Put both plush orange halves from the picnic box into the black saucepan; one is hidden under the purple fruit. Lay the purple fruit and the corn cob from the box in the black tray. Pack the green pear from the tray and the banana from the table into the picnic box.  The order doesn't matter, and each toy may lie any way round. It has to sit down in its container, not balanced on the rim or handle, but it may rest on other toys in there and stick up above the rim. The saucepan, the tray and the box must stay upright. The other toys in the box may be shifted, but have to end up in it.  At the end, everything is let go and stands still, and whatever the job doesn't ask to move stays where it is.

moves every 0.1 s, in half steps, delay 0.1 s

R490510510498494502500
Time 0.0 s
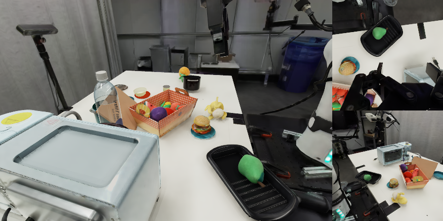C529 R533524352513593467460474412088e642445366

R482518520497486505500
R463534536494474509500
R447546552492466512500
R451542549494468509500
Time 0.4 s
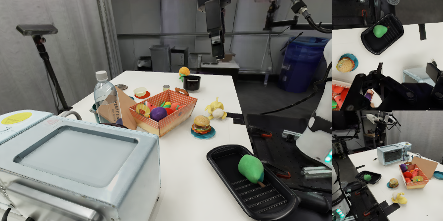C529 R531527354513593466468472410088e640445367

R443546553494466509500
R438546556494462511500
R443538553496466511500
R440542557497464513500
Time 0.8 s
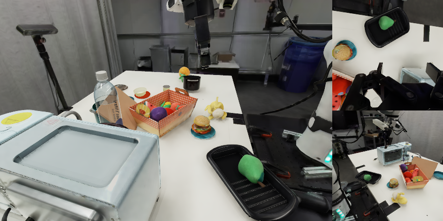C529 R525534361515592464484466407088e631445369

R437544560495460513500
R443538553497464513500
R440542557497464513500
R437544560495462513500
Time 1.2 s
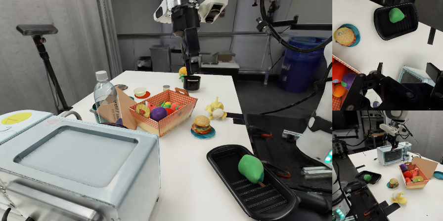C529 R518540368515592463503462407088e621446372

R444538554496466511500
R439542560494464511500
R435546562495460513500
R442540555497464513500
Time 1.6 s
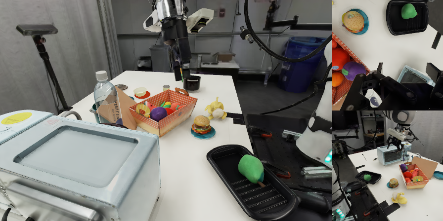C529 R511547375517591463521460411088e611448374

R438544558495462513500
R435546560495460513500
R442540555494466511500
R438544558494464511500
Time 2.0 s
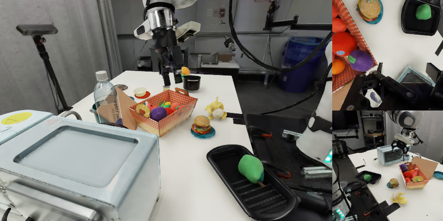C529 R504554382518591463539459418088e601452377

R437546560495460513500
R444540554494464511500
R442542557494462511500
R444540556494462509500
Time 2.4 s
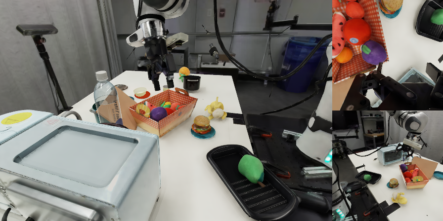C529 R497561390518591463555459427088e592458380

R448536554494464509500
R452532547495468507500
R459526539495472507500
R466520532497476505500
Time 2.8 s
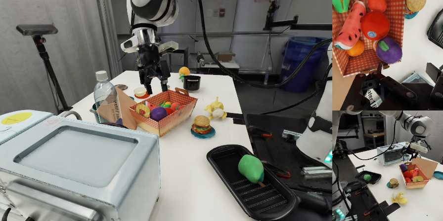C529 R490567396519591463567460438088e584464384

R471514526497478505500
R476510523496482503500
R480508521498484502500
R482506520498486502500
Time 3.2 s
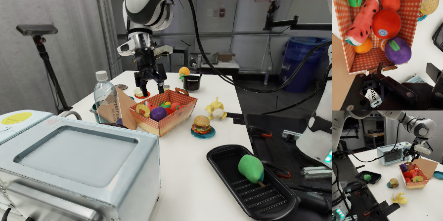C529 R487570400520591463573461444088e580468386

R484506520498486502500
R485506517498486502500
R487504515498488502500
R490502512498492500500
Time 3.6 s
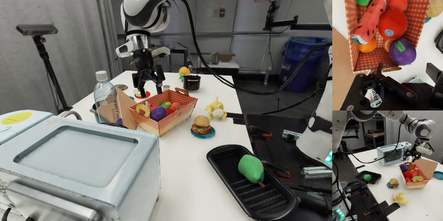C529 R485572401521591463577462448088e578471387

R494498509500494500500
R495496507
R497494507
R499494506
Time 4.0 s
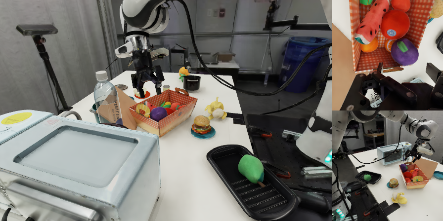C529 R484572402521591464577462449088e577472388

R499496506
R499498504
hold
hold
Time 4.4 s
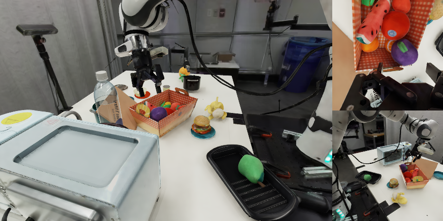C529 R484571403521591464578462451088e577472388

hold
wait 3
R512514491
R525530481
R533552471
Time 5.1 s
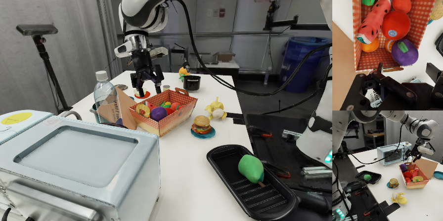C529 R484572402522591464578462451088e576473388

R532566469
R527554474
R523546475
R520538478
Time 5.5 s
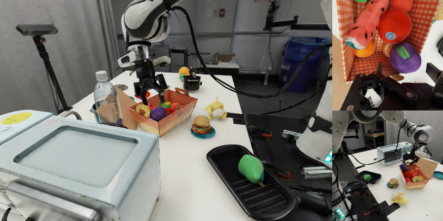C529 R488580399524590463578460452088e576473388

R516534480
R517530482
R513522485
R511518485
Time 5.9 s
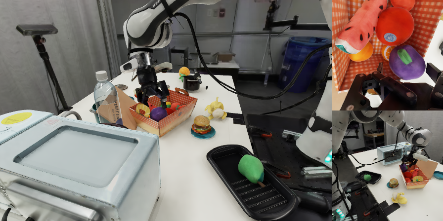C529 R489586397524590464578460452088e576473387

R512516487
R511516485
R511516485
R513516485
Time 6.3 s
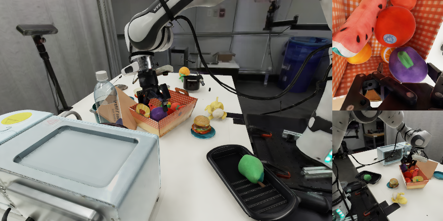C529 R490588396524590464578460452088e576473387

R510512488
R508506490
R506502491
R504500491
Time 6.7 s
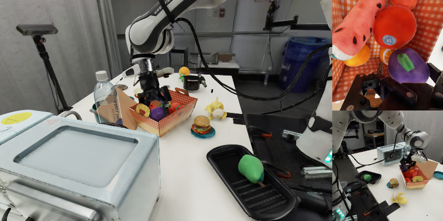C529 R491590395524590464578460452088e576473387

R504500491
R504500491
R506498491
R507494494
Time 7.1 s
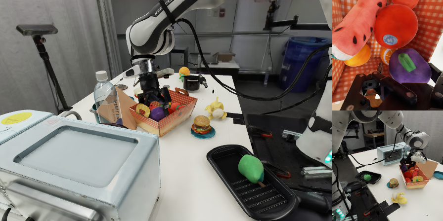C529 R491591395523591464578461451088e576472387

R506492499
R504494501
R502498502
hold
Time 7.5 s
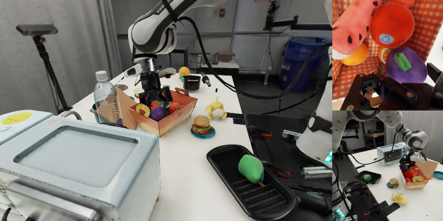C529 R492590394521591464578462451088e578471386

hold
R498504500
R496502501
R496502501
R496502501
R496502501
R496502501
R496502501
R496502501498500500460
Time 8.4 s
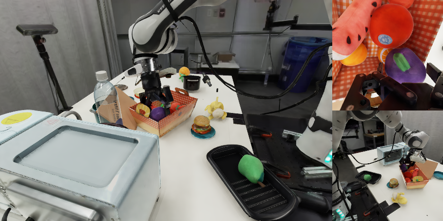C529 R492590394521591464578462451088e578470386

R496502501498500500460
R496502503500500498460
R496502503500500498460
R500504500500500498460
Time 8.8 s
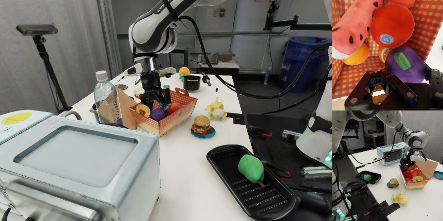C529 R492589394521591464578462451066e578470386

R500504500500500498460
R500504500500500498460
hold
hold
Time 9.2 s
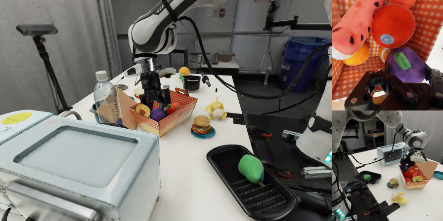C529 R491590394521591464578462451066e577471386

hold
hold
R509472502
R514444507
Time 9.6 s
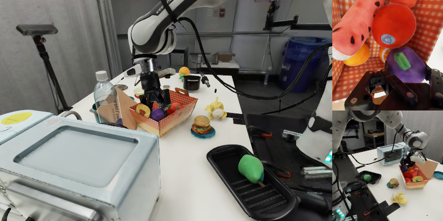C529 R491590394521591464578462451066e577471386

R518406507500498500490
R524372505502496502490
R540382484505494503490
R557408462507494505490
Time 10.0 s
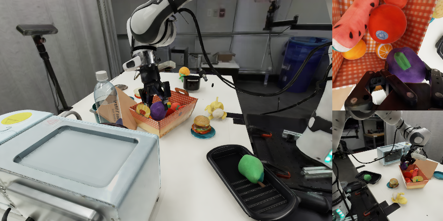C529 R492580394522590462579461453066e580468385

R573440440509492502490
R571466447508494500490
R574482442509494502490
R574490442509494504490
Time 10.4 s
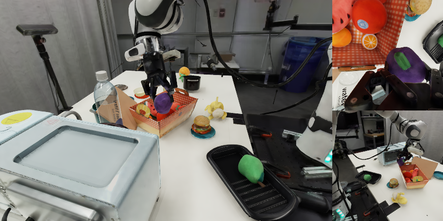C529 R499571386524590463581461457066e588460381

R580492434511494506490
R567490449511496506490
R571488447512496508490
R572488444512496508490
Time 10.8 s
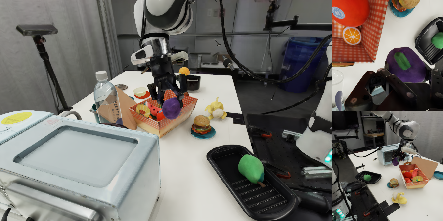C529 R506571376525590465583462459066e595456377

R579490437512494508490
R568490451512496508490
R567490449510496508490
R571490447510496508490
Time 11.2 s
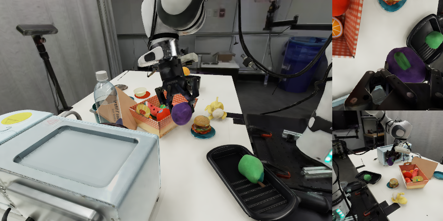C529 R513571368525591467585463462066e601452374

R575492440510496508490
R563492450510498508490
R565490448510498510490
R566490443508498511490
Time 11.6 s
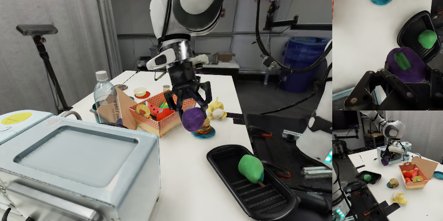C529 R521571359526592470586464465066e607449371

R573490436508496511490
R561492449508498509490
R562492446506500509490
R564492444506500511490
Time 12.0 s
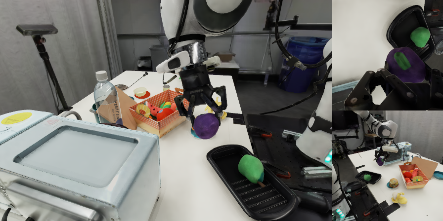C529 R529571350526593473588466468066e614447368

R569492437506498511490
R559492449506500511490
R560494447506498511490
R562496446506498511490
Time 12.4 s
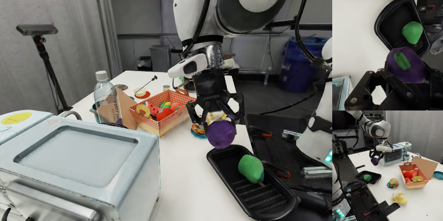C529 R537571340526593475590467471066e621446366

R569498439506498511490
R555498452506500511490
R556510454506500511490
R556522454506498511490
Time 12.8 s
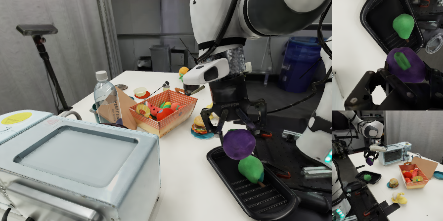C529 R544571331526594478591468474066e626445364

R561534449506498511490
R549528461504500509490
R537544474504500511490
R528560486504498511490
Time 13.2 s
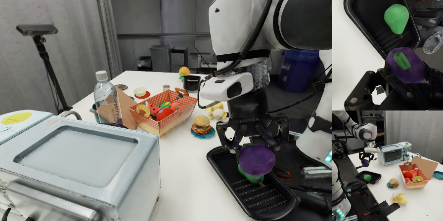C529 R551576322526594480592470477066e628445363

R524574489506498511490
R520566490504498507490
R513564493503500505490
R505556497
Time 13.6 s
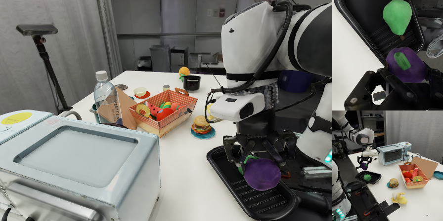C529 R555585320524595482594473478066e625445361

R502552502501502506490
R502546502
R502536502
R502528502
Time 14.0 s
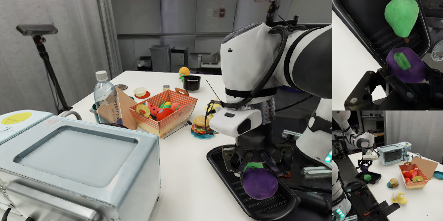C529 R555593320524596482593473477066e618447361

R502524502499500506490
R502522502499500506490
R502522502499498506490
R502522502501498506490
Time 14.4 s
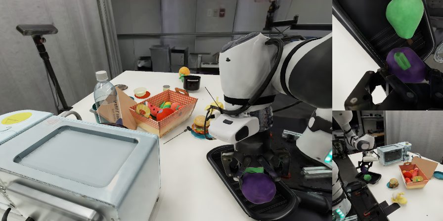C529 R555596320524595482593472477066e615447360

R502518502501498506490
R500512502501498506490
R500506502500498508490
R498502502500498508490
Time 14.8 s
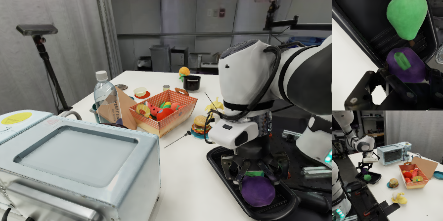C529 R555598320524595482593472477066e613448360

R498500502500498508490
R501498504501500506490
R505498503
R505498505
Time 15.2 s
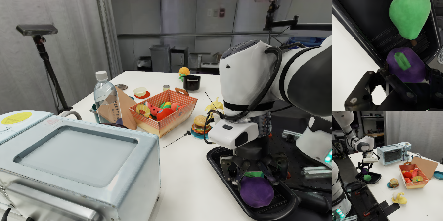C529 R555599319523596482594474478066e612448360

R505496503
R503494504
R500492502
R500494502
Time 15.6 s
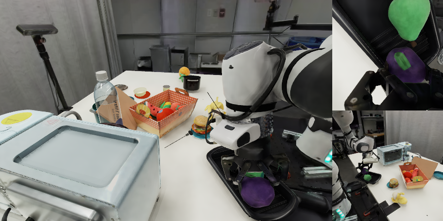C529 R555599320522596483594475477066e613448360

R500496502
hold
hold
hold
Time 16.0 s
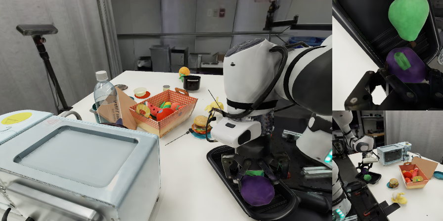C529 R555598320521596483594475477066e614448360

hold
R502500498500500500518
R502500498500500500518
R502500498500500500518
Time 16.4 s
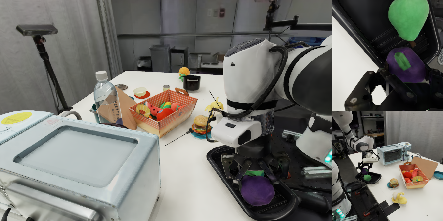C529 R555598320521596483594475477069e614448360

R500500500500500500511
hold
hold
hold
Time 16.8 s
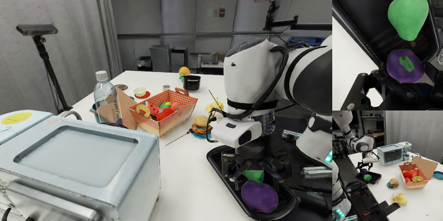C529 R555598320521596483594475477084e615447360

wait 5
R497474507
R495448513
R486408523500502500500
R476378533500506500500
R460386551500510500470
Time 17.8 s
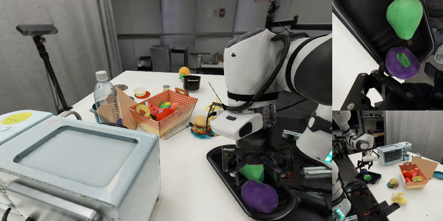C529 R555592321521596482594475477084e620446361

R448408566502510502470
R444434577504510499474
R458464562504506497484
R454482563504506497494
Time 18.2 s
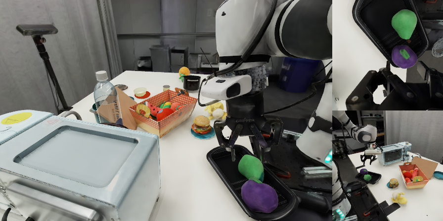C529 R547577330518596480593477471053e630445363

R446492566504506497500
R436496576504506497500
R446500564503504495500
R442506567503502493500
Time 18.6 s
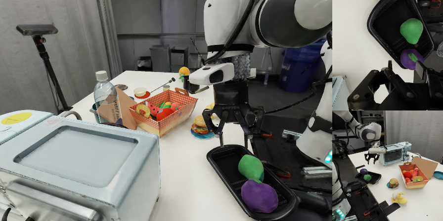C529 R542575337516597480592478467054e629445364

R437510570503502493500
R428510578503504495500
R440512565
R438512568501502494500
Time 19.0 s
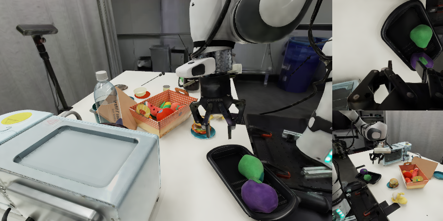C529 R533575347514597480590479462054e624445366

R437512572501502494500
R431512582501502496500
R443512569
R441514571503502493500
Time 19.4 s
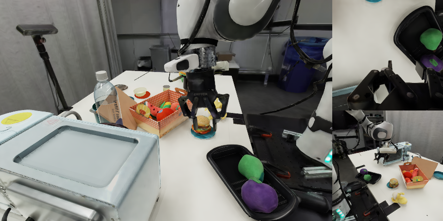C529 R526575356513597479588479458054e618446368

R438514574503502493500
R430514584503504493500
R441514571503502495500
R440516576503502495500
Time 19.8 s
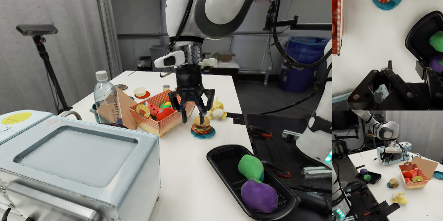C529 R518574364512597478587479455054e612448370

R439518578503502493500
R432516588503504493500
R444518575503502493500
R442520577503502493500
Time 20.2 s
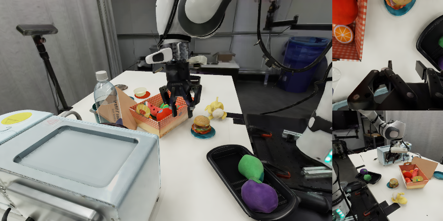C529 R510574373511597478584479451054e606450373

R439520580503502495500
R433518589503502495500
R444520577503502495500
R443520581503502493500
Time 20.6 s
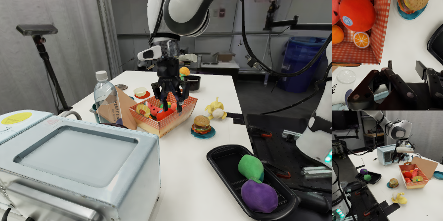C529 R503574380510597478583480448054e601452375

R441522582503502493500
R440522584503502493500
R447524578503502493500
R454524573503500493500
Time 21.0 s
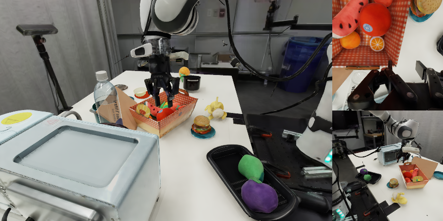C529 R496573389509597477581480445054e595456378

R460524565505500493500
R465524558505498493500
R470522553505498495500
R475522548503498493500
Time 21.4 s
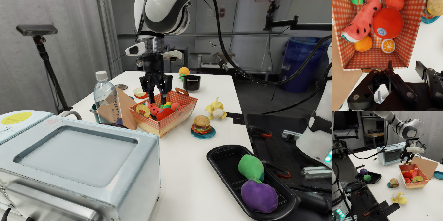C529 R490574395508597477579480443054e590459381

R481522545503498493500
R486524540503498493500
R488524539505498493500
R488524539505498493500
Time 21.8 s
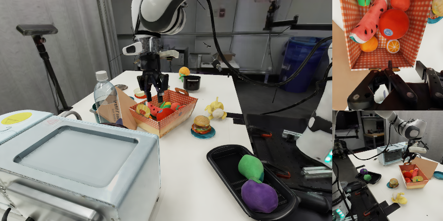C529 R487574398508597477579479442054e588461382

R488524539505498495500
R490522539505498495500
R495524534503498493500
R496524531503498493500
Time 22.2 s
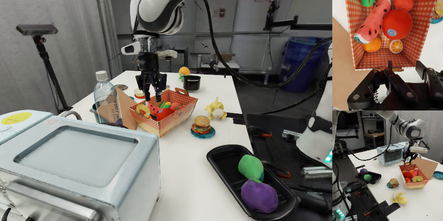C529 R486574399508597477579480442054e587462383

R500524529503498493500
R499524527503498493500
R501522526503498493500
R499520525503498495500
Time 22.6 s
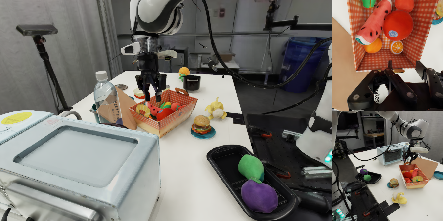C529 R486574400509597477578479441054e586462383

R497514517
R498508509
hold
R502496498
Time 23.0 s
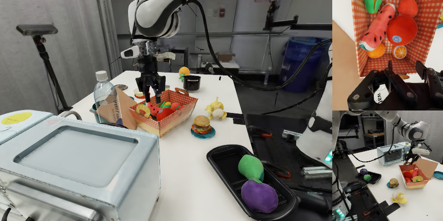C529 R486577403511597478578478442054e584464384

R502494498
R504496497
R504496497
R504498497
R504498497
R504498497
R504498497
R504498497
R504516491
R505534487500498502500
R506560480
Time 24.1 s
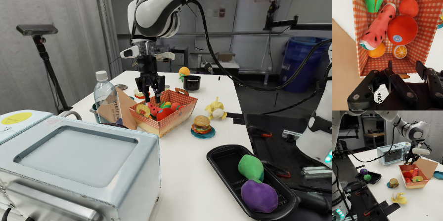C529 R486578403511597478579478442054e583465384

R503580477
R501592477
R500592480
R497572486
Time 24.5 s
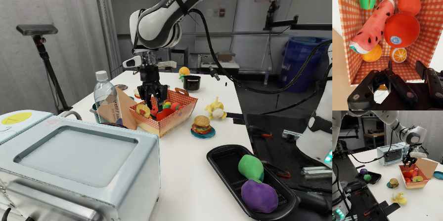C529 R488588399512597479579478443054e582466384

R496560489
R494550491497502505500
R492546489497502507500
R492542489497502507500
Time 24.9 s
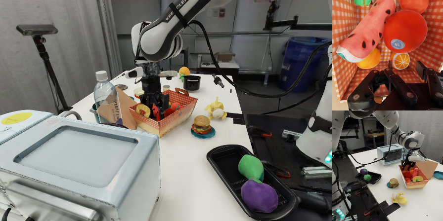C529 R489594398512597479579478443054e580468384

R490536490497502505500
R492532489497504505500
R492530491497504505500
R492530491497504505500
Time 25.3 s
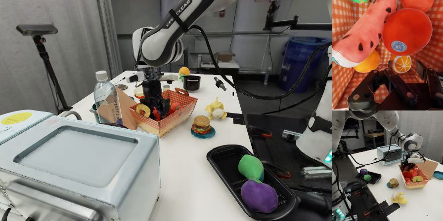C529 R489598398512597479580478444054e579469384

R494532489497504505500
R494532489497504505500
R492526489497504505500
R490522492497504505500
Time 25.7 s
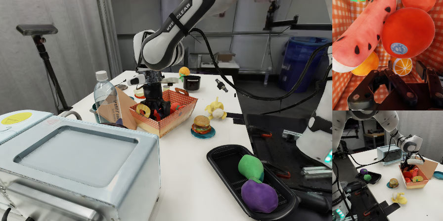C529 R490601397512597479580478444054e578470384

R490516492497504505500
R490516492497504505500
R490516492497504505500
R490514492497504505500
R493514493
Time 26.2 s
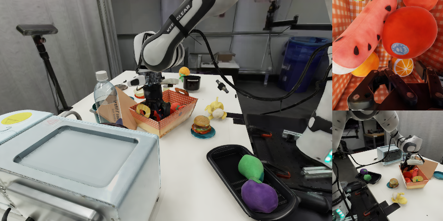C529 R490601397511597479580479443054e578470384

R495510497
R496506499
hold
hold
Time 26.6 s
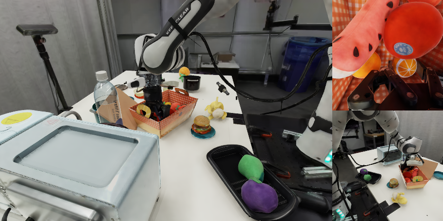C529 R489603396510597478579479443054e577471384

hold
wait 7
R500496502500500500460
R500498502500500500460
R500498502500500500460
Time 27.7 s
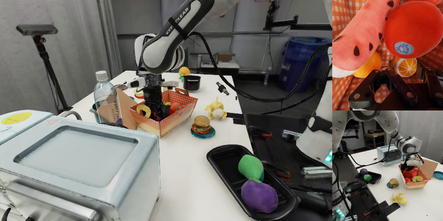C529 R489603396509597478579479443045e577471384

R502498500500500500460
R502498500500500500462
R502498500500500500462
R502498500500500500462
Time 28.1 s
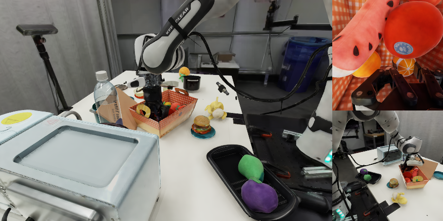C529 R489603396509597478579480443038e577470385

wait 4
R503472504
R504444507
R501408514
R500382518
R503360524
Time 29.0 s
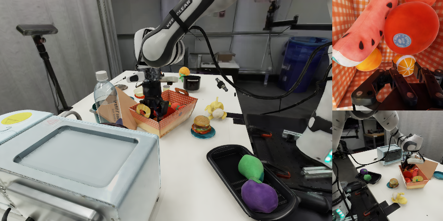C529 R488596397508597478579480443038e580468384

R510352527504500499490
R527366554508500498490
R543382581510500498490
R553424597511500496490
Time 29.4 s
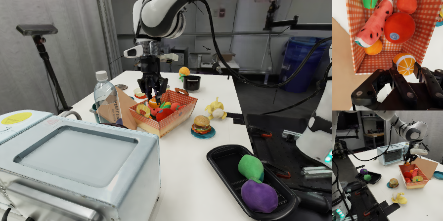C529 R488574402506597477580482443038e588461384

R556458603509500496490
R555484599509498496490
R543500569507498496490
R544504564507498496490
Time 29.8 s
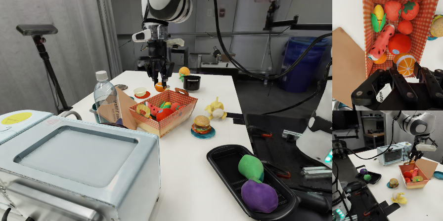C529 R493566416505598480580484441038e593458385

R545504568507498496490
R550502582509498496490
R542500567507498496490
R545500570508498498490
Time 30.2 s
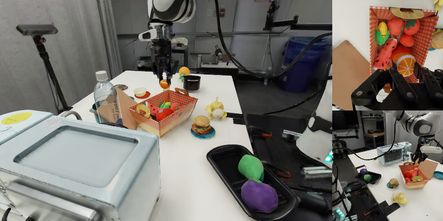C529 R499566428505598482580485441038e595458388

R546500572508498498490
R550500582510498498490
R540500567508498498490
R541500569508498498490
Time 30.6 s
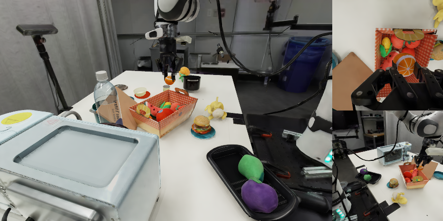C529 R503566437505598483580486441038e596458390

R540500573508498498490
R544500585510498500490
R535500570510498500490
R534502575510498500490
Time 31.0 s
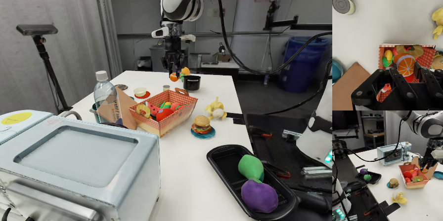C529 R509566448504599485580488441038e597457392

R534502577510498498490
R537502588510498498490
R528502574508498498490
R527504580508500498490
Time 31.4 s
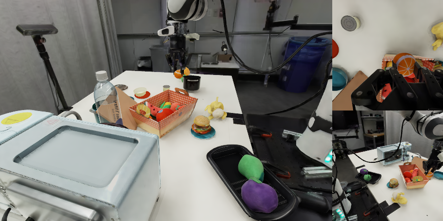C529 R515565459503599487580490441038e599458394

R526508587510498498490
R528510596510498498490
R521512579510498498490
R521512583508498498490
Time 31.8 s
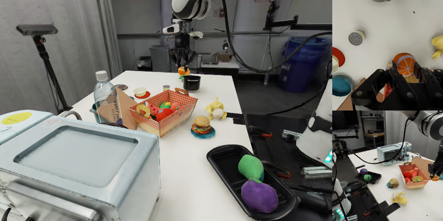C529 R520565470502599489580492441038e599458397

R524512589510498498490
R527510599510498498490
R521510583507500496490
R522510585507500496490
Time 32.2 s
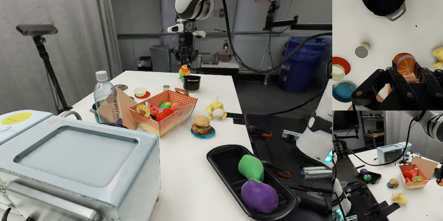C529 R524565479501600491580494441038e599460400

R523510589507498496490
R528510596507498496490
R522510579507498496490
R523514583505498497490
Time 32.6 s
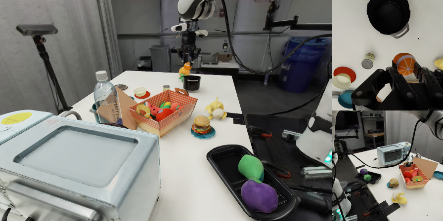C529 R529565490500600493580496440038e599462404

R524516585505498497490
R528516594505500497490
R520516578505500497490
R520530576
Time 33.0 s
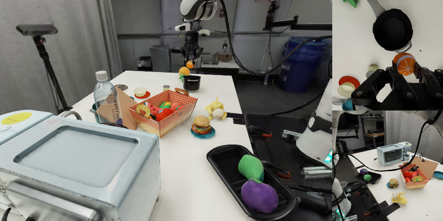C529 R534566501500600496580498441038e599465408

R517544574505498497490
R519556582
R512550567
R505566554504500501490
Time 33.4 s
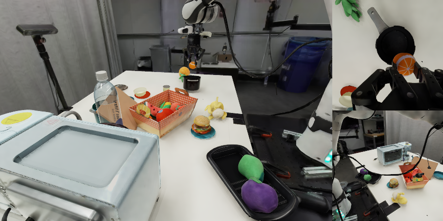C529 R539570510501600497581498441038e598469413

R496580540
R494590532506500501490
R493578524
R491572516
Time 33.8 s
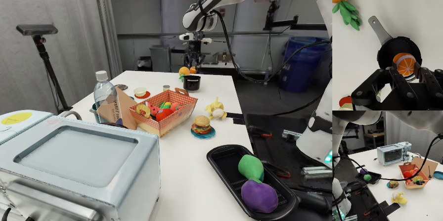C529 R540581516500600499580499441038e596474418

R492562510
R491554508
R491548506
R491542506
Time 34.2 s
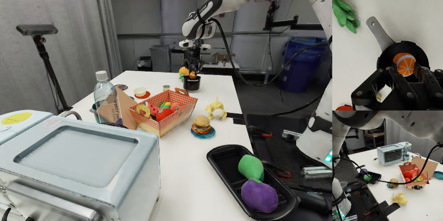C529 R540588516501600499580499441038e594477420

R493536504
R493534504
R493532504
R493532504
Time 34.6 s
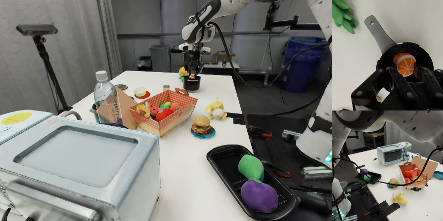C529 R540592517501600500580499441038e593479421

R495532503
R495530503
R495524503
R495518503
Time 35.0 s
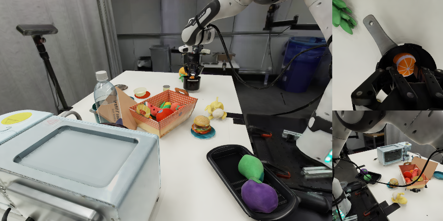C529 R540594517501600500580499441038e593480421

R493514504
R493512504
R495512503
R496510503
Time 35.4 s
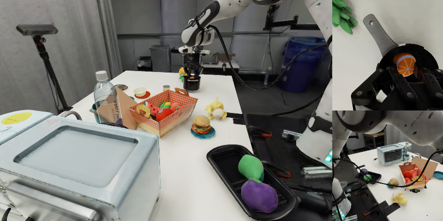C529 R539596517500600500581500441038e592480421

R498506502
hold
hold
R498496502
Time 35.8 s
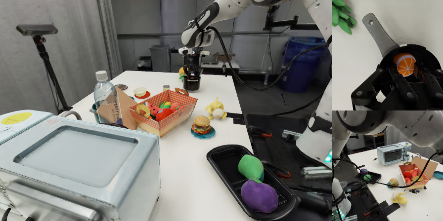C529 R539597517500600500581500441038e592481422

R498496500
hold
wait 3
R500500498498500500517
R500500500498500500518
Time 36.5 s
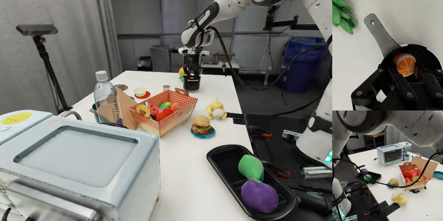C529 R539597517500600500581500441038e592481422

R502500500500500500517
R502500500500500500510
hold
hold
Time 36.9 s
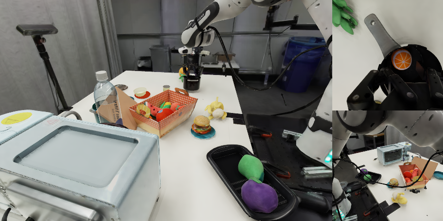C529 R539596517500600500581500441055e592481422

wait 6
R503474495
R506448491
R503410487
R502376481501500504500
R490366453503502505511
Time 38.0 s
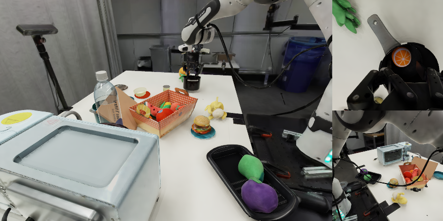C529 R538591517499600501581501441055e593478420

R482372424506502507511
R475410397506504507508
R473446381505506505500
R474472383507506505500
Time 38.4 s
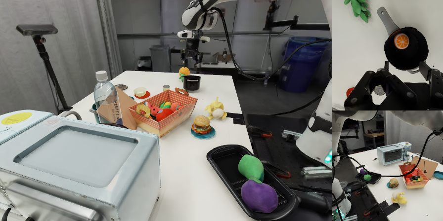C529 R533574510493600502581507442066e597469413

R477488388507506505500
R480494394509506506500
R481494398509506506500
R493492426509506504500
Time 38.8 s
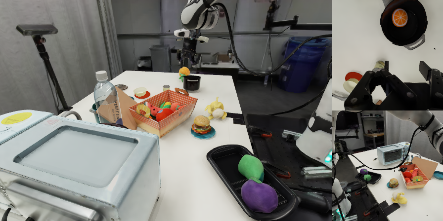C529 R526572495489599504580511441066e599462404

R493490426509506502500
R490490424509508504500
R482490414509508506500
R476490405509506506500
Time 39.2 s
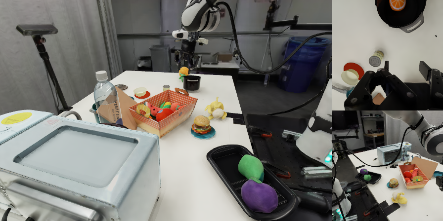C529 R522572485486599506579515441066e601458399

R475490401509506506500
R475488401509506506500
R489488429509506504500
R490488431509506504500
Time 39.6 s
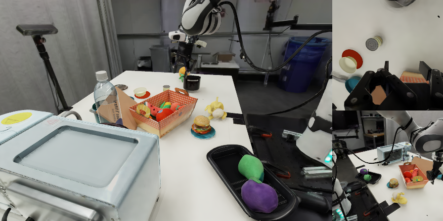C529 R515572471483598509578519440066e603455393

R487490429509506506500
R479490419510506508500
R487490435507506507500
R486490431507506507500
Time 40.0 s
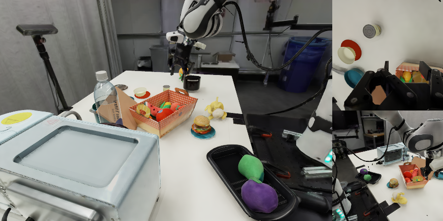C529 R510572459480597511577523440066e605453389

R483488430509506506500
R477490419510506508500
R484490434507504507500
R483490430507504507500
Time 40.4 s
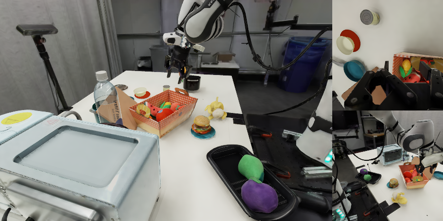C529 R506572449477596514576527440066e605452386

R482488430508506509500
R475488419508506509500
R485490436506506507500
R482490432506506509500
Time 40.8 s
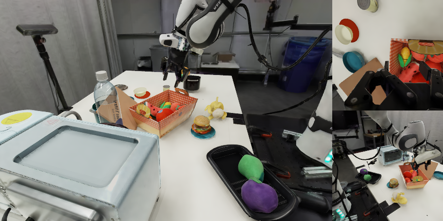C529 R502572440475595516575530440066e606451383

R480488431508506509500
R475490419508506511500
R482490434506504509500
R482490430504504509500
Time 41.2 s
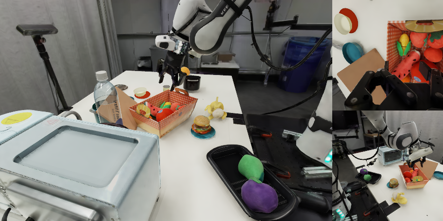C529 R496572429472594519573534441066e606451381

R480490431506504509500
R473490420506504511500
R470496412506504511500
R470502416504506511500
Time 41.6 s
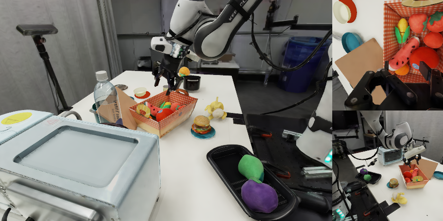C529 R492572420469593522572537441066e605451379

R475506430504506509500
R479508447504504509500
R484510464504504507500
R487514476504504507500
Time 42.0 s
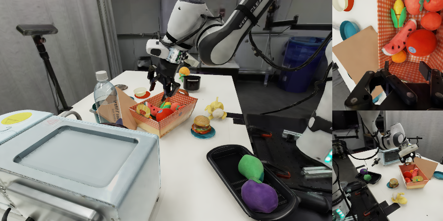C529 R488573408466591524570541441066e604451376

R488516482503504505500
R487518484501504506500
R487518486501502506500
R485516489501502506500
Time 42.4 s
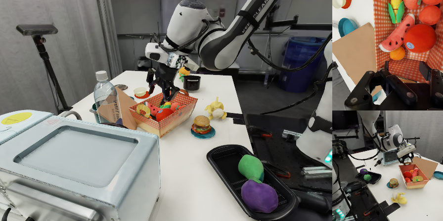C529 R488575405466591525569542441066e603451376

R485514489503502505500
R485514489503502505500
R486510491503502505500
R485506495501502506500
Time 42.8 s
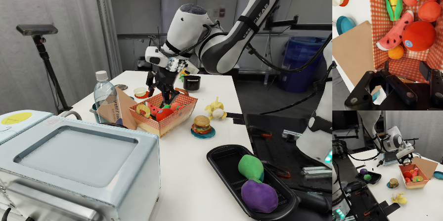C529 R487577403465590525569543441066e601452376

R485502499
R488500500
R488500500
R490500500
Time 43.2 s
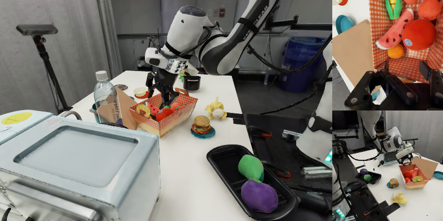C529 R487577403464590525568544441066e600453375

R492500500
R494500499
R496500501
hold
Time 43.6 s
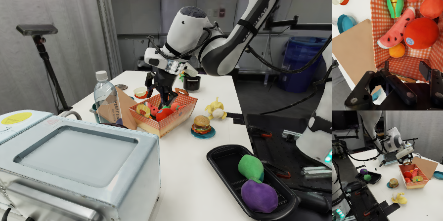C529 R486578403463589526567545441066e600453375

hold
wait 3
R493518506501498504494
R486536511500494508494
R477562517498492511500
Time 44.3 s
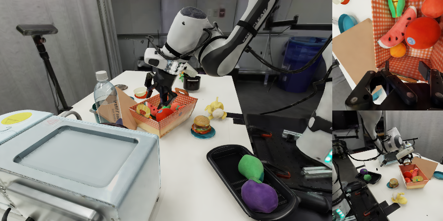C529 R485578403461588526567547442060e597454376

R470580523498490511500
R462586524499494506500
R459582521
R460560512
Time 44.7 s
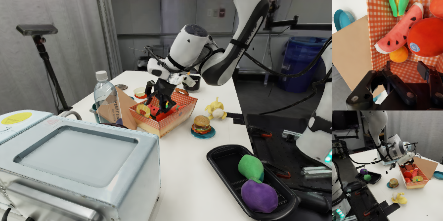C529 R482590407457587523567549444060e589459376

R463548508
R467536509
R472532512
R478528511
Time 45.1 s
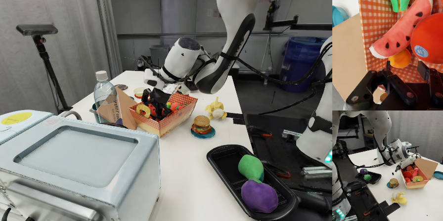C529 R478596408457587523567549444060e581465376

R482522510
R485520507
R487518507
R489518506
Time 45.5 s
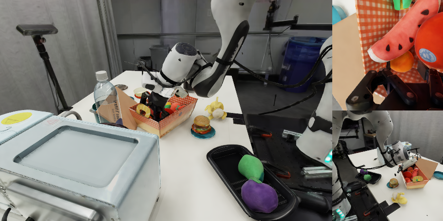C529 R476600409456587524567549445060e578468375

R489518506
R491514506
R493508504
R495504503
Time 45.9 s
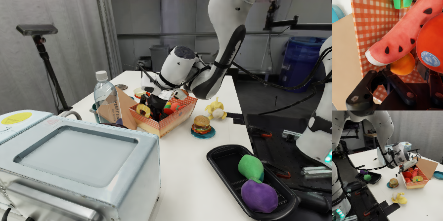C529 R476602409456587524567549445060e576470375

R496502503
hold
hold
R498500502498500502460
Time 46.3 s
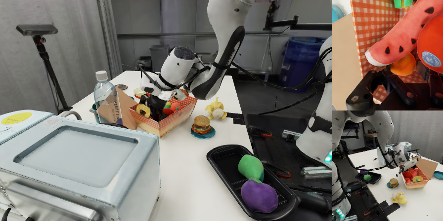C529 R475603409456587524567549445060e575471375

R498500500498500502460
R500500500500500500460
R502502500500500500460
R502502500500500500460
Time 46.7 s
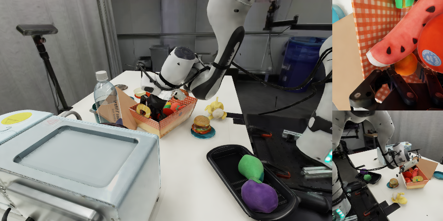C529 R475602410455586523567550444046e575471375

R502502500500500500460
hold
hold
hold
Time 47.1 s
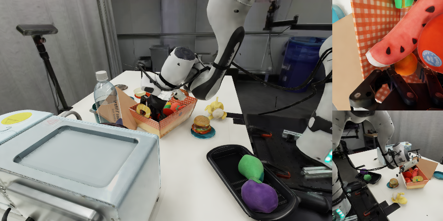C529 R475603410455586523567550444046e576470375

hold
R512478491
R523454485
R534420475
R546388468
R552360473499502494490
R555344480498500490490
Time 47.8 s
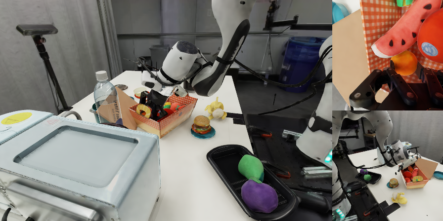C529 R475595407454586523566550444046e581466375

R562340514497498484490
R572344540496496482490
R580384561496494480490
R584424569496492482490
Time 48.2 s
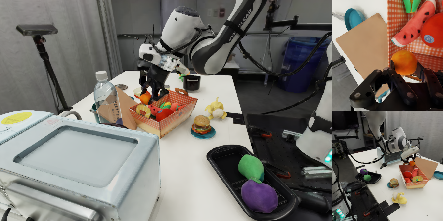C529 R479571411459588521567545441046e598454380

R582456569496492482490
R564480542497492486490
R560490543495492487490
R558494545495494487490
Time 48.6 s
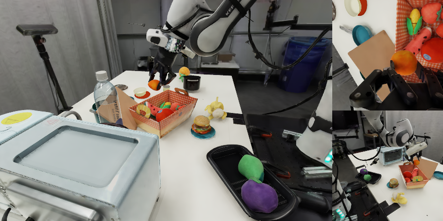C529 R486566422463591520569542441046e605451380

R563494558493494487490
R552490542496494489490
R551488547494494489490
R551486549494492489490
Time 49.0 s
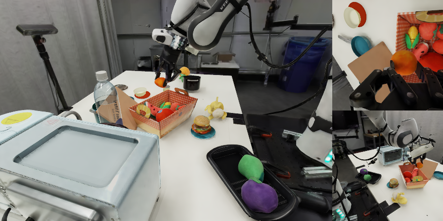C529 R492567432467592519571538441046e607451382

R553486560494492489490
R542486544494494491490
R543486548494494491490
R543488550492494489490
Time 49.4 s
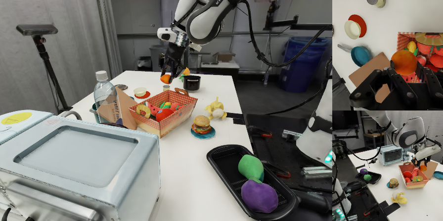C529 R499566443471594517573533440046e608450384

R546488562492492489490
R536490546492494491490
R533492550492494491490
R533496552490492492490
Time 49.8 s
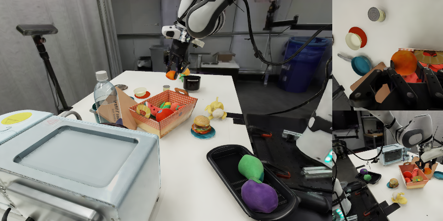C529 R505565452475595516574530440046e609451386

R536498564490492490490
R526498548491492494490
R527500552491492494490
R527500554490492492490
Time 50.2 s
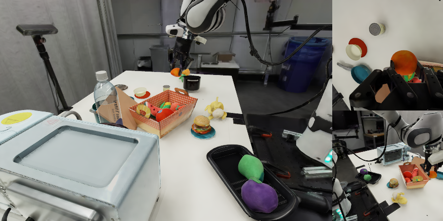C529 R511565462479597515576526440045e609451389

R531498563488492490490
R522496547491494494490
R523496550489494494490
R523498552489492494490
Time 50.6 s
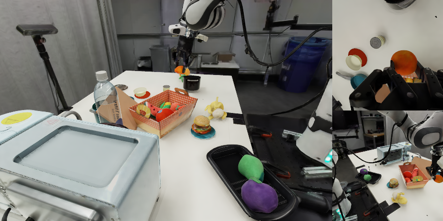C529 R516565472483598513577521439045e608453392

R529498563488492492490
R520498547489492496490
R521498551489492496490
R522498555489492494490
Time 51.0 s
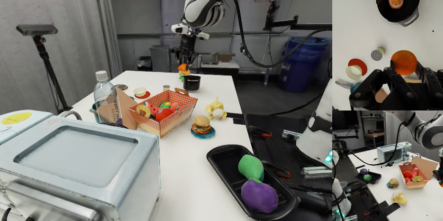C529 R522565482487599511578517439045e606455396

R526498564487492495490
R518496547489492496490
R519500551489492496490
R520502555489492496490
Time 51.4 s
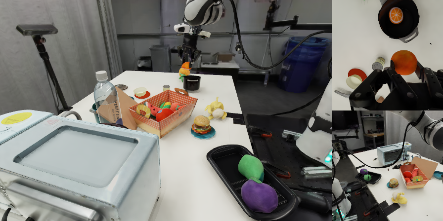C529 R528566494492599509578512439045e604458402

R524502565487492495490
R516502548489492496490
R516514550489492496490
R517526552487492497490
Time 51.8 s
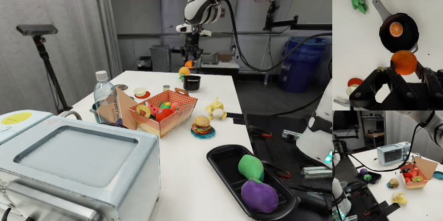C529 R533567503495600507579508439045e602462408

R520536559487492495490
R514556550487492495490
R505574536489492496490
R498582519489492498490
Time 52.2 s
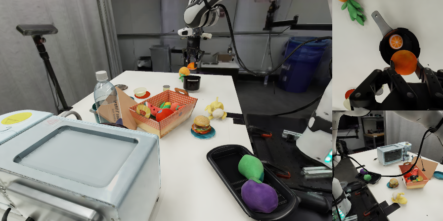C529 R537573511499600504579503439045e600467413

R491562508492492500490
R489550504494492501490
R486538503495492503490
R488534500497492505490
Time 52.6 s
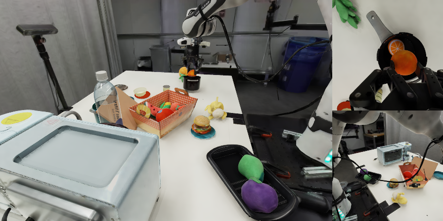C529 R538584513502600502579499439045e597473418

R489530498497492505490
R489524496497494505490
R489518496495494505490
R489514496495494505490
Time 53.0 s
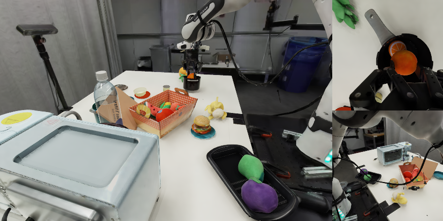C529 R538589513503600502579499439045e596476420

R489514496497494507490
R489514496497494507490
R489516494495494507490
R490512492495494505490
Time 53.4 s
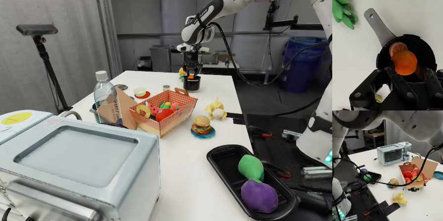C529 R538592514503600502579499439045e595477421

R490506492495494507490
R488500492495494507490
R488496492495494507490
R488496492495494507490
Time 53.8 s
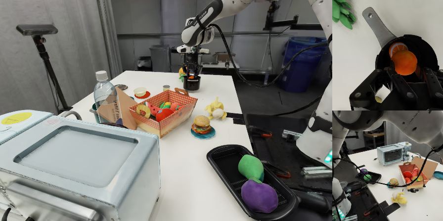C529 R538594514503600502579499439045e595478421

R488496492495494507490
R488496492495494507490
R493496493497496505490
R495496495
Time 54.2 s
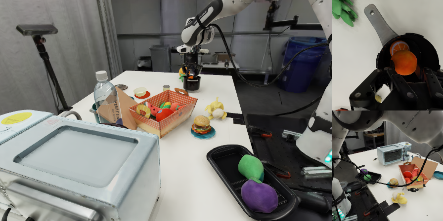C529 R537593513501600501581500441045e595478421

R497496496
R499498496
R501498496
R502498498
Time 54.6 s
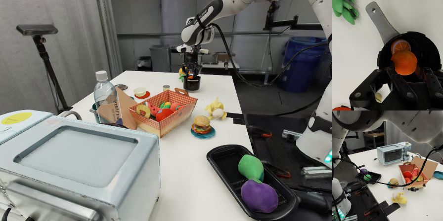C529 R536593513500600500581500442045e595478421

R504498497
R504498497
R504498497
R504498497
R504498497
R504498497
R504498497500500500516
R504498497500500500516
R504500497500500500516
R503500495500500500509
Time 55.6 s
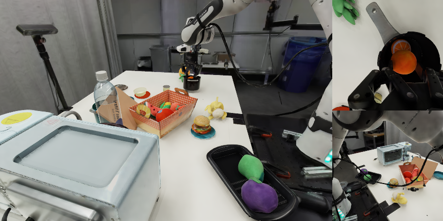C529 R536593513500600500581500442056e595478421

R501500496
hold
hold
hold
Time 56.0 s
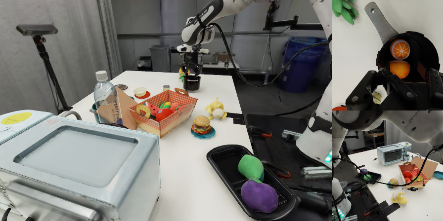C529 R537593513500600500581500442061e596477421

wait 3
R502474498
R503448495
R506424472500496498500
R511410447499492496500
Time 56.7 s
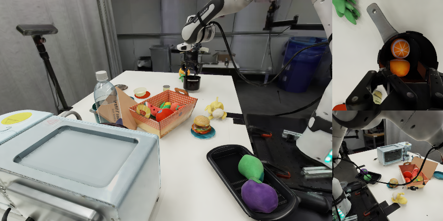C529 R536588513499600501581501442061e597474419

R516432419499490494516
R520456400498488492516
R526480390498486490513
R526494419500488490500
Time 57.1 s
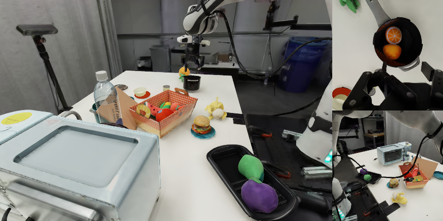C529 R536580503499600500584500445075e600467413

R525498425502488491500
R523500426505488493500
R524498417505488493500
R520496437505490493500
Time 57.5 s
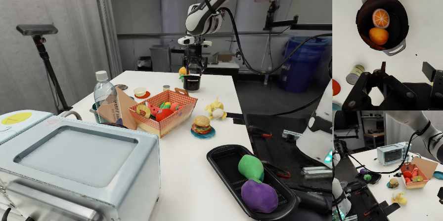C529 R538580490503600498587497451077e603461406

R519492433505492495500
R518492431505492495500
R518494421507490494500
R514494440507492494500
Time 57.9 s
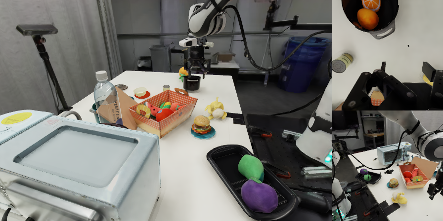C529 R540580478505600498590495456077e606457400

R513492436507494494500
R514490432507494494500
R517492423507492494500
R513492442507494494500
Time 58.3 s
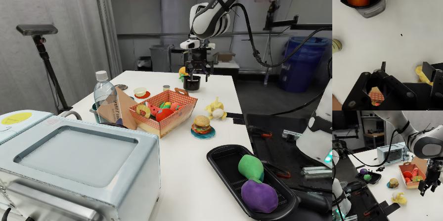C529 R542580464507600498592493462077e609453394

R512490438507494494500
R511490436507494496500
R511490426507492496500
R509490445505494497500
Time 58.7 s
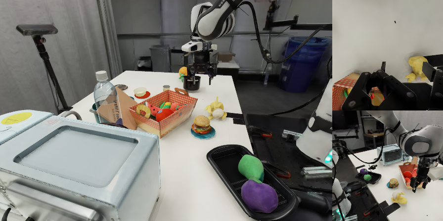C529 R544581453510600499594491467077e613450388

R510488441507494496500
R510488439507494496500
R509490427507492496500
R505490446507494496500
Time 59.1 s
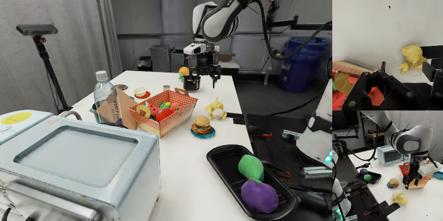C529 R545580443511599499595489472077e616448383

R504488442507494496500
R506488440507494496500
R507488427507492496500
R505488446508494498500
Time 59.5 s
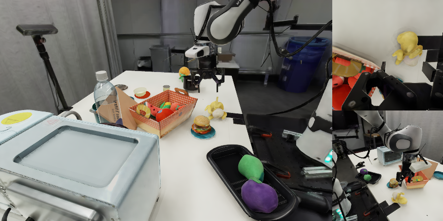C529 R547581431513599499596487477077e619446378

R505486444508494498500
R506484440508492498500
R505486427507492496500
R501486445506494499500
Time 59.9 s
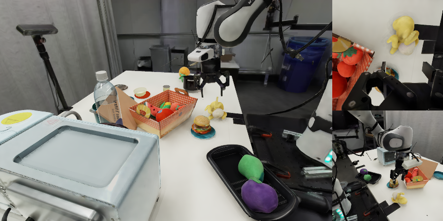C529 R549581418515599501597485483077e624445373

R502484440505494497500
R503484436505494497500
R504484422504492497500
R502484438504496497500
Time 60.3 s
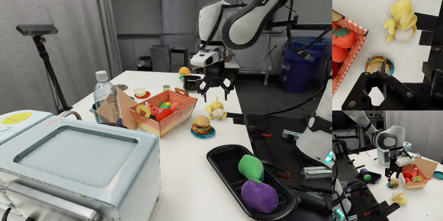C529 R550581409517599503598484488077e627445370

R500482433504496497500
R502482428502496498500
R501482414502494498500
R498484433
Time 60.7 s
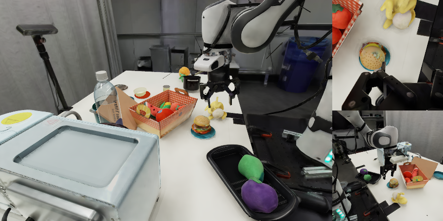C529 R551581398518598504598482493077e630445366

R500482431502496498500
R501482426502496498500
R501482414501494496500
R498482431
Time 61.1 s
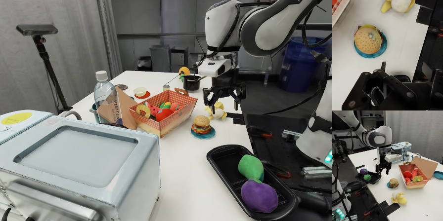C529 R553581387520598505598480498077e633445364

R497482427502496498500
R498482423502494498500
R500484410502494498500
R495484427
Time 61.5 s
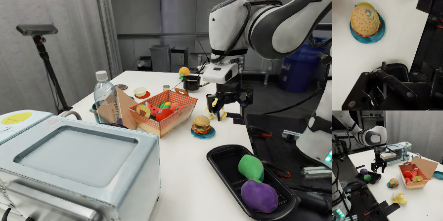C529 R555581374521597507598478504077e636445362

R497482425502496498500
R498482421502494498500
R499482408501492496500
R495482426
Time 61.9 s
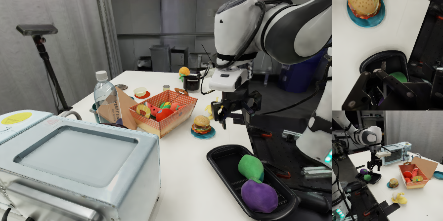C529 R557581364523597508597477509077e637445360

R492484422502496498500
R489486425500496498500
R488488423499496496500
R487488425
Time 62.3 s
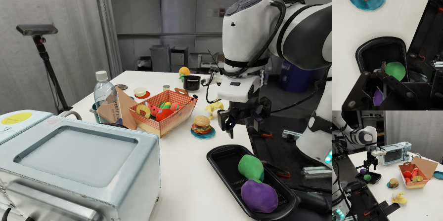C529 R558582354523597510596476513077e637445360

R485490436499500496500
R482496444499500496500
R482500451
R482502455497500495500
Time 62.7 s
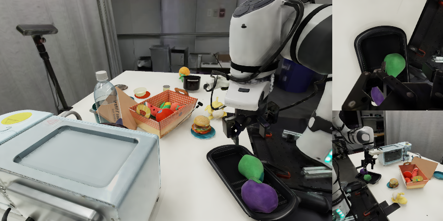C529 R559582349523597511596475516077e637445359

R481502457
R479502457
R477500458
R477502456498502498500
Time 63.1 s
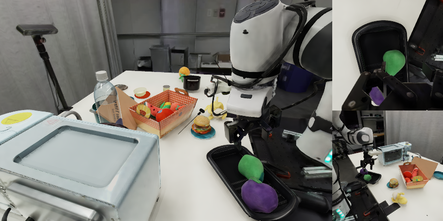C529 R560584346525596512595473517077e635445359

R475500460
R474498464
R473496469
R472494473
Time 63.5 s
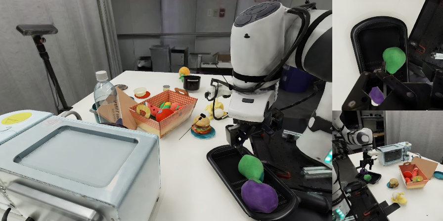C529 R560584344526596512595473518077e633445359

R475494479
R485498487
R493500493
hold
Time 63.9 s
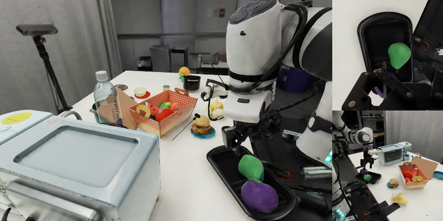C529 R557584340525596510595474516077e630445360

R503498504
R503498505
R503496505
R503496505
R503496505
R503496505
R504496507
R504496507
R506516509502496500500
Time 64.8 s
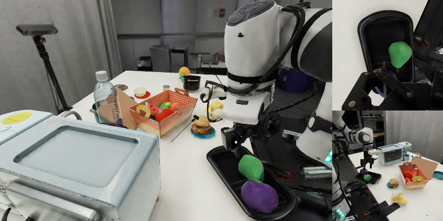C529 R557584340526596510595473516077e629445360

R510536510502494500500
R517560511500492500500
R518576507498492500500
R515572501498494500500
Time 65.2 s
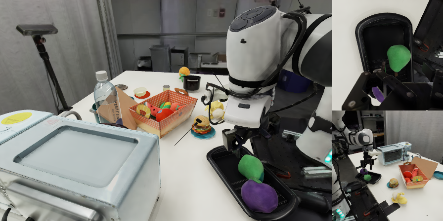C529 R559587342526596512594473519077e628445360

R512568500
R510558498
R507552496
R508546498
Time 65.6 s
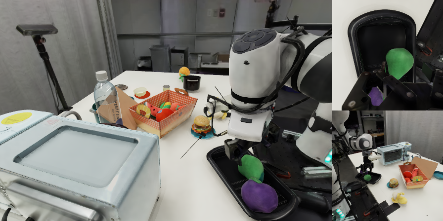C529 R561595343526596513594472521077e622446361

R504538499
R502534500
R500532500
R500534500
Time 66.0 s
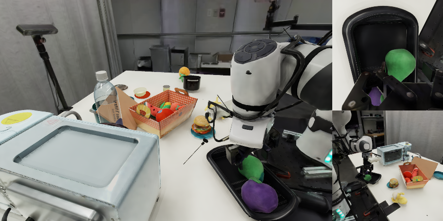C529 R563599343526596513594472521077e619446361

R500534502
R500534502
R500528500
R498522500
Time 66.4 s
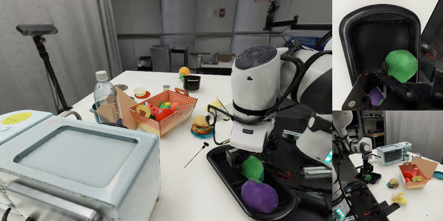C529 R563602343526596514594472521077e616447361

R496516499
R496514501
R496514499
R496514499
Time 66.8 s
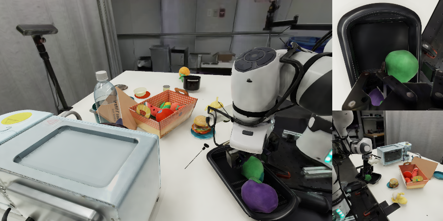C529 R563602343526596513594472521077e615447362

R498512500
R500510500
R500506500
hold
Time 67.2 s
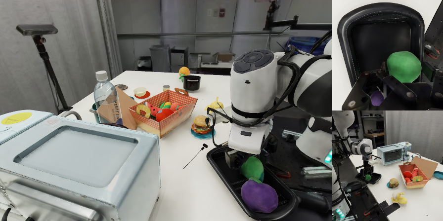C529 R563604343525596512594473521077e614448362

hold
hold
hold
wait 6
R498496500500500500460
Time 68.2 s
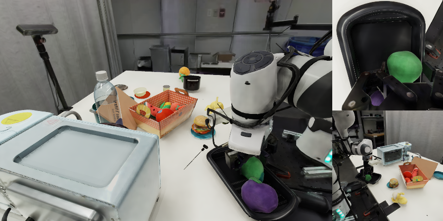C529 R563604343525596512594473521077e613448362

R498496500500500500460
R498496500500500500460
R500496500500500500460
R500498502500500500460
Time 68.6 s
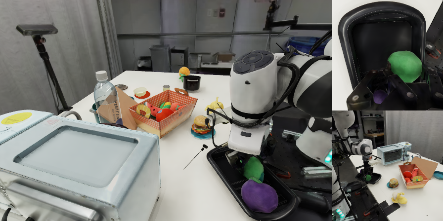C529 R563604343525596512594473521057e613448362

R500498502500500500460
R500498502500500500460
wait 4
R503472505
R502444510
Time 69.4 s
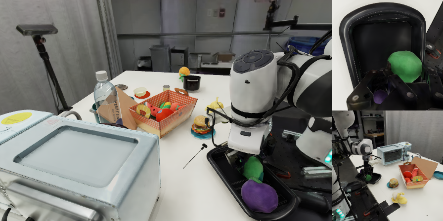C529 R562604343525596512594473521057e616447362

R494404511496500501490
R486372513493500504490
R464360526485498507490
R447358538482498510490
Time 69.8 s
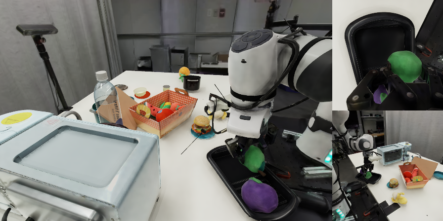C529 R561592345525596510594473520057e625446361

R434392546479498508490
R430428549479500506490
R429460549478500504490
R446484534482500500490
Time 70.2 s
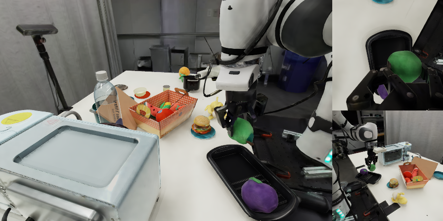C529 R550575355518598503596482521057e638445361

R441498533483498497490
R433506532481498498490
R420508539481498498490
R429512533484500499490
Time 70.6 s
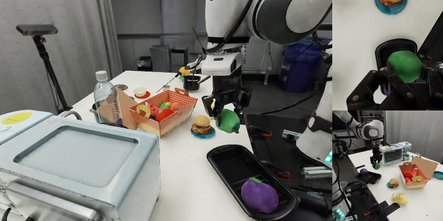C529 R544573360516599498596484522057e635445363

R424514536482500500490
R420516539482500500490
R409514545480500502490
R424516536484500501490
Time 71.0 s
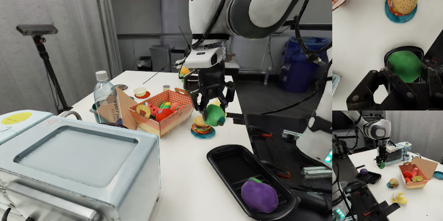C529 R534572368515599492597487522057e626445366

R420518539482500502490
R419518541482500502490
R410518547480500502490
R425518540484498501490
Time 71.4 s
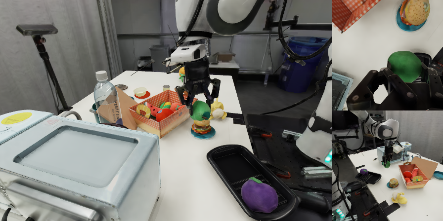C529 R525572374512598487597491522057e619446369

R425520542484498499490
R423520542484498499490
R414518548482500500490
R429518541484500499490
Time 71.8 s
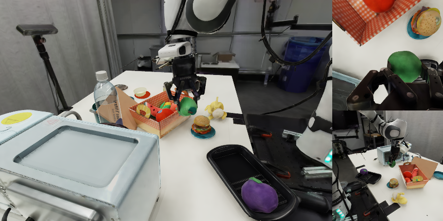C529 R516572381510598482597494522057e612448373

R426522546484500499490
R422522547482498500490
R413522553480498502490
R427522544484498501490
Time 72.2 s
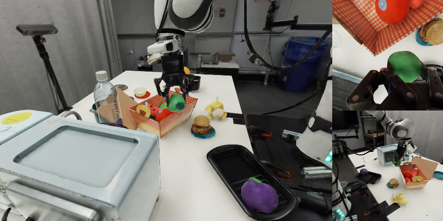C529 R505572389508597475598498522057e603452378

R426526546484500501490
R422526547484498499490
R413526553482498502490
R428526546484498501490
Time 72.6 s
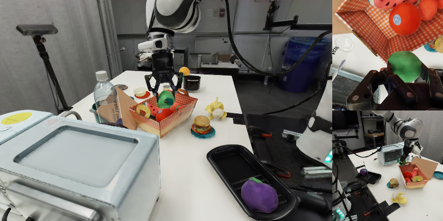C529 R497571395506595471598501522057e597455382

R426538548482500502490
R424548548482500502490
R420554549482498502490
R435550540484498501490
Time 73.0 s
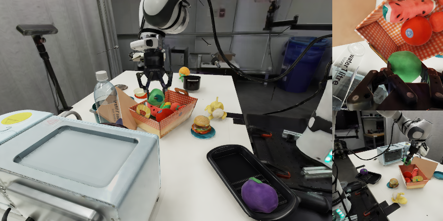C529 R488572402503594465598504521057e589461388

R454564524487498499490
R471570510491498498490
R482572502493498497490
R487568499494498499490
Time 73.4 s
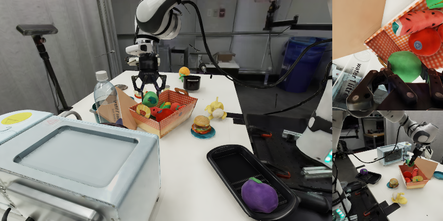C529 R482578406503592461598505520057e583467392

R485560499
R486554501
R486550501
R486550501
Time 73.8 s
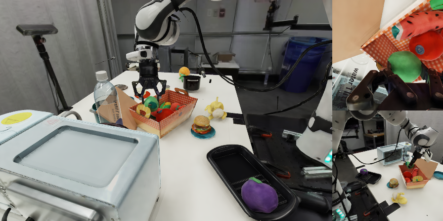C529 R482583405504592460598505521057e581470393

R486550501
R486552501
R486550501
R488544500
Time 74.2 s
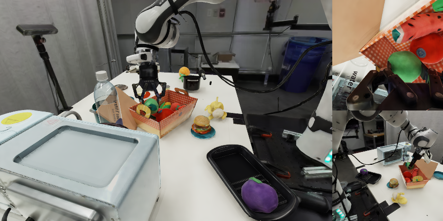C529 R482585406504592460598505521057e580471394

R488538500
R488534500
R488532500
R488532500
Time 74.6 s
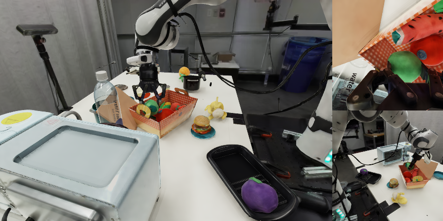C529 R482586406504592460598505521057e580471394

R490530500
R492522502
R494512501
hold
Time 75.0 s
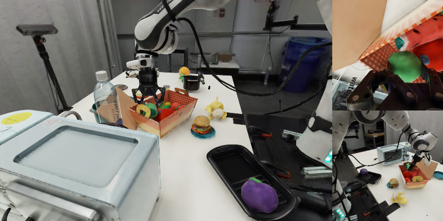C529 R481590405503591459598506521057e578473395

R500496500
R502494502
R504496501
R504496501
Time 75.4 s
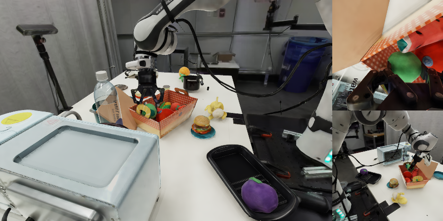C529 R480591406503591459598506521057e577474395

R506496499
R506496499
R506496499
R506496499
R506496499
R505496497500500500516
R505496497500500500516
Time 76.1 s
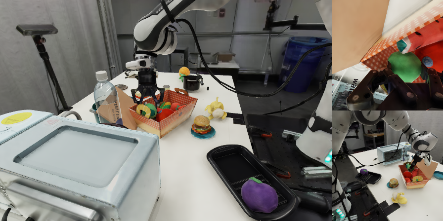C529 R480591406503591459598506521057e577474395

R505496497500500498516
R505498497500500498509
R506500499
R506502499
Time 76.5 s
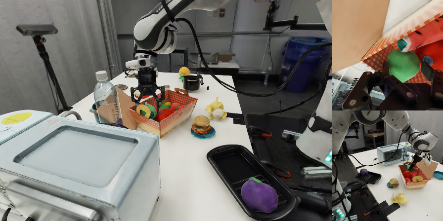C529 R480590406503591459598506521073e578474394

R504502499
hold
hold
hold
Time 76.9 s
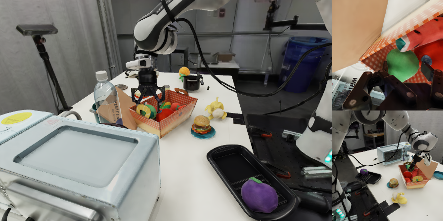C529 R481590405504591459598506521073e578473394

hold
R502476510
R506454519
R505440525502504502500
R502432530505508503500
R504444528511522504500
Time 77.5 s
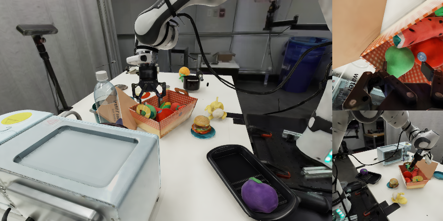C529 R481585408503591460598506521073e580471394

R511458524515534503500
R521476522519542504500
R527486523522546508500
R531494522524548507476
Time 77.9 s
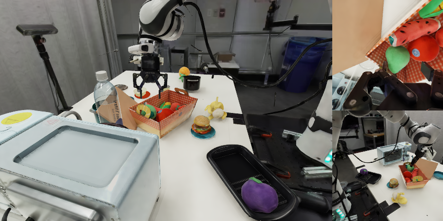C529 R482578412496594466600507506073e585466391

R535494521524548507476
R537494523524548507479
R537494523524548509490
R538496527526546509500
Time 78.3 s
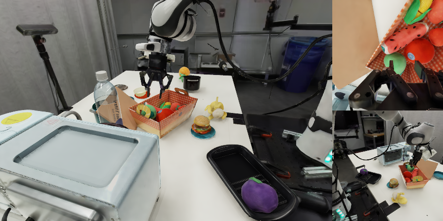C529 R486577416486596478598511483048e592459387

R536496527526546507500
R536496525526546507500
R532494526526546509500
R530494526526546509500
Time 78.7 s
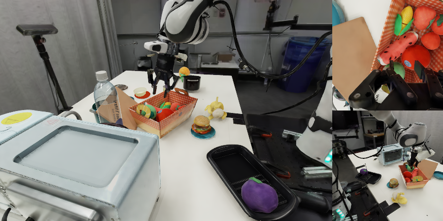C529 R492577420479598493591517461048e598455383

R530494525526546509500
R519494514518532509500
R515494511516528509500
R511492514516526509500
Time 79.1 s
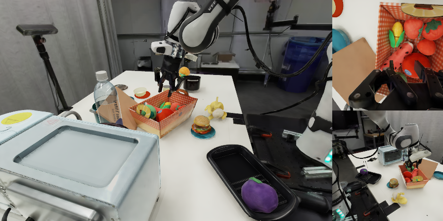C529 R497577424477597508580524445048e602452380

R510492516516526507500
R502494510512518508500
R499492506512516508500
R500492508512516508500
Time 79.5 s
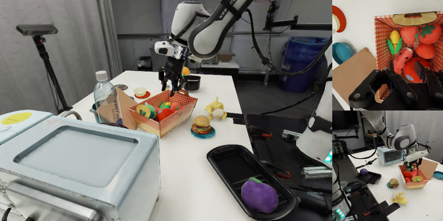C529 R500577426477596517572528437048e604451379

R502492510514518507500
R502494510514520507500
R497494505509514506500
R492494500506506507500
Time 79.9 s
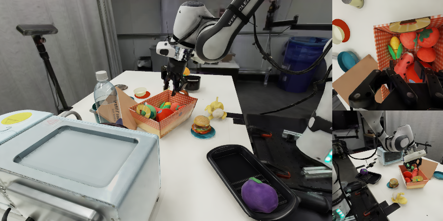C529 R502577429479594525564533431048e605451378

R487492499503502505500
R486492501503498505500
R486492501505498505500
R485492499505498503500
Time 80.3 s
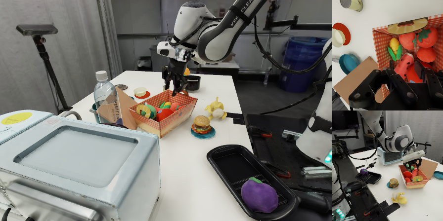C529 R502577429478594526563534430048e605451378

R487494499
R491496498
R492498502
R495498503
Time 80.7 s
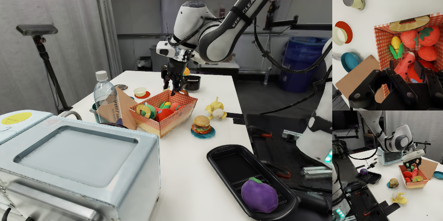C529 R501576428477593527563535431048e605451378

R496500503
R496500503
R496500503
R496500503
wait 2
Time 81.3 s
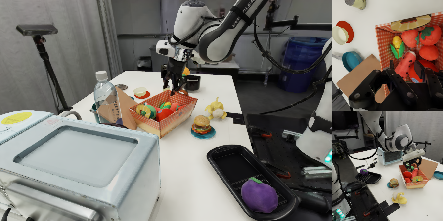C529 R500576428476593527563536431048e605451378

R500504502
R500504502
R500504502
R497522507500488500500
R495538513500476500500
R490558519500466500500
R486570519498462500500
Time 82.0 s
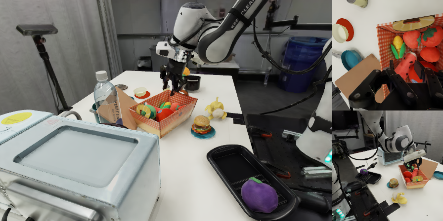C529 R500578429475593526567536435048e603452379

R481580518498472500500
R479578517498482502500
R478560511498490502500
R475552509498494502500
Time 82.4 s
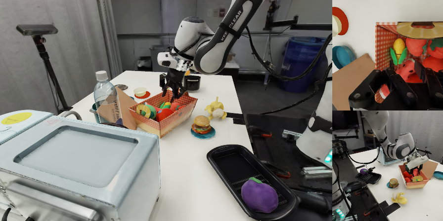C529 R499588432473594523575535443048e596456382

R475542509
R477536509
R479534508
R483528508
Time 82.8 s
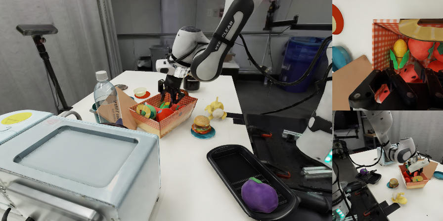C529 R497595433474594523575535444048e590459384

R487524505
R489522504
R489522504
R491522504
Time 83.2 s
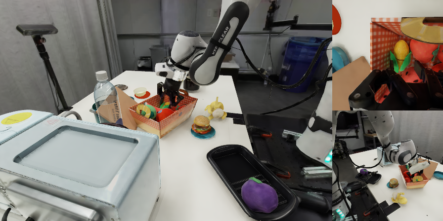C529 R496598434473594523575535444048e588461385

R490520502
R492516502
R492512502
R494510499
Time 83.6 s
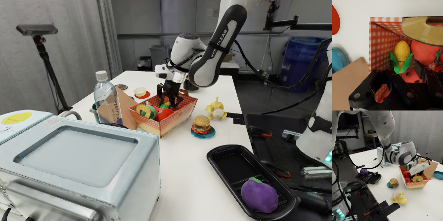C529 R496600434473594523575535444048e586463385

R494508499
R494508499
R496508499
R496506499
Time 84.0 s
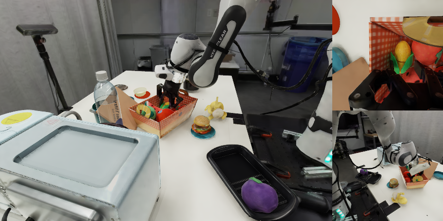C529 R496600435473594523575535444048e586463385

R498506498
R498504498
hold
hold
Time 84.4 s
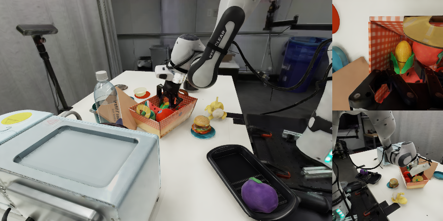C529 R495601435472593522575536445048e586463386

hold
R500502498500500500460
R500500500500500500460
R502502498500500500460
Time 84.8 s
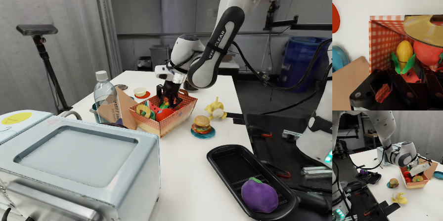C529 R495600435471593522575536445040e586463386

R504502497500500500460
R504502497500500500460
R504502497500500500460
R504502497
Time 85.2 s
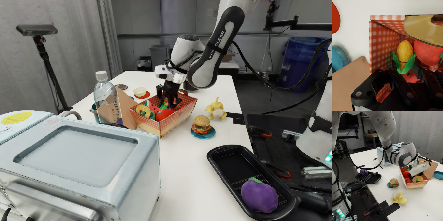C529 R495600435471593522575536445040e586463386

R504502497
R504502497
R504502497
R509476494
R515452493
R518412488
R520376488500500498490
R532348469496496493490
R545336450496492489490
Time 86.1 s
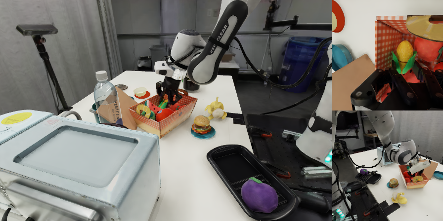C529 R495594434471593522575536445040e590460385

R546372454496492491490
R556406444494492493490
R564438436494494493490
R570454424494492491490
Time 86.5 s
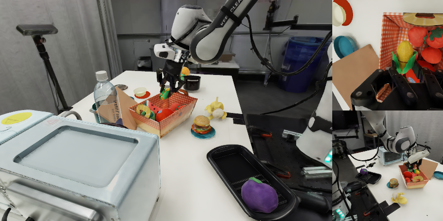C529 R498578427474595519579532447040e603452380

R557462441496494493490
R557462439497494495490
R560466435497496495490
R566468425496496493490
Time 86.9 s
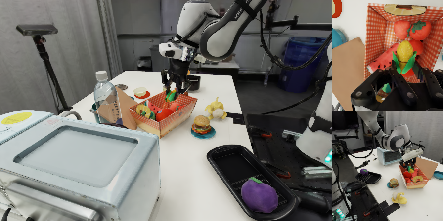C529 R504577417477596516582528450040e609449377

R555468442497498495490
R555466440497498495490
R558468435497498495490
R564468424496498493490
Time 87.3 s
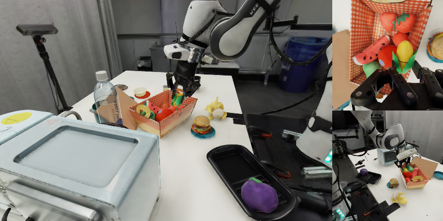C529 R511577406480597513585523454040e616447374

R553470440
R553468438497500496490
R556468435497500496490
R562470426497500495490
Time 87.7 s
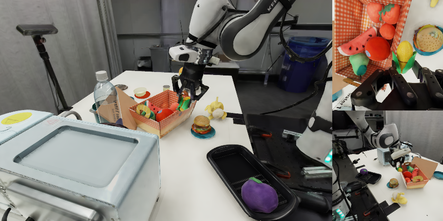C529 R517577397483598511587520456040e621446372

R551470442
R553470440497500496490
R556470437497500495490
R563470428497498495490
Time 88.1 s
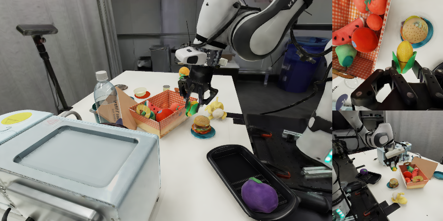C529 R524577386486599509589516458040e627445370

R550470445
R551470442497500496490
R555472438497500496490
R558472427497500495490
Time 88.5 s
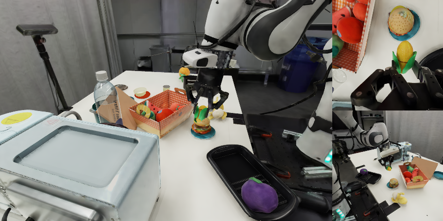C529 R530576376489599506591512461040e633444368

R547472443
R549474443497500496490
R551478440497500496490
R557480429497498495490
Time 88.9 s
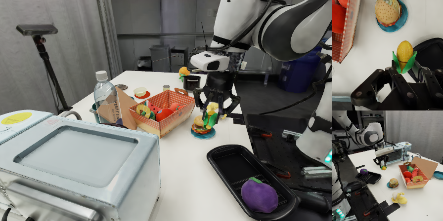C529 R535576367492600505593509463040e637444367

R546480446
R546492448499500496490
R546506448497500496490
R551520440497500495490
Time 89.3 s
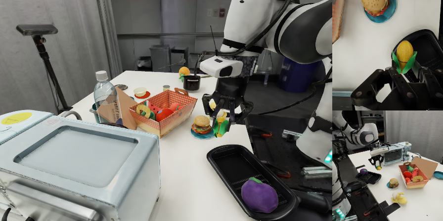C529 R541578358495600503594506466040e640445367

R542540448497498495490
R529558461497498495490
R515568472497498496490
R505556483
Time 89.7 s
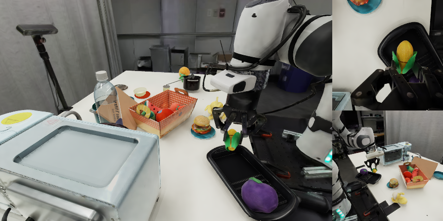C529 R548585351499600501595501469040e637444366

R498550488
R494542491
R493536493
R493530495
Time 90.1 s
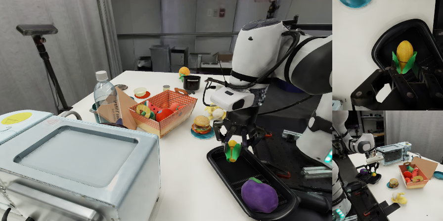C529 R549594349501600500595499470040e627445365

R491520498
R492512500
R490508500
R490508500
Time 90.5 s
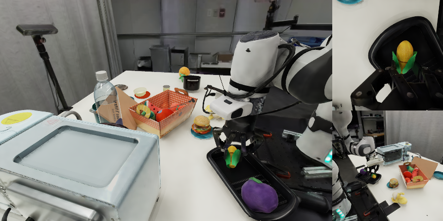C529 R550599348501600500595499470040e621446365

R488508502
R488510502
R489504504
R489498504
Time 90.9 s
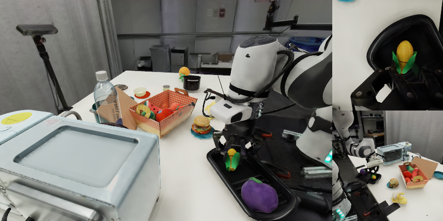C529 R550602348501600499595499470040e618446364

R489494504
R489494504
R489494504
R491496504
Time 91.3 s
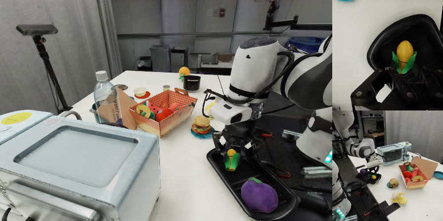C529 R549602348501600500595499470040e618446364

R493496504
R494496501
R494496499
R496496499
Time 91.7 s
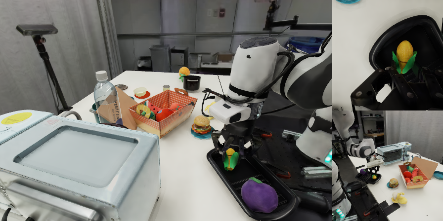C529 R549602349500600501595500469040e618446365

hold
hold
hold
hold
R502500502500500498517
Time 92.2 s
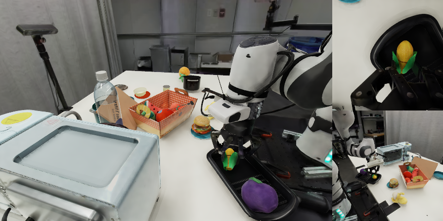C529 R548601349499600500595501469040e618446365

R502498502500500498517
R502498502500500498517
R502500502500500498510
hold
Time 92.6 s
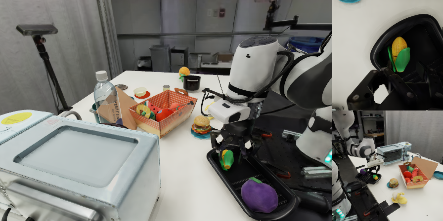C529 R548601349499600500595501469056e618446365

hold
hold
hold
hold
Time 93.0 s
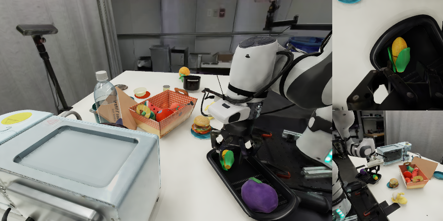C529 R548601349500600501595500469056e618446365

hold
hold
hold
R504472501
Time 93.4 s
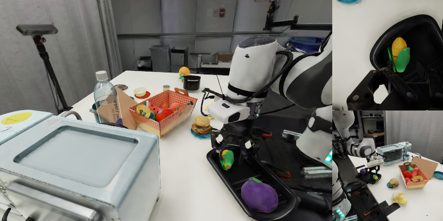C529 R548601349500600500595500468056e619446365

R509444502
R506404511496494501500
R506372517492488502500
R507380542489484504512
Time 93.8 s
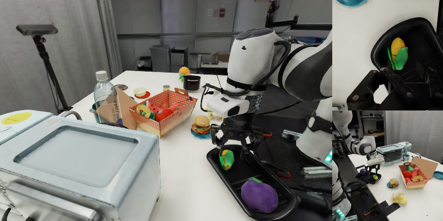C529 R548593350503600499595497470056e626445366

R509402562489484504512
R514430577486482503508
R516462560490488502500
R516482566490488502500
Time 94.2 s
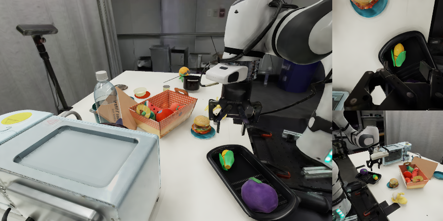C529 R548581359502600494597496478068e640445369

R515494572492486502500
R515498585490484500500
R514498569492488500500
R511498571492488500500
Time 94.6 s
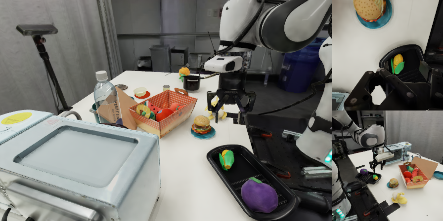C529 R549579371504599488599495485068e643445372

R506496576492486500500
R502496587490484500500
R501498573494488499500
R500502578494486499500
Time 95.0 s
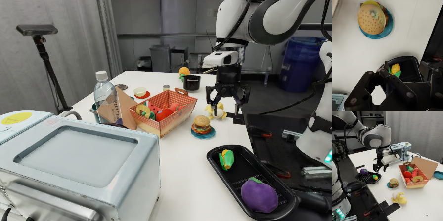C529 R550579380504598483600495492068e643445374

R501504582493484497500
R499506594493482497500
R498508578495488497500
R499508582495488495500
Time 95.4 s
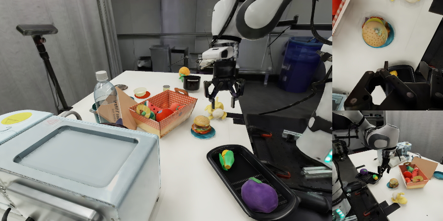C529 R551578392505598479600495500068e641445376

R499510584493486495500
R497508595491484496500
R498508578493488495500
R497510582493488495500
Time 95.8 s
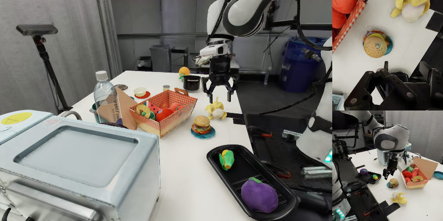C529 R552578403507596474600495507068e635445378

R497510586493486495500
R497510597493484495500
R498510580495488495500
R499512584495488495500
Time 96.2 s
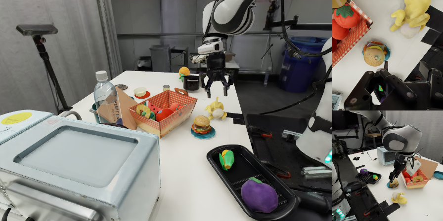C529 R552578415509595471599495514068e628446380

R497512586493486493500
R498510598491484494500
R499512582494488493500
R498514588494488493500
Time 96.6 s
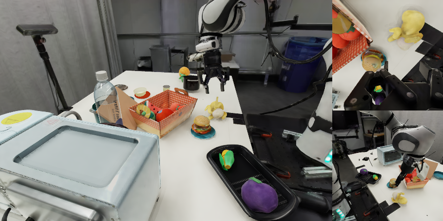C529 R552577426512594467598495522068e619447382

R500514588493486493500
R499512592493486493500
R499512584494488493500
R499514574495490495500
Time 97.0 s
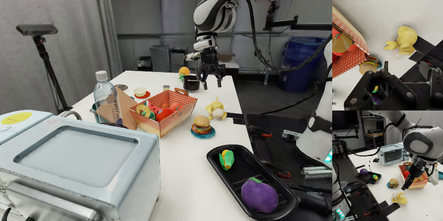C529 R552577437515592464596496528068e609450385

R498514562495490495500
R499512553497492495500e466526542
R500510547497492495500
R502510540497492495500
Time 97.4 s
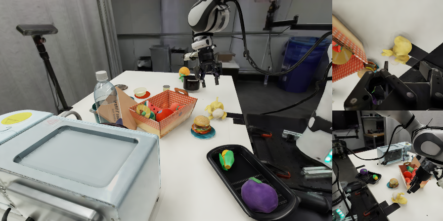C529 R552578445517591461595496532068e603454390

R508508537499490494500
R508508529501490496500
R508508527501490496500
R510508527501490496500
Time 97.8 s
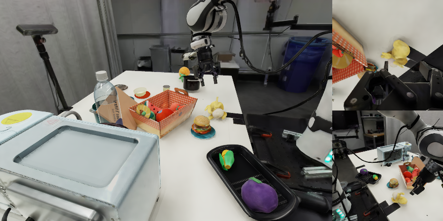C529 R551578449517590460594497533068e603455394

R508510527499490494500
R509510525499492494500
R508512521501494494500
R508512517501494496500
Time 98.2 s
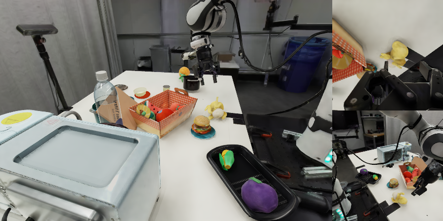C529 R552578451518590459594497534068e603456397

R509512512503494495500
R508510511503494495500
R508510511503494495500
R506510509501496496500
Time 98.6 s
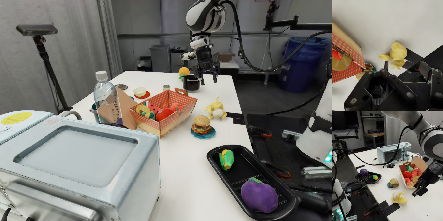C529 R552578452519589460593496535068e603457398

R503508505
R501504504
hold
hold
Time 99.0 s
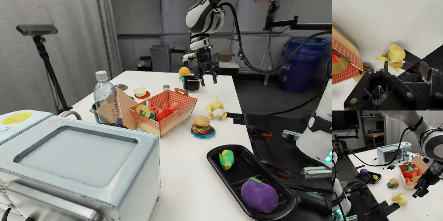C529 R552580453521589460593495537068e602457399

hold
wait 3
R506518489502500500500
R508538478502500498500
R515562466
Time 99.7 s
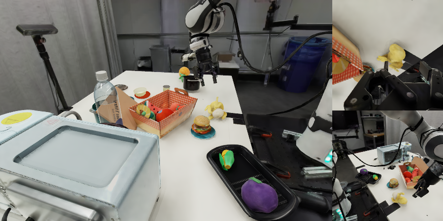C529 R553580453521589460593494537068e602458399

R518582459504500497500
R522592459
R522586459e503504514
R516564468e509502514
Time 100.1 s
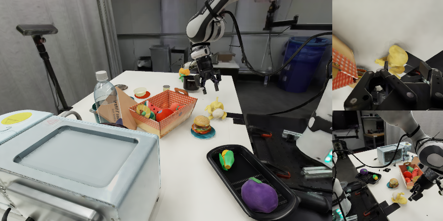C529 R555590447524588460592493538068e601459400

R515552474
R515542483506506501500
R513538485506506501500
R511536485506506499500
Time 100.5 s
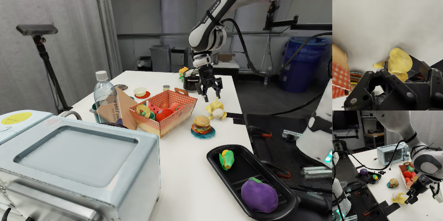C529 R557597444524588459592494540068e601460402

R509532486506506499500e513500512
R508528488506506499500e515500515
R508526490506506499500
R509526492506508499500
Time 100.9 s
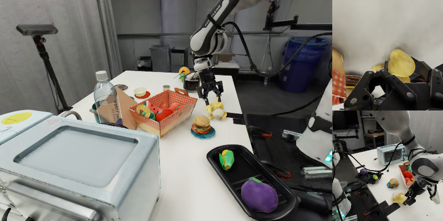C529 R558601442524588460591494540068e602460404

R509526492506508499500
R506526491506506499500
R505520493506506499500e512500508
R505516495506506499500e512498508
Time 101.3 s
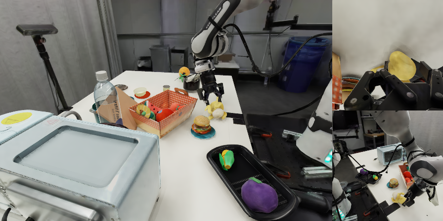C529 R559603441524588459591494540068e602461405

R504512497506508499500
R506510499506508499500
R504510497506508499500
R503510495506506499500
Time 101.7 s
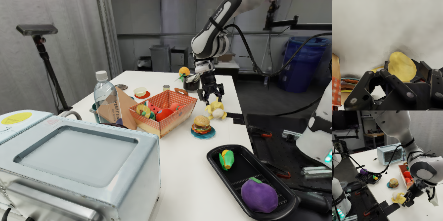C529 R559604441523588459592494540068e603461407

R503508495506504499500
R504504497
hold
R502496500
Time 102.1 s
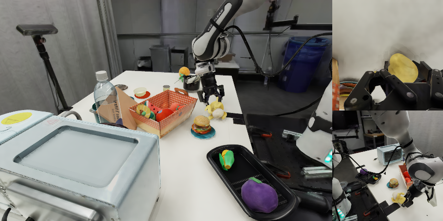C529 R559606440523589461592492537068e603461406

R500494500
R500494500
R500494500
R502494500
R502496500
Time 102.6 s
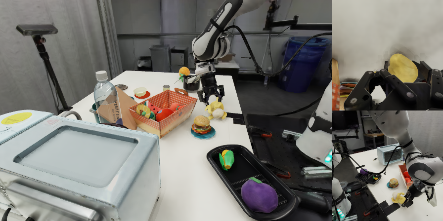C529 R559605441523589461592492537068e603461406

hold
hold
hold
hold
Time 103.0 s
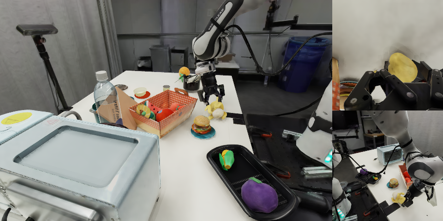C529 R559605440523589461592492537068e604460406

R500500500500500500460
R500500500500500500460
R500500500500500500460
R500500500500500500460
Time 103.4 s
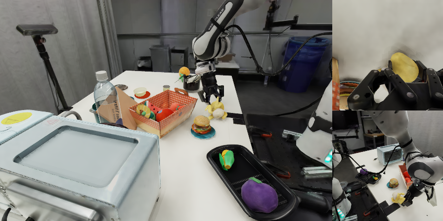C529 R559605440523589461592492537050e604460406

R500502500500500500460
R500502500500500500460
R500502500500500500460
hold
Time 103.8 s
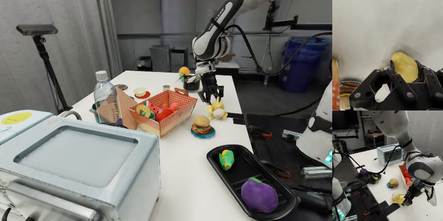C529 R559605440523589462592492537046e604460405

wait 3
R504472497
R505444495
R503404495504510497490
R503370493507520496490
R498348492513532493490
R496338489517542492490
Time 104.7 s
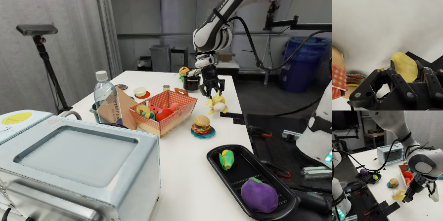C529 R559594441523590463594490533045e608456400

R490338484519548492490
R484342481519552492490
R454364477519552492490
R426382477519552492490
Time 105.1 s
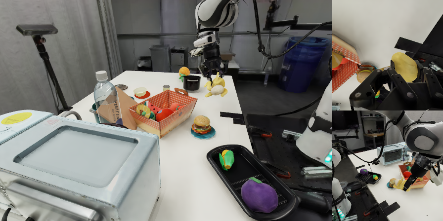C529 R557571442519593469598483509045e616449388

R403420477515548493490
R392452480513544493490
R392476483509540494490
R391492488507538493490
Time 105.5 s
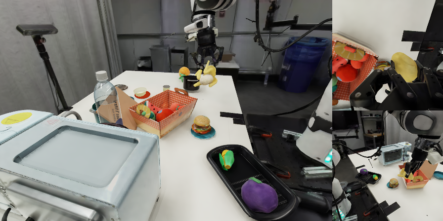C529 R546558438516596477597480484044e619447382

R389502494507536493490
R385508499509536492490
R384522502511536492490
R385532505513536493490
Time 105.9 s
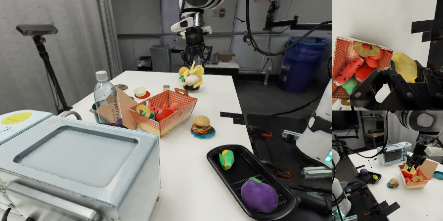C529 R532557435515597479592478466044e614449384

R389540505513534493490
R407560507513534493490
R424578510512534491490
R439586511512534491490
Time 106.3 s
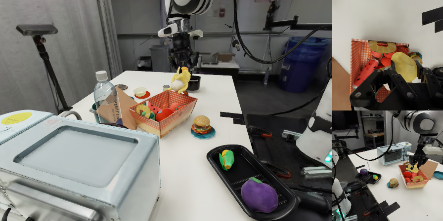C529 R519564434515598485582479447044e605453389

R455566511509524494490
R466558513505514497490
R474550513502508500490
R480546514
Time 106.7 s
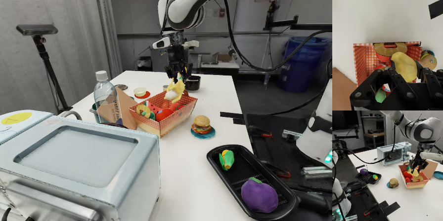C529 R515574434516598487577479440043e600456393

R482544514
R486538511
R488534511
R488530509
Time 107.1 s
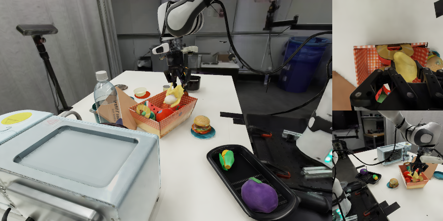C529 R514579434516598486576479439043e598458394

R489528508
R489528508
R489528508
R491526508
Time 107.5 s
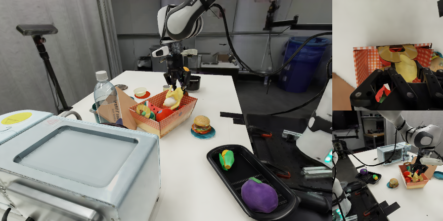C529 R514582435516598486576479439043e597459395

R491520506
R491514506
R491510506
R491510508
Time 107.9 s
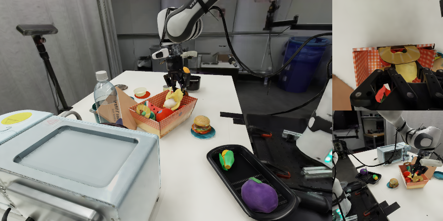C529 R514583435516598486576479439043e596460396

R493510507
R493508506
R493506506
R495502503
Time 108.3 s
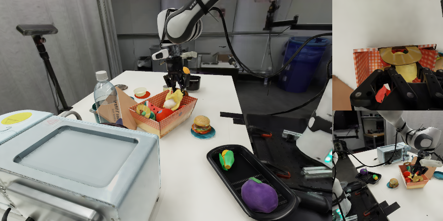C529 R514584435516598486576479438043e596460396

R495500503
R495498503
hold
hold
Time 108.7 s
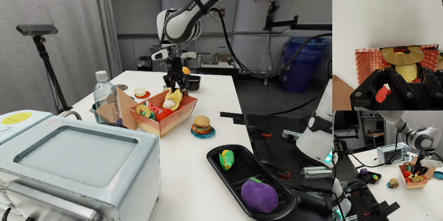C529 R513585436516598487576479438043e595460396

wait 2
R504500497
R504500497
R504500497
R504498497
R504498497
R504498497500500500522
R504498497500500500522
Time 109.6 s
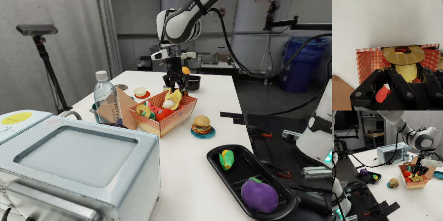C529 R513585436516598487576479438042e595461397

R504498499500500500522
R504498499500500500514
R502498500500500500505
hold
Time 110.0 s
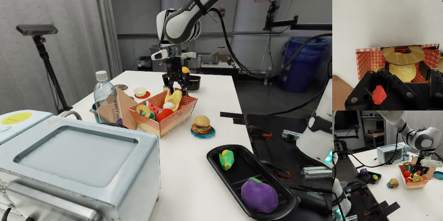C529 R513585436516598487576479438064e595460396

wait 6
R500480502
R496462503
R491430508
R486404511
R488390509
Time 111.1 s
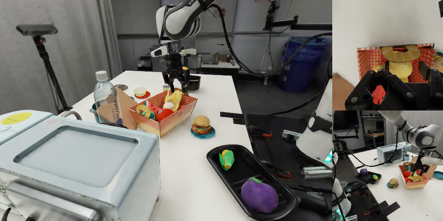C529 R513579436517598487576479438064e596459395

R489388504
R492408502
R493428497
R493460495
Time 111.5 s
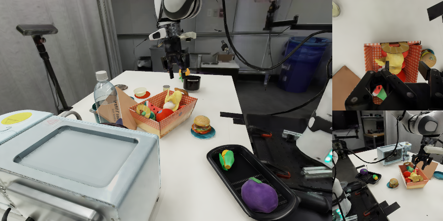C529 R512563438517598489576480438064e600456392

R491484496
R491498494
R491502494
R489502494
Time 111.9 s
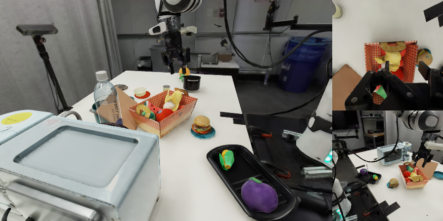C529 R512559438517598489576480438064e601455391

R489502494
R489502496
R491502498
R492504500
R494504501
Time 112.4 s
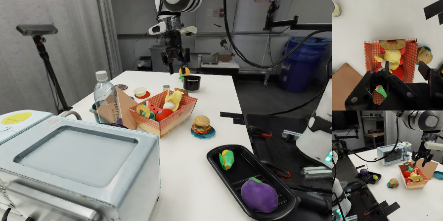C529 R512559437516598487575480437064e601455391

R496504503
hold
hold
hold
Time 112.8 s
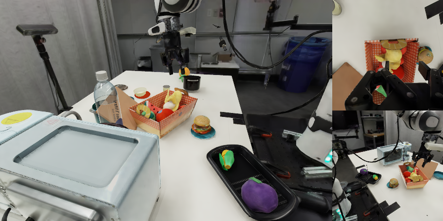C529 R511560437516598487576479438064e601456392

hold
hold
hold
hold
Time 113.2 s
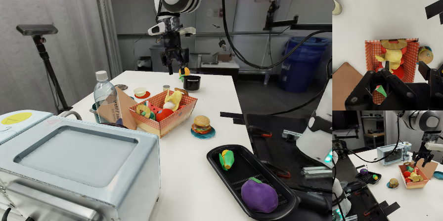C529 R511560437516598486576479438064e601456392

hold
hold
hold
hold
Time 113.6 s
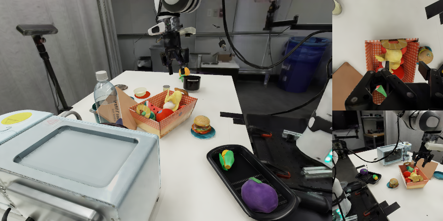C529 R511560437516598486576479438064e601456392

hold
hold
hold
hold
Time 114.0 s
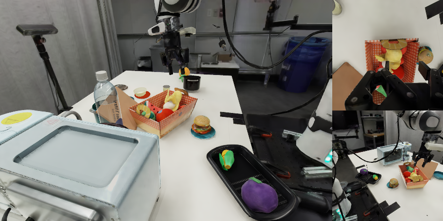C529 R511560437516598486576479438064e601456392

done
